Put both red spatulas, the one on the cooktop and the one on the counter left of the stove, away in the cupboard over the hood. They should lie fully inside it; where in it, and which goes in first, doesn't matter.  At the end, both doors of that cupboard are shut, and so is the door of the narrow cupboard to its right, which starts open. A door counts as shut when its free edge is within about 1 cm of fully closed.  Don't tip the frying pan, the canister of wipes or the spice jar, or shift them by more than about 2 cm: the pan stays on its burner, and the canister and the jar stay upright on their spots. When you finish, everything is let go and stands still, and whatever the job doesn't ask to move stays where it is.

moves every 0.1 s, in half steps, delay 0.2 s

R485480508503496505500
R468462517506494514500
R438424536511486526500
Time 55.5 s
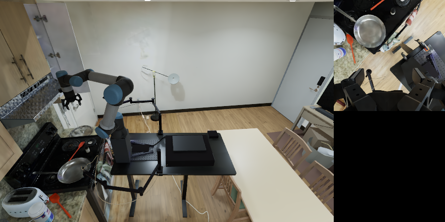C533 R308677533501600500565499576085

R412392550518480537500
R390362562521474546500
R374344572524472554500
R365332575526470558500
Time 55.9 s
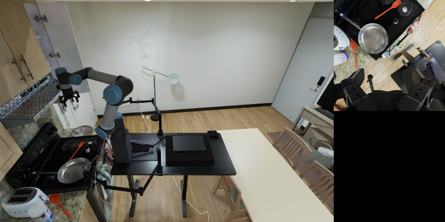C533 R302669536491600504561502579085

R361324580527468559500
R358322580527468559500
R358320580527468559500
R358320580527468559500
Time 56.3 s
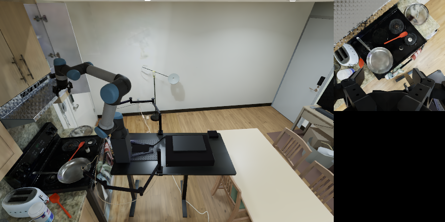C533 R286650545467594511550507586085

R358320580529468561500
R358318580529468561500
R358318580529468561500
R364324577527468559500
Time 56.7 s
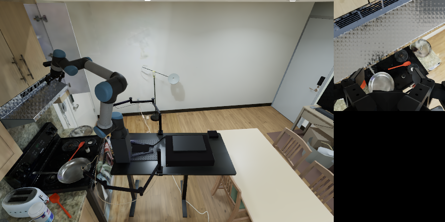C533 R268628554443581515536508593085

R368330575527468557500
R392358564522474547500
R411384554519478539500
R440424537513486525500
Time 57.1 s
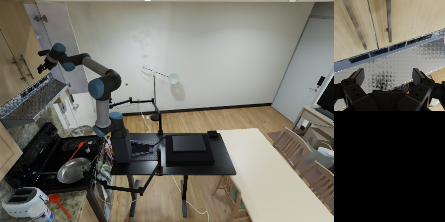C533 R252607563423562515522504598085

R463454523508492515500
R479478514503496508500
R490492508
R495498506
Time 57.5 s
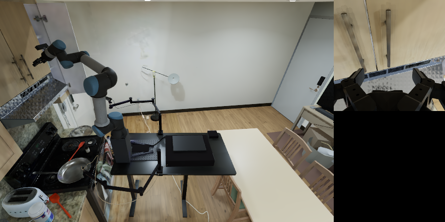C533 R244596568415552512515500599085

R496500504
R497502503
hold
hold
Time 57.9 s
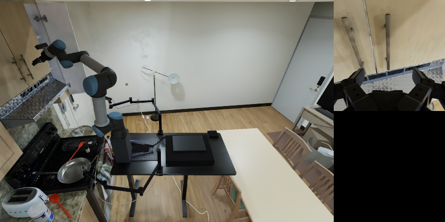C533 R243594568414550512514500599085

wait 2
R482510502500500500460
R463520505500500500460
R430538509500500500460
R401552511
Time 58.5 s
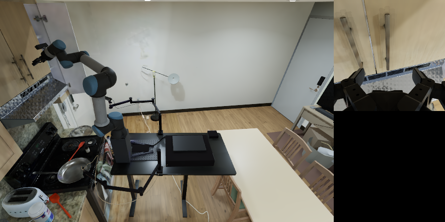C533 R242595569414550512514500599085

R390558511500500500466
R390558511500500500481
R400554510500500500493
R408550506500500500493
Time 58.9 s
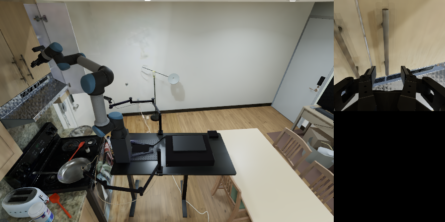C533 R234599571414550512514500599045

R422542506
R432538504
R450526501
R469516499
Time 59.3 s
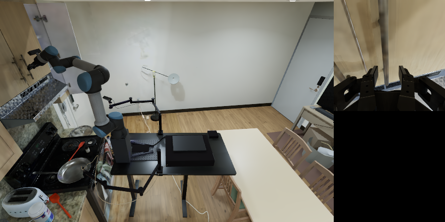C533 R221606572414550512514500599038

R481508497
R490504496
R496502496
R498500496
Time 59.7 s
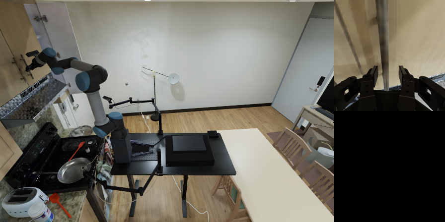C533 R216609573414550512514500599038

R498500496
hold
hold
hold
R501500496500500500462
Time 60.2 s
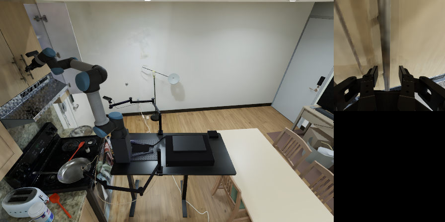C533 R216609572414550512514500599038

R501500493500500500462
R501500493500500500462
R503500494
R503500497500500500475
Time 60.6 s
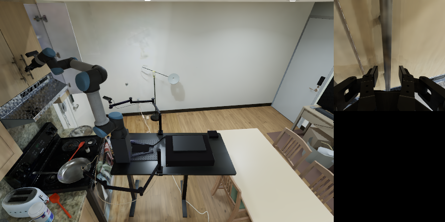C533 R216609572414550512514500599032

R503500497500500500489
R505500497500500500488
R504500498500500500488
R504500498
R504500498
R504500498
R504500498
R504500498
R504500498
R519500503500502500490
R534500507500508500490
R550500513500512500490
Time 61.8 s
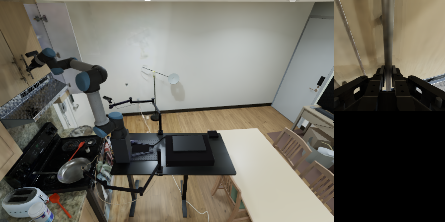C533 R216609572414550513515500599012

R563500516500518500490
R570500520500520500490
R573500523500522500490
R575500524499522499490
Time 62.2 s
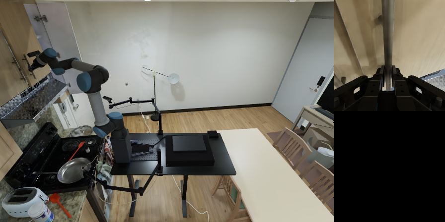C533 R220609573415550516518500598012

R575500527499522499490
R575500530499522499490
R574500531500522500490
R570500530500520500490
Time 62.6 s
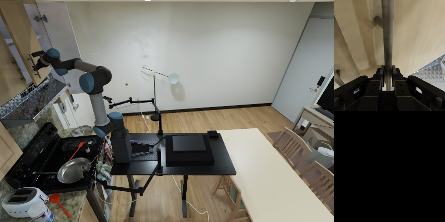C533 R228609576417550523527500596012

R564500531500518500490
R548500522500514500490
R532500515500510500490
R520500507
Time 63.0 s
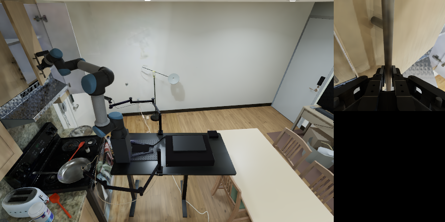C533 R237609580419550531536500593012

R512500505
R507500501
R506500500
R506500500
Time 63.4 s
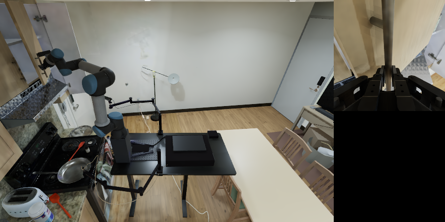C533 R240609581420550534539500592012

R506500500
R519500517500496500514
R536500535500494500512
R559500553500488500512
R579500568500484500512
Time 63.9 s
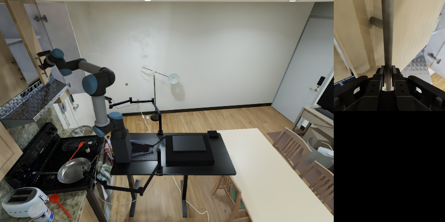C533 R240609582420550534539500592012

R592500580500482500507
R597500584500478500500
R597500590500474500500
R596500594500468500500
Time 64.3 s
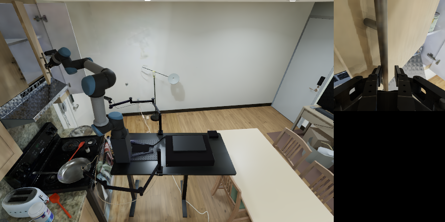C533 R248609589418550529533500594024

R592500599500464500500
R587500600500460500500
R583498605499458501500
R578496608500458503500
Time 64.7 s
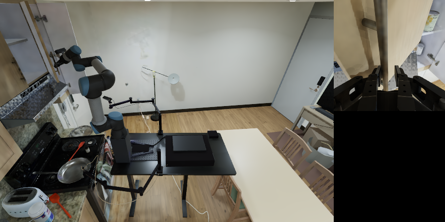C533 R259610600416551518521500598024

R573494614500456503500
R567494617500456503500
R562494620500456503500
R557496622500456503500
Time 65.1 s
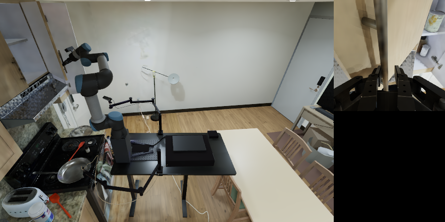C533 R267610610414551504505500600024

R550496623500456503500
R545496626500456503500
R538498628500456503500
R532498629499456501500
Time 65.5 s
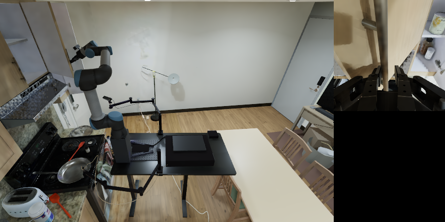C533 R274609624415551488486500599024

R526500623499458501500
R522500616499460501500
R517502598499466501500
R513502581499474501500
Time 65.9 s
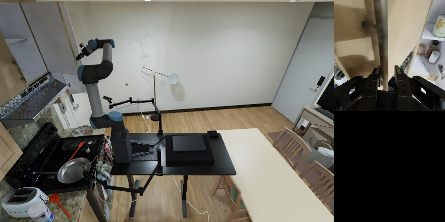C533 R278609639418551472468500595024

R509504556499482501500
R508504536499490501500
R507504522
R505502512
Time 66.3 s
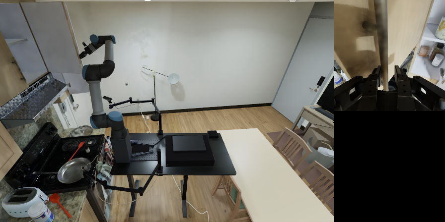C533 R279609650423550461455500589024

R506502508
R505502507
R504502504
R503500503
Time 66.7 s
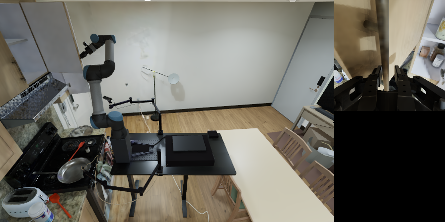C533 R279609653424550459453500588024

R501500501
hold
hold
hold
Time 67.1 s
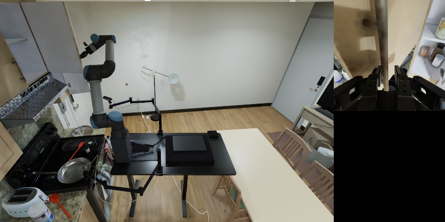C533 R280609653423550459453500588024

hold
R520500510
R542500522
R575502524501504499500
R602504524503510497500
R629510500504522493500
R647512477505534491500
R629530428505548486500
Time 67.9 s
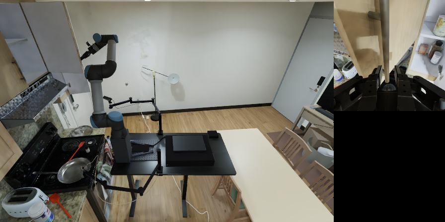C533 R286609656423550460454500589024

R607546387505558483500
R561566345505564480500
R523582316504566477500
R497590306503566479500
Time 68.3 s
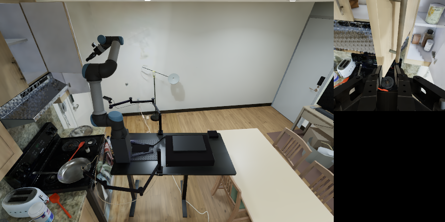C533 R302611652421554473468501595024

R481592306503564479500
R478580333502554483500
R478566360502544486500
R484544405501530490500
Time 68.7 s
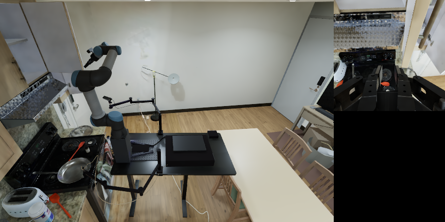C533 R304622628422563498498501600024

R490528440500518494500
R494514465500510497500
R496506480
R497502489
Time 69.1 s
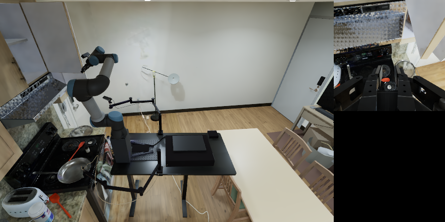C533 R302628616426567509512500599024

R498502493
R497500495
R498500496
hold
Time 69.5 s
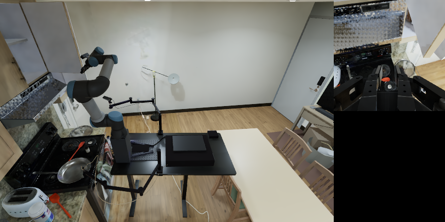C533 R302629614427567510514500599024

hold
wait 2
R492514479501500499509
R484528458500502497509
R467556414498506496509
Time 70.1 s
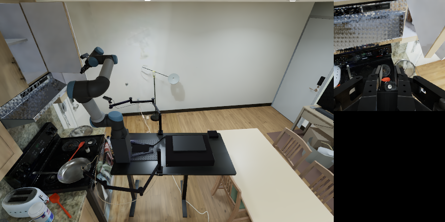C533 R302629613427567510514500599024

R452578376498508493509
R441598345497512492500
R434610322497512489500
R430618311497514489500
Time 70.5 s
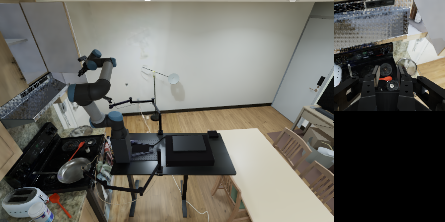C533 R299633607428568511515500599033

R429622304497514489500
R431626301495514490500
R434628301495514490500
R443634301495514490500
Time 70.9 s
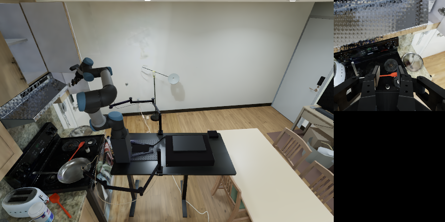C533 R290648583432572513520501598033

R450638302495516490500
R460646305495516490500
R469652308495516490500
R480660310495514490500
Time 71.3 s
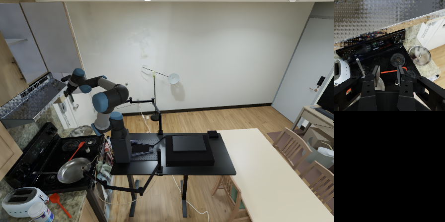C533 R283662562436575515525502597033

R489664312495514490500
R496668313497514489500
R499670316497514489500
R502672316497514489500
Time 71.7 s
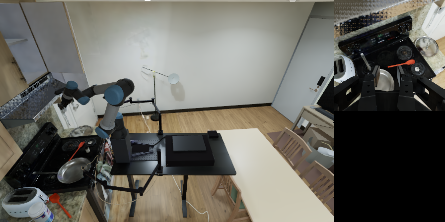C533 R279680539440578517531503595033

R503674317497514489500
R503674317497514489500
R505674318497512489500
R505674318497512489500
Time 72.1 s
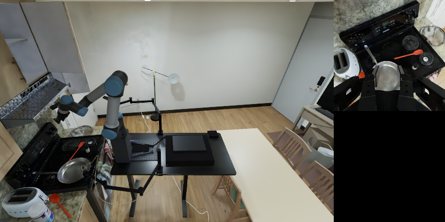C533 R278703514446582519537503593033

R503674317495512490500
R503674317495514490500
R502674316495514490500
R502674316495514490500
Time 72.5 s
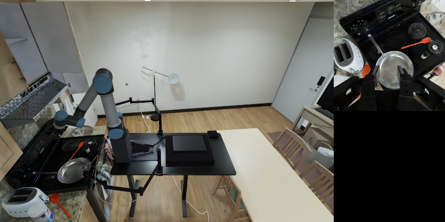C533 R279724493451585521542502591033

R500674317495514490500
R500674317495514490500
R500674317497514489500
R500676317497514489500
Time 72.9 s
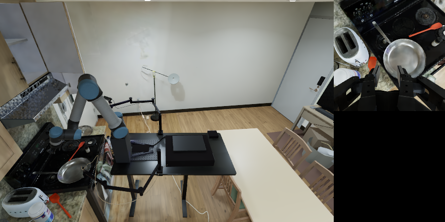C533 R279742473456587521547502588033

R503676317497514489500
R502682324497512489500
R502688330497512492500
R500700347497512492500
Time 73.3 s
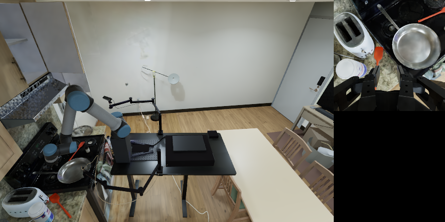C533 R279762452461589522552501586033

R498712364497510492500
R496726391498508493500
R496736415498506493500
R493744445498504496500
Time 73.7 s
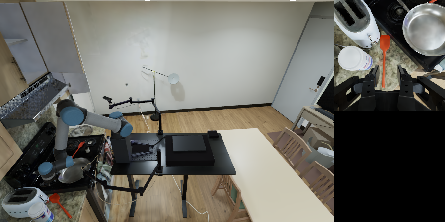C533 R278788430466591523556501583033

R491750468
R489752488
R486754501
R481742512
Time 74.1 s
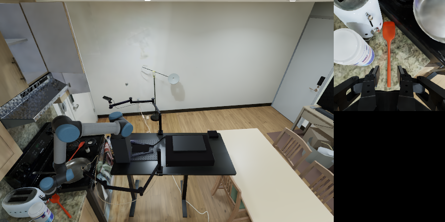C533 R277816422468592523558500582033

R474730520
R466710529
R459696533
R461664535
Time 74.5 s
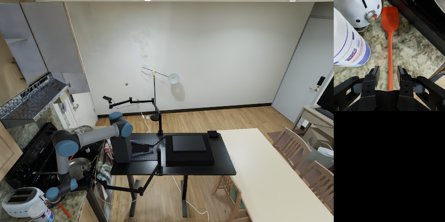C533 R275844422468592523558500582033

R462638533
R472596526
R481562518
R489536512
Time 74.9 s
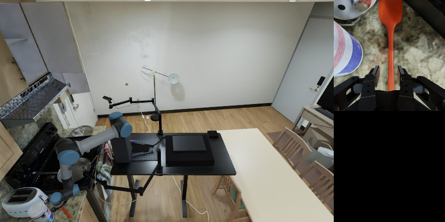C533 R271863425468592523558500582033

R493520507
R497512506
R499508504
R500504503
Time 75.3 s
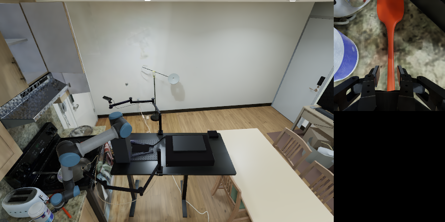C533 R269870427468592523558500582033

hold
hold
hold
hold
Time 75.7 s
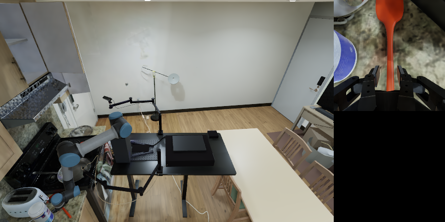C533 R269871428468592523558500581033

hold
hold
hold
R499496499
R497496497
R497496497
R497496497
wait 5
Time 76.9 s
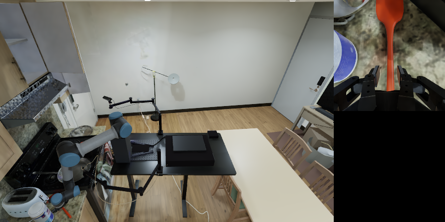C533 R269871427468592523558500581033

R503508503
R506514508
R505520507
R505528507
R505528507
R503526505
R503520505
R503516505
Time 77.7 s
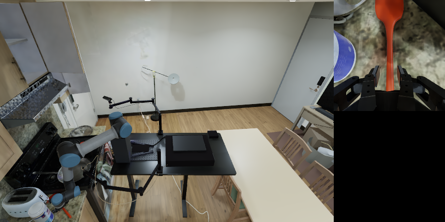C533 R269872428468592522558500581033

R503512505
R503510505
R503510505
R502506504
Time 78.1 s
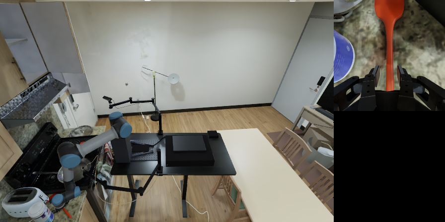C533 R269874428468592522558500581033

R500504503
hold
hold
R500500500
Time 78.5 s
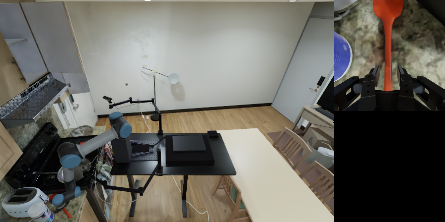C533 R269875428468592523558500581033

R499502499
hold
R501504499
R501506499
R501504499
R501506499
R501506499
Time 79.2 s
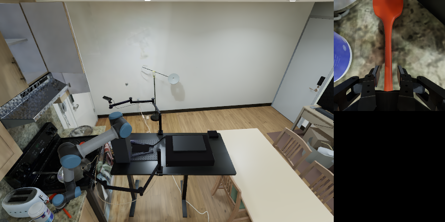C533 R269875428468592523558500581033

R501506499
R503506500
R503506500
R503506500
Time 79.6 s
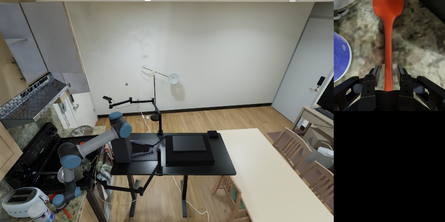C533 R269876428468592522558500581033

R503506500
R501506499
R501506499
R501506499
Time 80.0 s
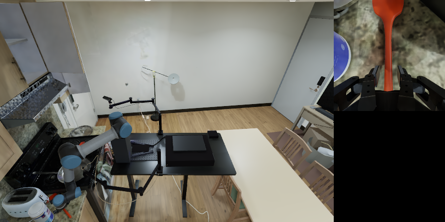C533 R269877428468592522558500581033

R503506500
R503506500
R500500500
hold
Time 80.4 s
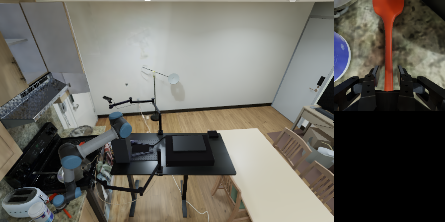C533 R269877428468592522558500581033

R501498501
R503496500
R503494500
R503494500
R503494500
R501494499
R501492499
R501490496
R501490496
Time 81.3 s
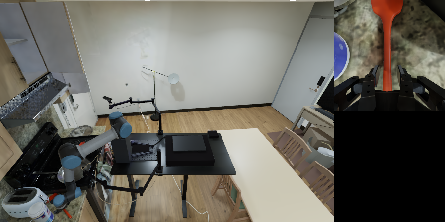C533 R270877429468592523558500582033

R501492496
R500494497
R500496497
R498498496
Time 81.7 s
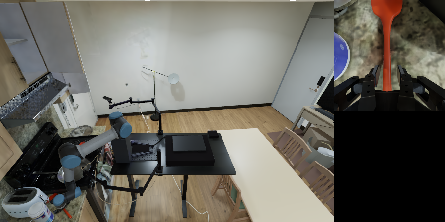C533 R270876429468592523558500581033

R498498496
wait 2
R498502496
R497506497
R497506497
R499506499
R503508503
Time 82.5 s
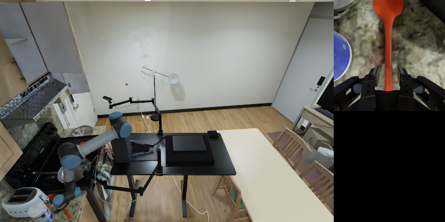C533 R269876428468592522558500581033

R504508504
R506510505
R506508505
R506508505
R503504505
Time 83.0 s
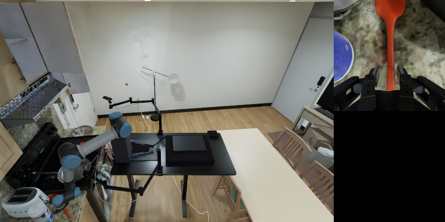C533 R269876427468592522558500581033

R500502503
hold
hold
hold
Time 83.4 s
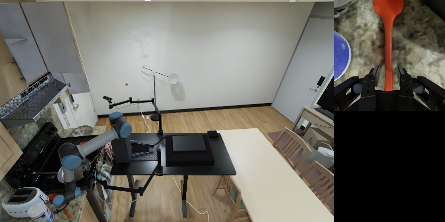C533 R270877428468592523558500581033

R499498499500500500467
R499498499500500500467
R500498500500500500467
R501498499
R500498497500500500480
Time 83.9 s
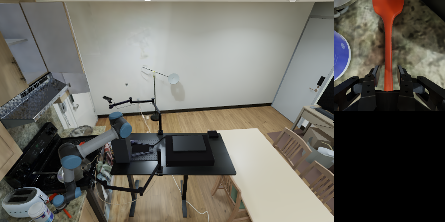C533 R270877428468592523558500581033

R500498497500500500487
R500498497500500500487
R499498499500500500487
R509478505
R518456513
R528426520
R535400524
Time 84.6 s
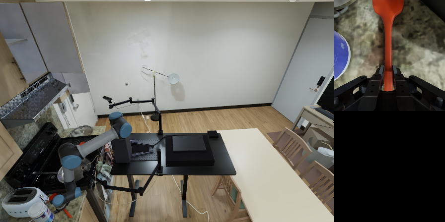C533 R270877428469592523558500581014

R537362522
R534332519
R532302515
R530284514
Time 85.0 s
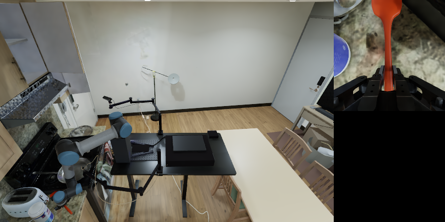C533 R274866431469592523558499581014

R529272515
R528266520497500503490
R527266535499502504490
R527270551497504506490
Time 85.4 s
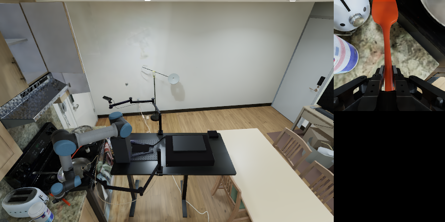C533 R277841433469592523558499581014

R522278577498508509490
R519286598496510510490
R515298624496514513490
R510308641495516514490
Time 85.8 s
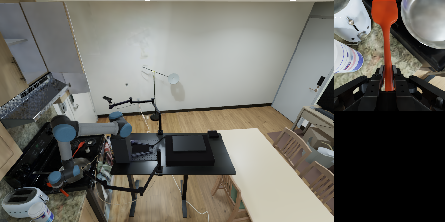C533 R280817437468592523559501581014

R508318655497518516490
R507324662495518517490
R506328667495518517490
R506330670495518517490
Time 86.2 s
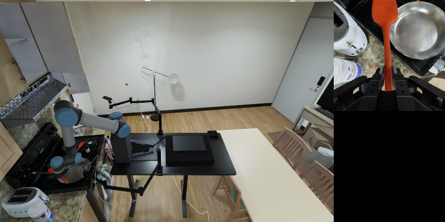C533 R282790454464590523564506577014

R506330672495518517490
R506330672495518517490
R506330672495518517490
R508332671495518517490
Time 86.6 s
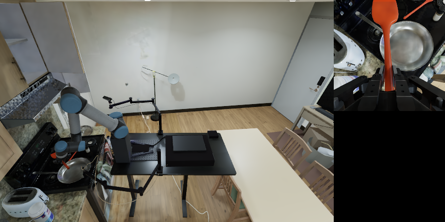C533 R282772471460589524568511572014

R508332671495518517490
R508332671495518517490
R509334672495518517490
R510334671495520517490
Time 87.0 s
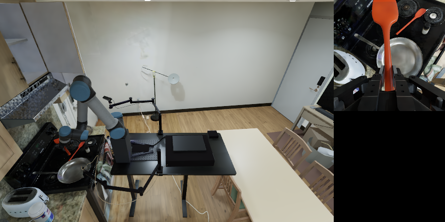C533 R283749494456586525573518566014

R510334671495520517490
R510334671495520517490
R510334671495518517490
R510334671495518517490
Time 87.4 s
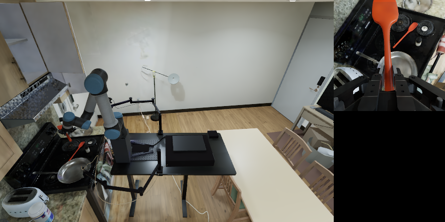C533 R283732512452584527576524560014

R510334671495518517490
R510332671495518517490
R510330671495518517490
R510328671495518517490
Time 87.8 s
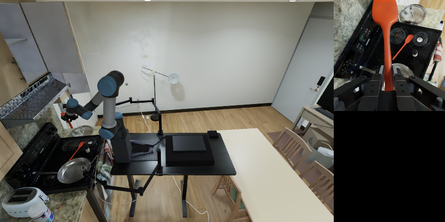C533 R284709535448580529579532553014

R506326667495518517490
R503322664495516520490
R491314653494510522490
R481306641493506523490
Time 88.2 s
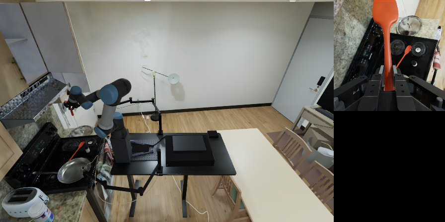C533 R285690555445578531580538546014

R465296622490498526490
R452288605489492528490
R436284583488486532490
R424282566486480533490
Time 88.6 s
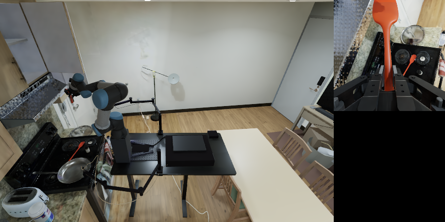C533 R283670570440574531578546542014

R418288550486476533490
R414294539486474530490
R425328529489476528490
R437358522491480522490
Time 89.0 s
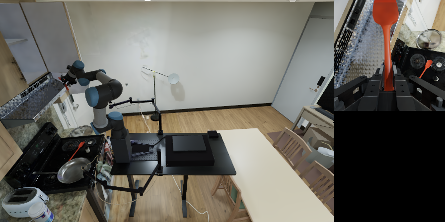C533 R274642580428566521567559544014

R457404515494486516490
R474440511496490510490
R485468508497494506490
R493484507
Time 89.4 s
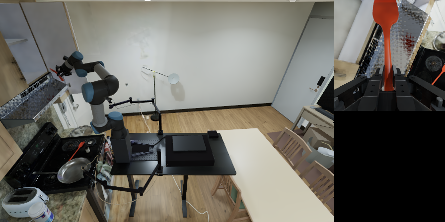C533 R266624582420559512557567547014

R496492507
R497496506
R499498504
hold
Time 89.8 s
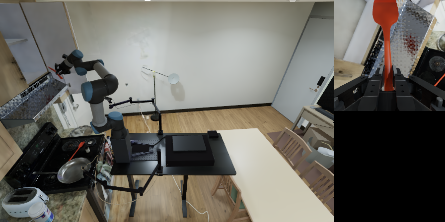C533 R265621583419558509555569547014

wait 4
R476502503499500501490
R454504507496500507490
R406504512492500515490
R365506518487500521490
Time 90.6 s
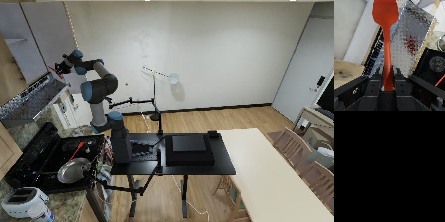C533 R264621584419558509555569547014

R327506522484498526490
R303508525482498529490
R287510524482496532490
R279510524481496534490
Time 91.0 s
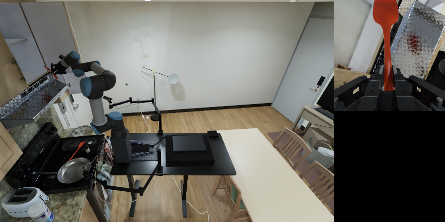C533 R253621586416553508551574545014

R275512523481496534490
R274512520479496532490
R287512513483496528490
R298512504486496522490
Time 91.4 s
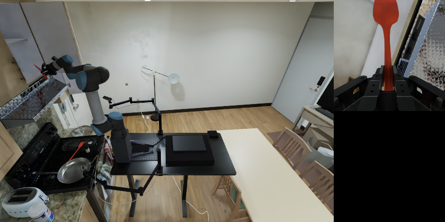C533 R228622590409542503540583539014

R314510494489496515490
R325510485493496510490
R333508479496498504490
R339508476
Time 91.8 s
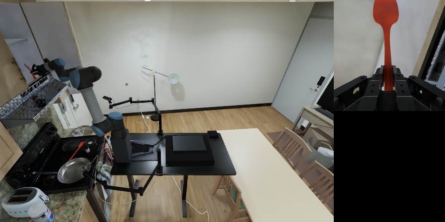C533 R200623592405531499529589534014

R360504471497508503490
R379502470495518506490
R413498468493530507490
R439496469492538509490
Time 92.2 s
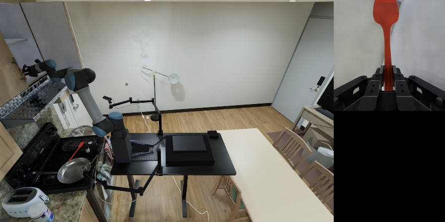C533 R181624590405530499528590533014

R460510472490536508490
R475524477490532508490
R483534482492522503490
R491540486493514502490
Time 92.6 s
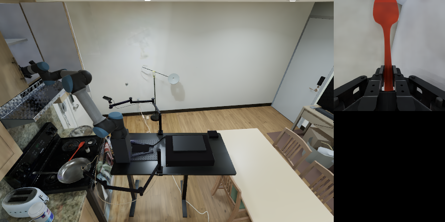C533 R173624587404527512529592526014

R494534489494506500490
R497526492
R497518495
R497514495
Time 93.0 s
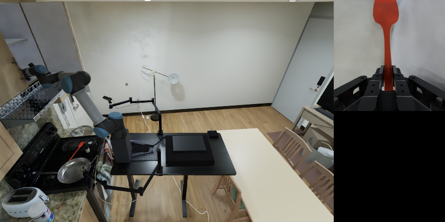C533 R172627586405526518529593521014

R497512495
R497512495
R497512495
R497512495
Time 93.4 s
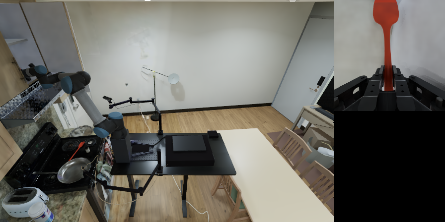C533 R172627586405525518529593521014

R497512495499500499514
R498512493499500499512
R498512493499500499512
R498512493499500499512
R500500500500500500508
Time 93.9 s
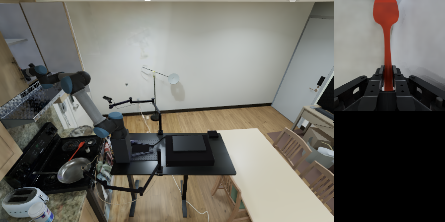C533 R172627586405525518529593521016

R500500500
hold
hold
hold
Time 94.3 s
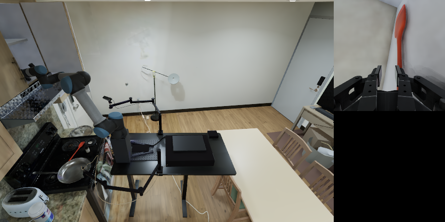C533 R171627586405525518528594521026

R520488496
R536474492
R570460493505496491500
R599448498508492483500
R631450510519484464500
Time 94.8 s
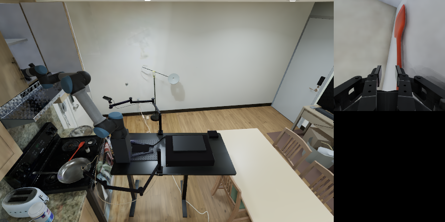C533 R173626586405525518529593521026

R656456521526476448500
R673462532533470433500
R685466537536466424500
R700470535543466423500
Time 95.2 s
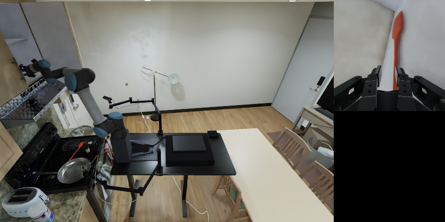C533 R186621587408536515539587529026

R710470533547464424500
R724470524556466435500
R730470516562466446500
R727472508566468460500
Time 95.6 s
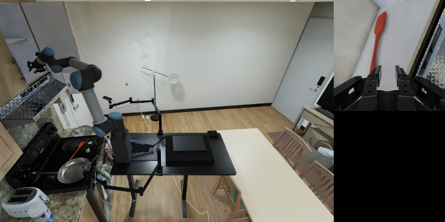C533 R206619591420559512557568546026

R720476501568470469500
R684482499558474480500
R653486498550480486500
R603492499535486491500
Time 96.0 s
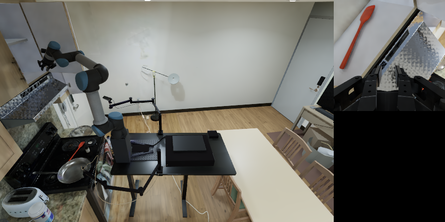C533 R235615593433571520560537570026

R564494498521492495500
R535494500511496497500
R520496499506498500500
R511496499
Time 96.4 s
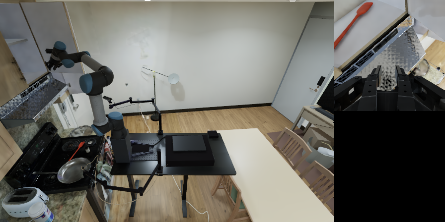C533 R249615593435571527557522579026

R506496500
R503496500
hold
hold
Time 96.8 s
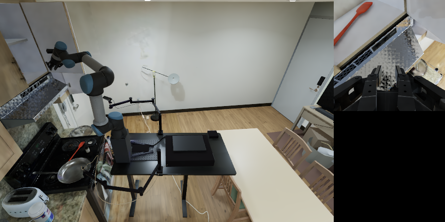C533 R251614593435571527556521580026

hold
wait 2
R511524497499504499506
R521546495497508497506
R543594488495516493506
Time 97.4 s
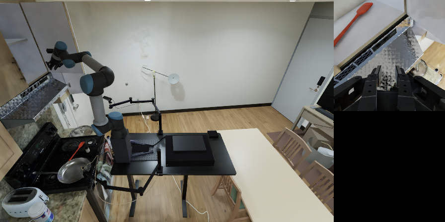C533 R251614593434570528556521580026

R560632481492522490506
R575668476489528488500
R586692473488532486500
R588708471488534486500
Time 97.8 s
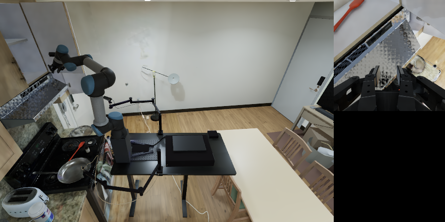C533 R255623592438572530561521577032

R586716470488536486500
R576724472486536485500
R567728474486538485500
R550732478486538485500
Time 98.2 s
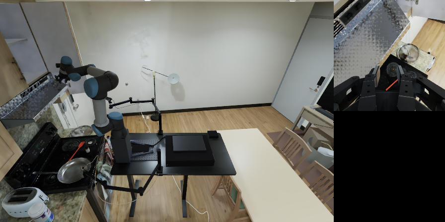C533 R264644589445576534571521568032

R537734480486538485500
R519738485485540484500
R506740487485540484500
R497742489485540484500
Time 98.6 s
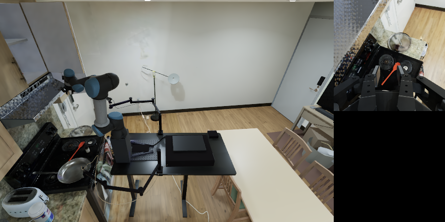C533 R272674587456582537583520553032

R490742491486540482500
R487742491486540482500
R485742492486540482500
R482742490486540482500
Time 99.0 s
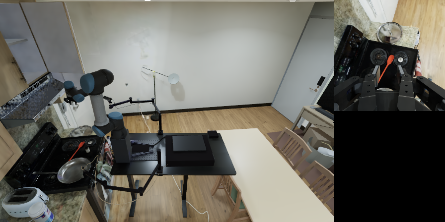C533 R272703586468587538591517537032

R478742488485540484500
R467740486485538484500
R454736485486536485500
R433728482488534486500
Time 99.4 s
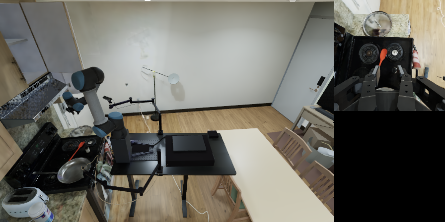C533 R269731585481591537597512520032

R414722479488532486500
R394712474489528488500
R378704471491524489500
R364696469492522490500
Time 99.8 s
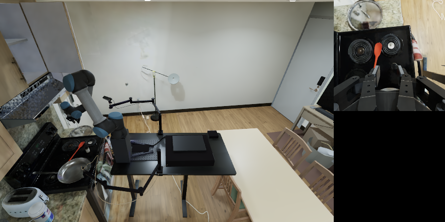C533 R263755584490593534599508506032

R354688465494520492500
R357690468494518492500
R361694469494516492500
R387708476495512493500
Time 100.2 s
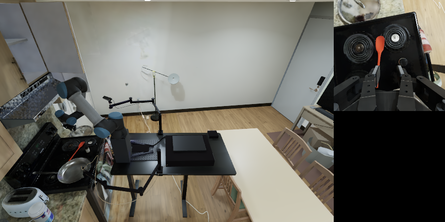C533 R246781581498595531600504495032

R410718484497510495500
R442730496498506496500
R468736506
R487728515
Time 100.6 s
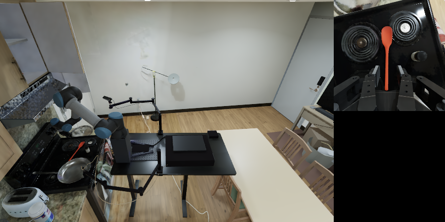C533 R231805579502596529599501489032

R498720523
R504704531
R508692536
R508664536
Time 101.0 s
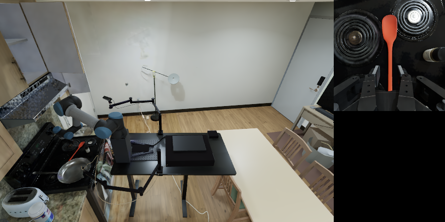C533 R228831580503596529599500488032

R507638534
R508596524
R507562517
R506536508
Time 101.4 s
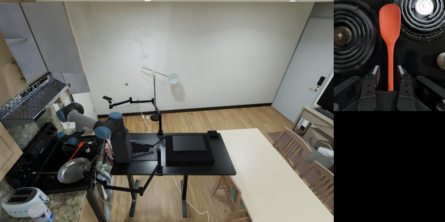C533 R228851584503596529599500488032

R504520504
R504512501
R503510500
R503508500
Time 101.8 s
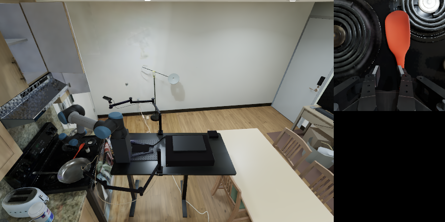C533 R229856586503596529599500488032

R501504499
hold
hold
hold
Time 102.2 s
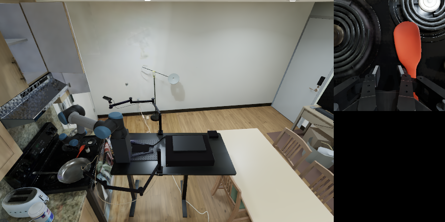C533 R229857586503596529599500488032

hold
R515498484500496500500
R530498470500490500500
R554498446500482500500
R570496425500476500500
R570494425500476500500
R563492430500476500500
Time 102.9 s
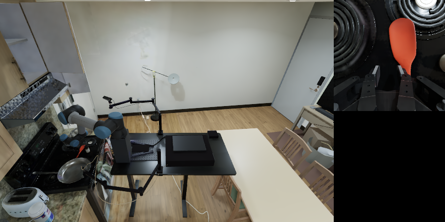C533 R233858583503596529600500491032

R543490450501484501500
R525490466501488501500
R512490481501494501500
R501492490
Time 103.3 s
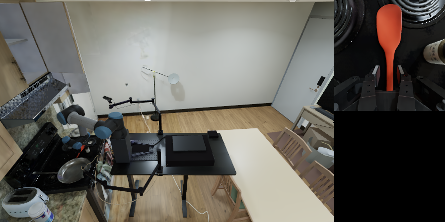C533 R241858575501596529600499500032

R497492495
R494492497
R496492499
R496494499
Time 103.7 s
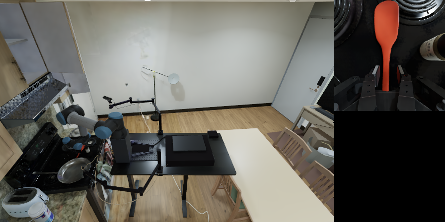C533 R242858573500596529600499502032

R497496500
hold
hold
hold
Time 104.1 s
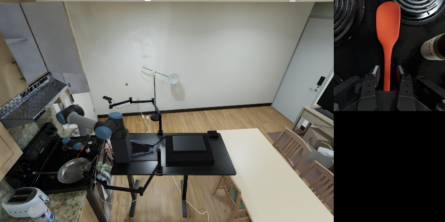C533 R242857573500596529600500502032

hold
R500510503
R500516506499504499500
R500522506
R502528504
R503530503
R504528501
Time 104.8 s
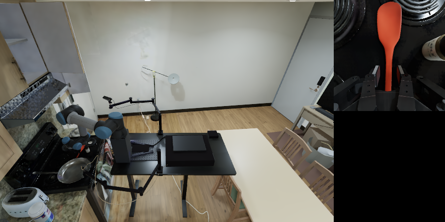C533 R241858573500596530600500502032

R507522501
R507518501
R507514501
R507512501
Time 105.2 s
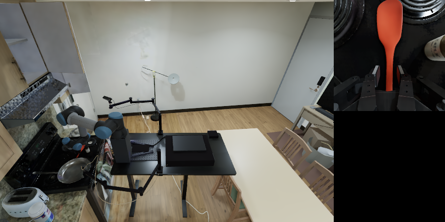C533 R241860573500596529600500501032

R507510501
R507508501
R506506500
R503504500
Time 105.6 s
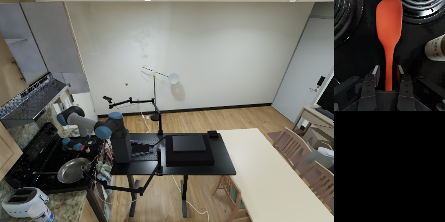C533 R241861574500596529600500501032

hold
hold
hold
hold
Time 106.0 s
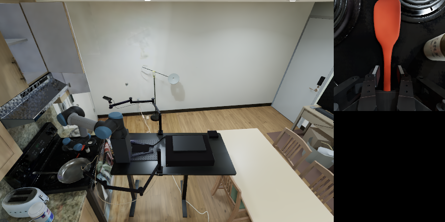C533 R242862574501596529600499500032

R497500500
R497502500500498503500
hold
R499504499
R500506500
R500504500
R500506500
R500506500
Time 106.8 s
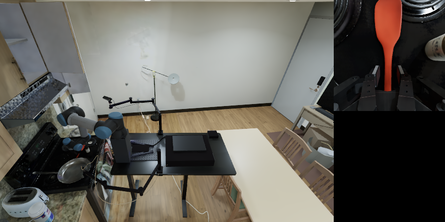C533 R241862573500596529600500501032

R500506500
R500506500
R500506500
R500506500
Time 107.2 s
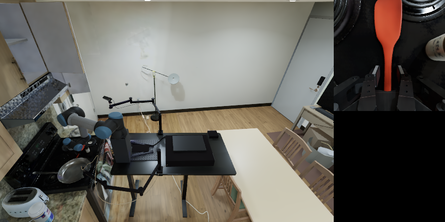C533 R241863573500596529600500501032

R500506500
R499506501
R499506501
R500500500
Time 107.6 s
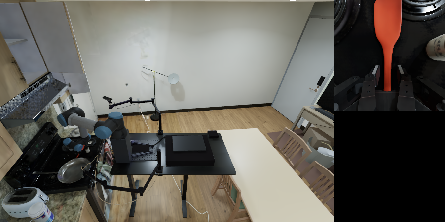C533 R241863573500596529600500501032

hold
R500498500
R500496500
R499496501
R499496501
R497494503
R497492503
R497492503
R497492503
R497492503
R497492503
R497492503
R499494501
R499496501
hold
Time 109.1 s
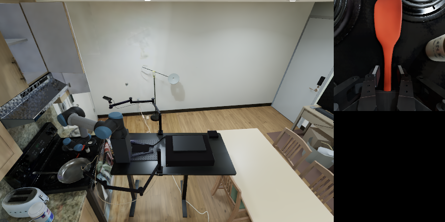C533 R242863574499596529600500501032

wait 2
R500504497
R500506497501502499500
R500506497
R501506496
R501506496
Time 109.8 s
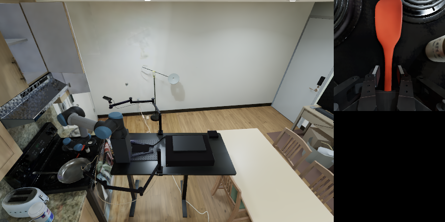C533 R241862574499596529600500501032

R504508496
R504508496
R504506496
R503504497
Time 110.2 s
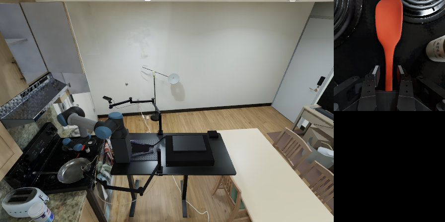C533 R241862574500596529600500500032

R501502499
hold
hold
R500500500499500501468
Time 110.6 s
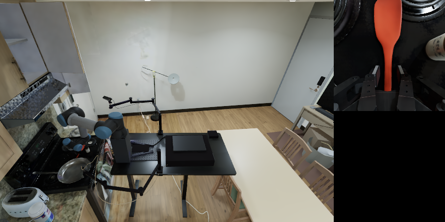C533 R241863573500596529600500500032

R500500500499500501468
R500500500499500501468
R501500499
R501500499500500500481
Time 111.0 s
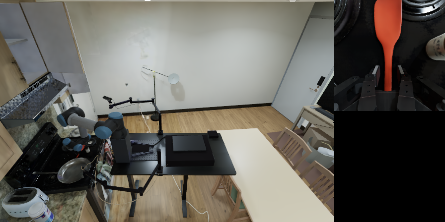C533 R241863573500596529600500500026

R503500500500500500485
R501500501500500500485
R501500501500500500485
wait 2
R489490512504500498490
R476482524508500500490
R460464539511500499490
R443448551511500499490
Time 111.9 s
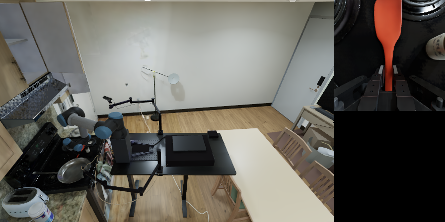C533 R241863573500596529600500501015

R432420557510500501490
R427396561506500503490
R436354553
R447318544
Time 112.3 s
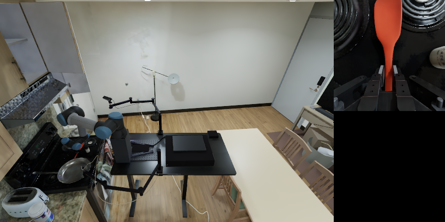C533 R237859578501594533600499500015

R472290534
R494272527500496503490
R527270521500494506490
R555272517500492508490
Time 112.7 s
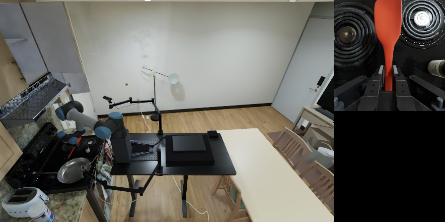C533 R231840584500594534600500500015

R581278514501490511490
R598282513501488514490
R611286511499486516490
R617290511499486516490
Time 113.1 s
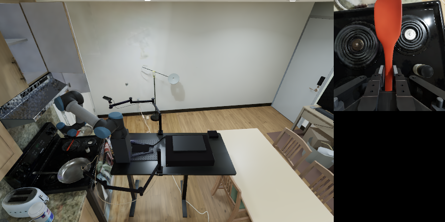C533 R237813586497594534600502503015

R618290509501486517490
R617290511501486517490
R611286508501486517490
R604284507501486517490
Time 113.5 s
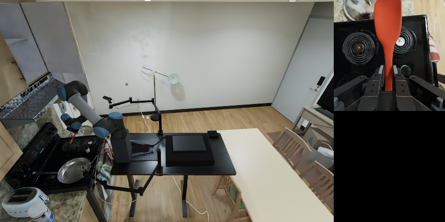C533 R251789587489594533599508509015

R594280506502486518490
R585276504502484518490
R574272502502484518490
R564270498504484520490
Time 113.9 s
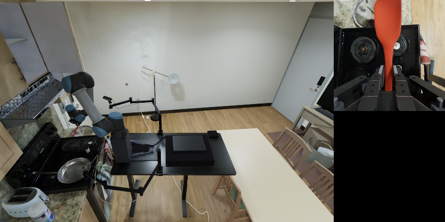C533 R263763589481593532598515515015

R555268496504484520490
R548266495505484518490
R545264495505484518490
R542262495505484518490
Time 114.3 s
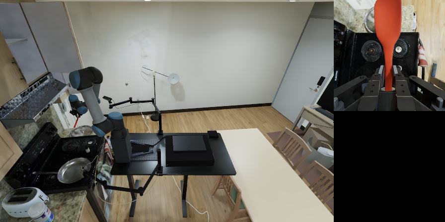C533 R271736589472591531595522521015

R541262494505484518490
R539260495504484520490
R531258496505484521490
R524256497504482522490
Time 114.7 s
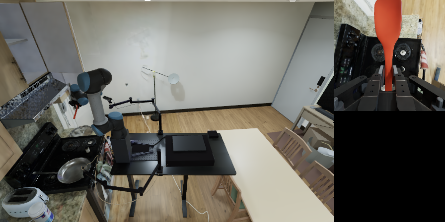C533 R276709588464588531592528528015

R510254501503482524490
R497254503501482523490
R479254508499482526490
R465256512496480526490
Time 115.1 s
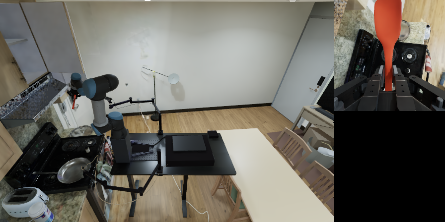C533 R279684588456585529588535534015

R447260514494480527490
R434264516492480527490
R427274518492480527490
R423284520491480525490
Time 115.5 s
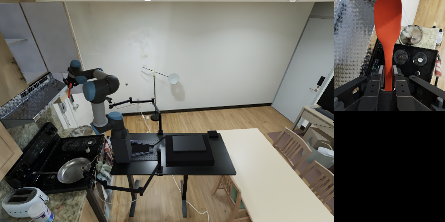C533 R275653590444579523580545540015

R433320518493484520490
R444352514494486519490
R462398509496492513490
R476436506498494509490
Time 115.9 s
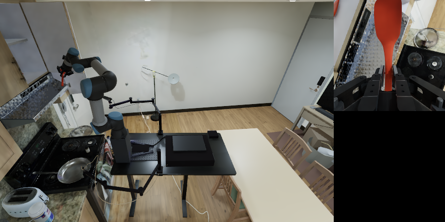C533 R266628592434574515571554544015

R487462502
R494478500
R497488500
R500492500
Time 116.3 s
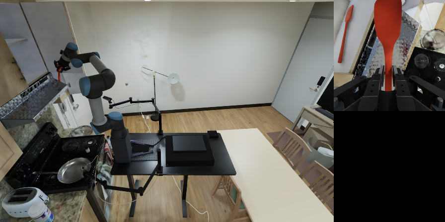C533 R263619593431571512568558546015

R500494500
R500496500
hold
hold
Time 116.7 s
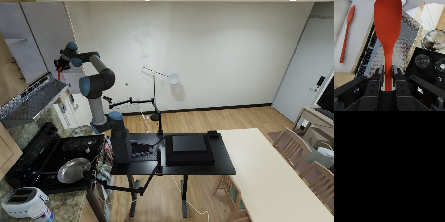C533 R263617593431571512567558546015

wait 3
R475502504
R448502510497500503490
R396502520496500507490
R351502528495500512490
R313502534495500514490
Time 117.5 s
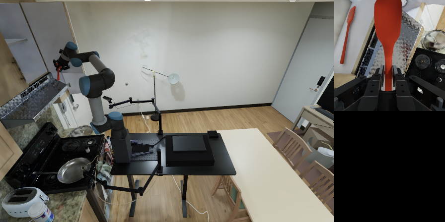C533 R261617594431571512567558546015

R287502537494500516490
R271504539494500516490
R264504538492500517490
R268506531494500516490
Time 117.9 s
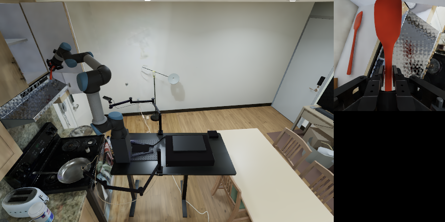C533 R240618599427567510564563544015

R275506523494498513490
R291506508496498510490
R304506496497498506490
R317506486
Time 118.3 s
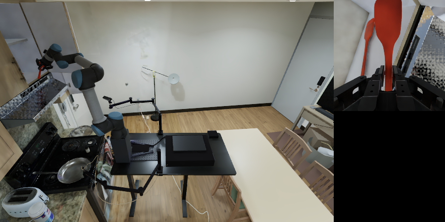C533 R213618603423563508560568543015

R325508480499498501490
R351514474494504495490
R377520470489510488490
R422528467483520480490
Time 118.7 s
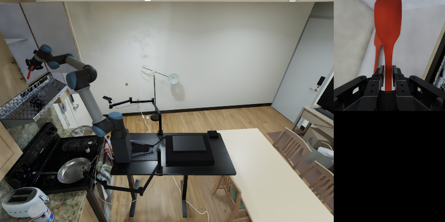C533 R191618603422562507558569542015

R461534468480526474490
R487546472480526474490
R502556477482524475490
R505556483486518482490
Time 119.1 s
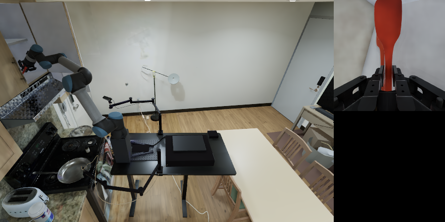C533 R180621600427567509566567534015

R505554488489512488490
R502540491494506492490
R501528493497504495490
R500516494
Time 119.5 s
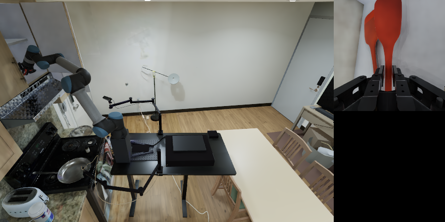C533 R180627598433574510573563525015

R500508494
R500506494
R500504494
R500504494
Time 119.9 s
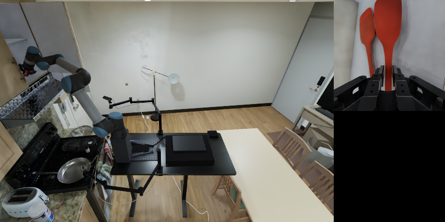C533 R180629598434575511575562523015

R500502494
hold
hold
hold
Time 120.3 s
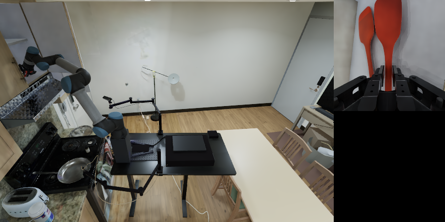C533 R180630598435575511575562523015

hold
R501498501500500503514
R501498501500500503511
R500498500500500503511
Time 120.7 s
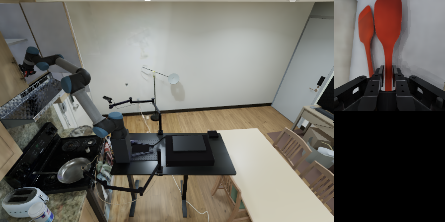C533 R180630597435575510575562523015

R500496500501500501511
R517478499500500500507
R533460500
R565446499506494500500
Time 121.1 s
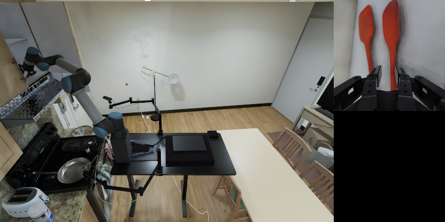C533 R180630597434575510574563523026

R594436501510488501500
R636438510523476499500
R672442515533464500500
R699450515544458496500
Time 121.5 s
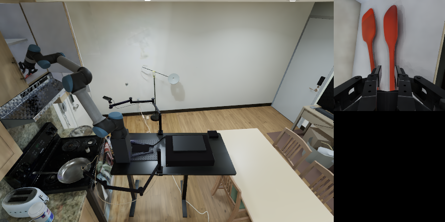C533 R185625597434574510574563525026

R717456513552452496500
R727466499559454491500
R730474486565456488500
R724480475566462487500
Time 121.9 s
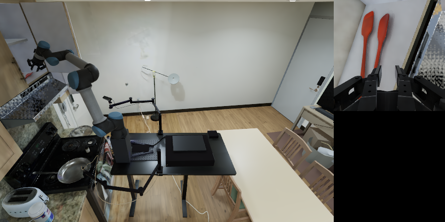C533 R205618598433573511569557544026

R718486467567466485500
R682490468557474487500
R650494474548478489500
R600498482534486493500
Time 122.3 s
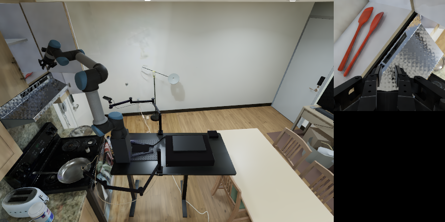C533 R232614596433572518561540568026

R562500491521492495500
R532502497511496497500
R516502501505498497500
R507502501
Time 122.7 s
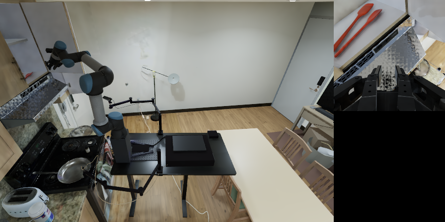C533 R250613593434570526556523580026

R503502503
R502502504
hold
hold
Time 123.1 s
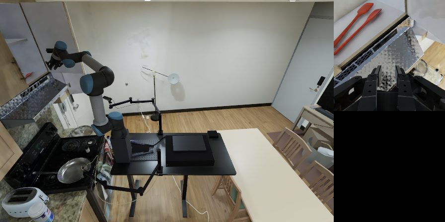C533 R251613593434570527556521580026

hold
hold
hold
R521500513501496501475
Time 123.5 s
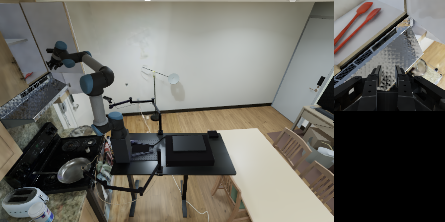C533 R251614593435571527556521580026

R542500525506492503475
R589500551511482502475
R627500571517474502490
R662500589521466500487
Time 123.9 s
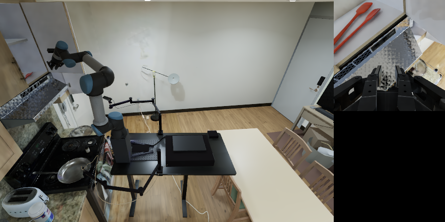C533 R253614595434570527555520581020

R684500601524462500500
R696500609526460501500
R701500611527458503500
R689500627524456506499
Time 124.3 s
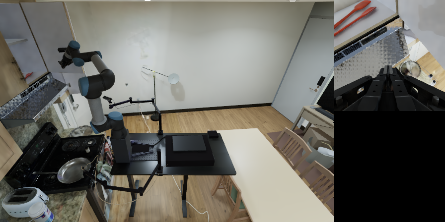C533 R271614605431568524544513589002

R678502644525454509499
R641504670519452512499
R609506692515450516499
R570508703511450518499
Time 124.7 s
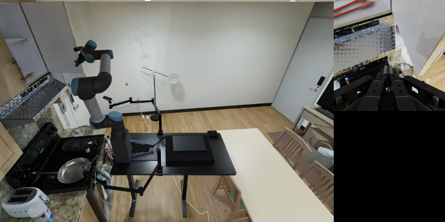C533 R294614621427566517527505596002

R542510707507452519499
R490508663505462515499
R445508620503474511499
R417506562502484507499
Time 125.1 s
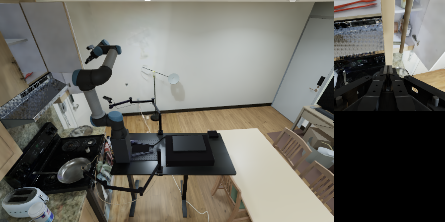C533 R304615644421561504506501600002

R400504518500490503499
R410502478
R424500450
R444500425
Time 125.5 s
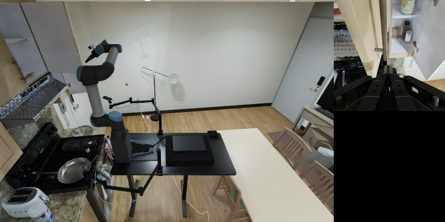C533 R296616655418558498497500600002

R461500406
R465500374
R465500350
R457500330
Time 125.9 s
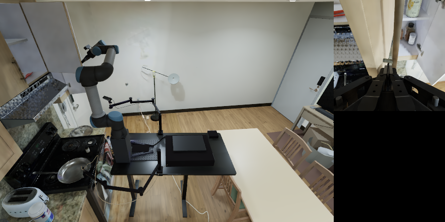C533 R289616647418558497496500600002

R448500316
R436502311
R428502311
R414502315
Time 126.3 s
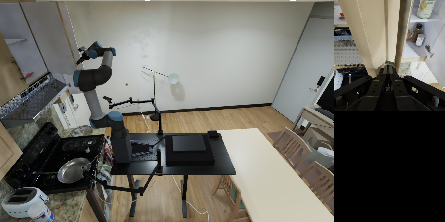C533 R285616632418558497496500600002

R404502320
R392500327
R382500332
R371500341
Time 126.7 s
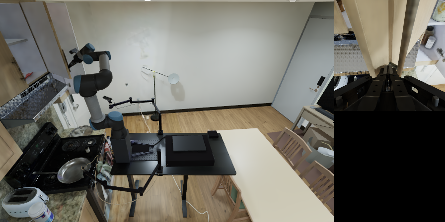C533 R274616608419558497496500600002

R365500349
R352500359
R344502368
R335502381
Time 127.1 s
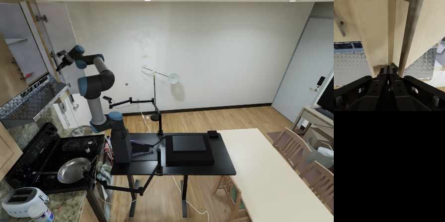C533 R262616591419558497496500600002

R329500392
R325500404
R326498416
R346500432
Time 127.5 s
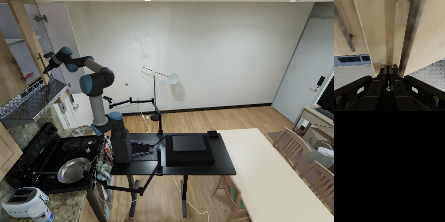C533 R243616577419558497496500600002

R367500448
R408500465
R442500478
R467500486
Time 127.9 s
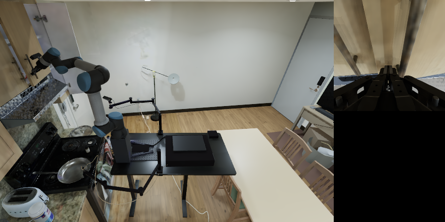C533 R222616567419558497496500600002

R484500491
R493498493
R495498493
R497498495
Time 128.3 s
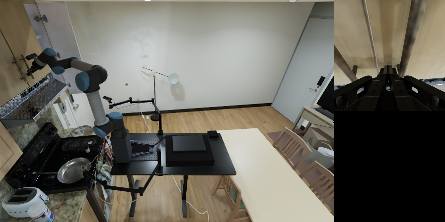C533 R217616566419558497496500600002

hold
hold
hold
hold
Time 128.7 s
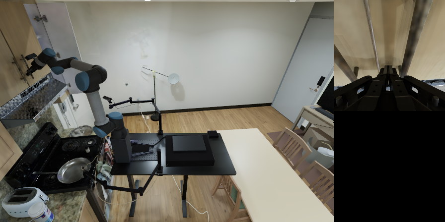C533 R216616565418558497496500600002

hold
R499500501
R496500502
R496500502
R494502500
R494502500
R493502499
R493500499
R493500499
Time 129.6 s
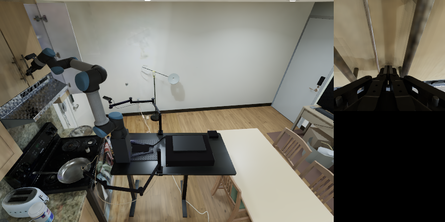C533 R215616565418558497496500600002

R493500499
R493500499
R494500500
R494500500
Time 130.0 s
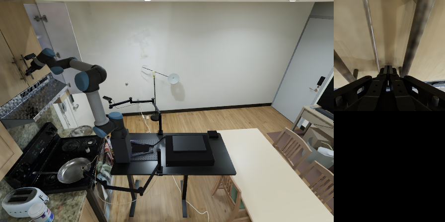C533 R214616565418558497496500600002

R500500500
hold
R503500500
R504500498
R506500500
R506500500
R530500503
R554500506
R596504527497502500499
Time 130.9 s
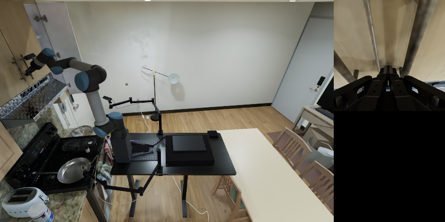C533 R214616564418558497496500600002

R633508547493506502499
R638522592485514505499
R633534630475520507499
R619544664468526509499
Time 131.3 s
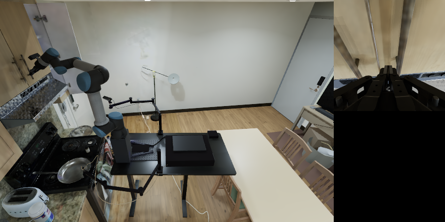C533 R221616566418558497496501600002

R608550685464530510499
R603552697461532513499
R597552703460534512499
R596554705458534514499
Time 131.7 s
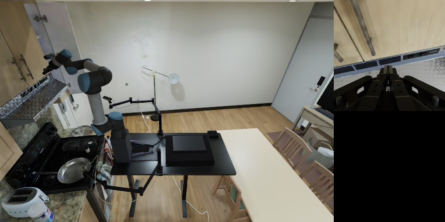C533 R238621585416555498506513599002

R594556706458536514499
R589562709458536514499
R585566711458536514499
R575574713457536512499
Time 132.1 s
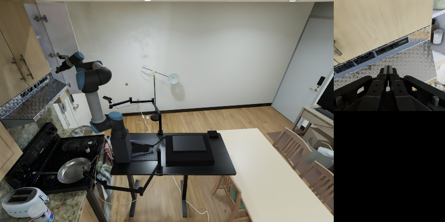C533 R249627609413550501519530593002

R568580712457536512499
R558588711455536514499
R551592713455536514499
R541596712455536514499
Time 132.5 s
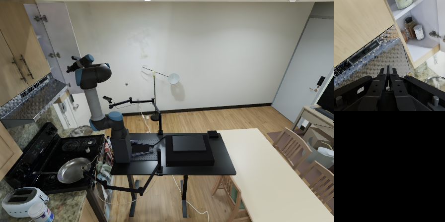C533 R258635635411546506530547583002

R535600712457536512499
R530604709457536512499
R527606710458536514499
R524606710458536514499
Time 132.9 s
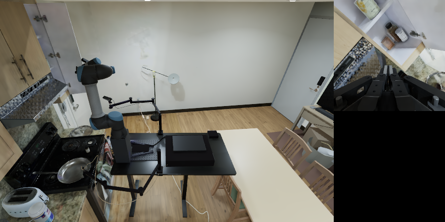C533 R262647660410543511538563568002

R524606710458536514499
R518606710458536514499
R513604713458534514499
R499600714460534512499
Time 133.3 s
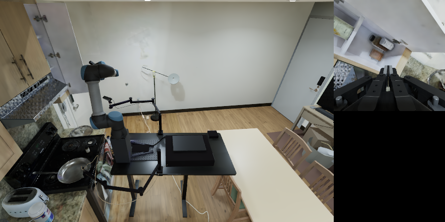C533 R265657681410541516543574552002

R487594715461532511499
R470588715464530510499
R455582715467528510499
R440576713468526509499
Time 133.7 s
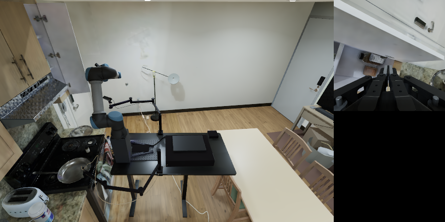C533 R264671710411539523545584530002

R428572709469526510499
R397560666474522508499
R371550623479518505499
R372534571486512504499
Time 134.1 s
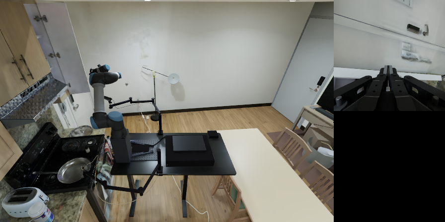C533 R258679736412539528544589513002

R380524532490506502499
R414514509494502500499
R446510500
R470508497
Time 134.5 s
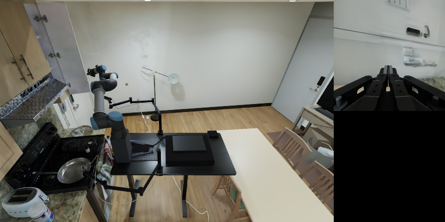C533 R243683748413539530542591505002

R486506498
R493506499
R497506500
R497506500
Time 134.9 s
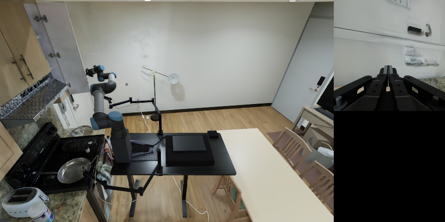C533 R238684747413539530542591504002

R500504500
hold
hold
hold
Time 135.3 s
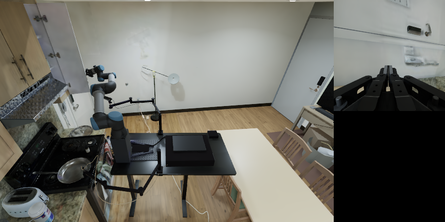C533 R238684747413540530542591504002

R509500484
R515498468
R525490442501496501499
R533482419501494501499
R539464390501490501499
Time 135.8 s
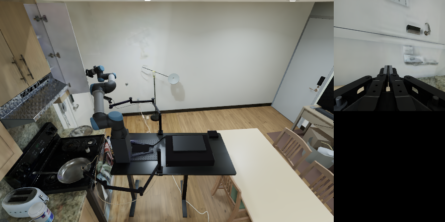C533 R238686746413540529543590503002

R544450367501488501499
R542434349501484501499
R537422339503482503499
R524414333503480503499
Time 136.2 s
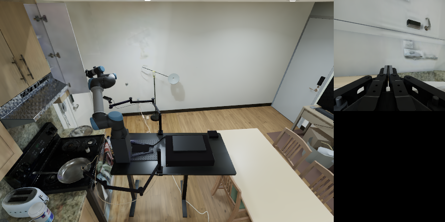C533 R242684734412540526542591504002

R512410331503480503499
R497406333503480500499
R484402332503478500499
R467398336503478500499
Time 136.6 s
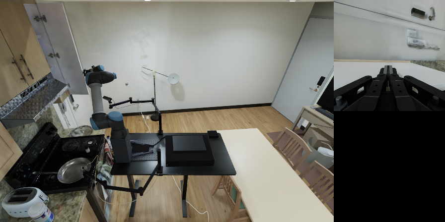C533 R245676715410539519541591507002

R456396339501476501499
R439396346501478501499
R428396352501480501499
R413398360501482501499
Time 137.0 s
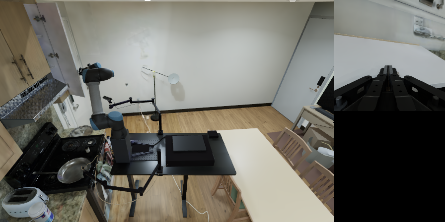C533 R242665696409540511541591511002

R402400366501484501499
R387404377501484501499
R375408385501486501499
R366412398501486501499
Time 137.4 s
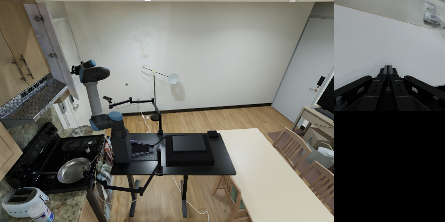C533 R234656682408539505540591514002

R359416411501486501499
R372428430501488501499
R387440447501488501499
R419458465501492501499
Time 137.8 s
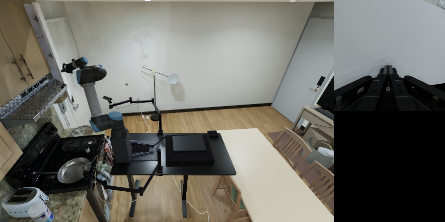C533 R217644668408539499538591516002

R448472477
R471484487
R486490495
R494494497
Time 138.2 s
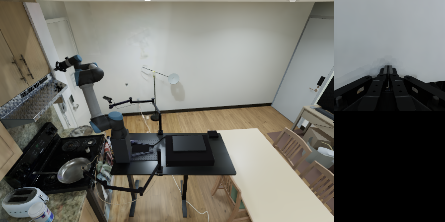C533 R206639663408539496537591518002

R497496500
hold
hold
R500500500
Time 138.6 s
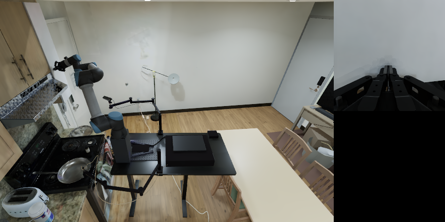C533 R204638662408539495537591519002

hold
R497502500
hold
R496502499
R494500500
R493500499
R493500499
R493500499
R493500499
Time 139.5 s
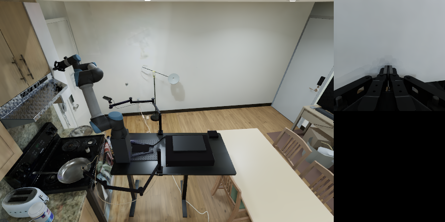C533 R203638662408539495537591519002

R493500499
R493500499
R493500499
R493500499
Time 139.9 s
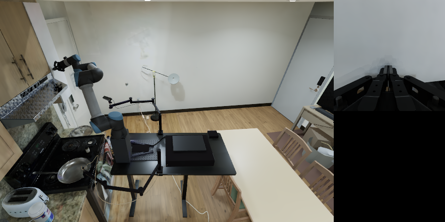C533 R203638662408539495537591519002

R493500499
R493500499
R500500500
hold
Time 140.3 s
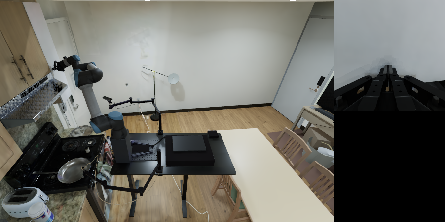C533 R202638662408539495537591518002

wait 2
R521498503500500500540
R544498505500500500540
R588496504500500500540
R628490502500500500540
R661482491500500500540
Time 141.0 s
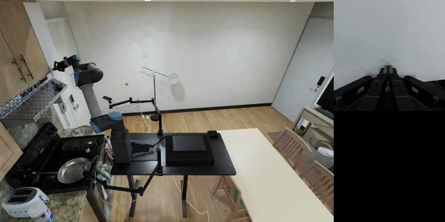C533 R203639662408539495537591518002

R686474482500500500540
R690470472500500500540
R688468467501500501540
R660472469501500501534
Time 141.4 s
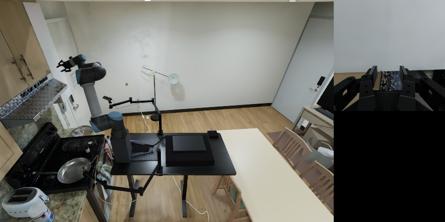C533 R221637662408539495538591518046

R632476473501500501520
R590484481501500501507
R557488487
R532492491
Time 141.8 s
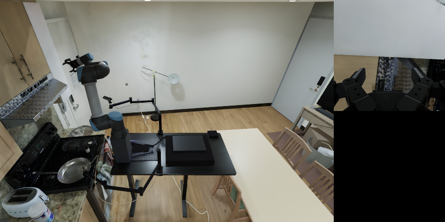C533 R240634658408539495537591519083

R518494495
R511496497
R507496498
R506496500
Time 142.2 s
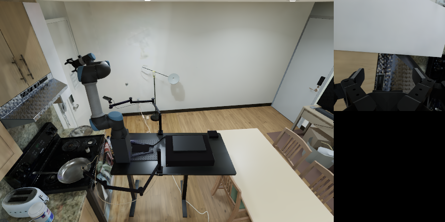C533 R244634657408539495537591519085

R503498500
hold
hold
hold
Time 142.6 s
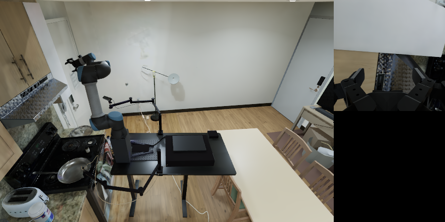C533 R245633657408538495537591519085

hold
hold
hold
hold
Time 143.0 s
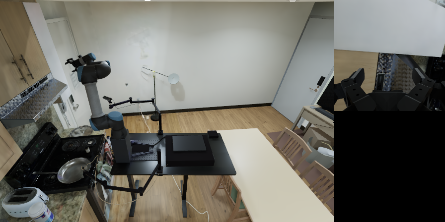C533 R246633657408538495537591519085

hold
hold
hold
hold
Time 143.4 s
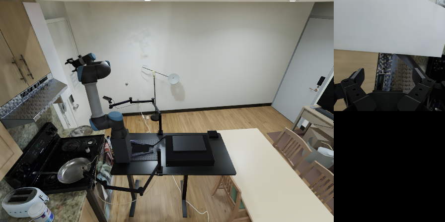C533 R246633657408538495537591519085

hold
hold
hold
hold
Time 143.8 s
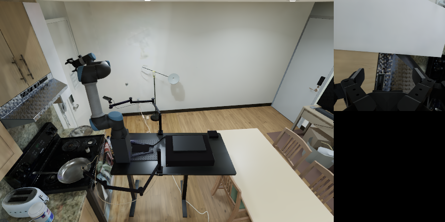C533 R246633657408538495537591519085

done
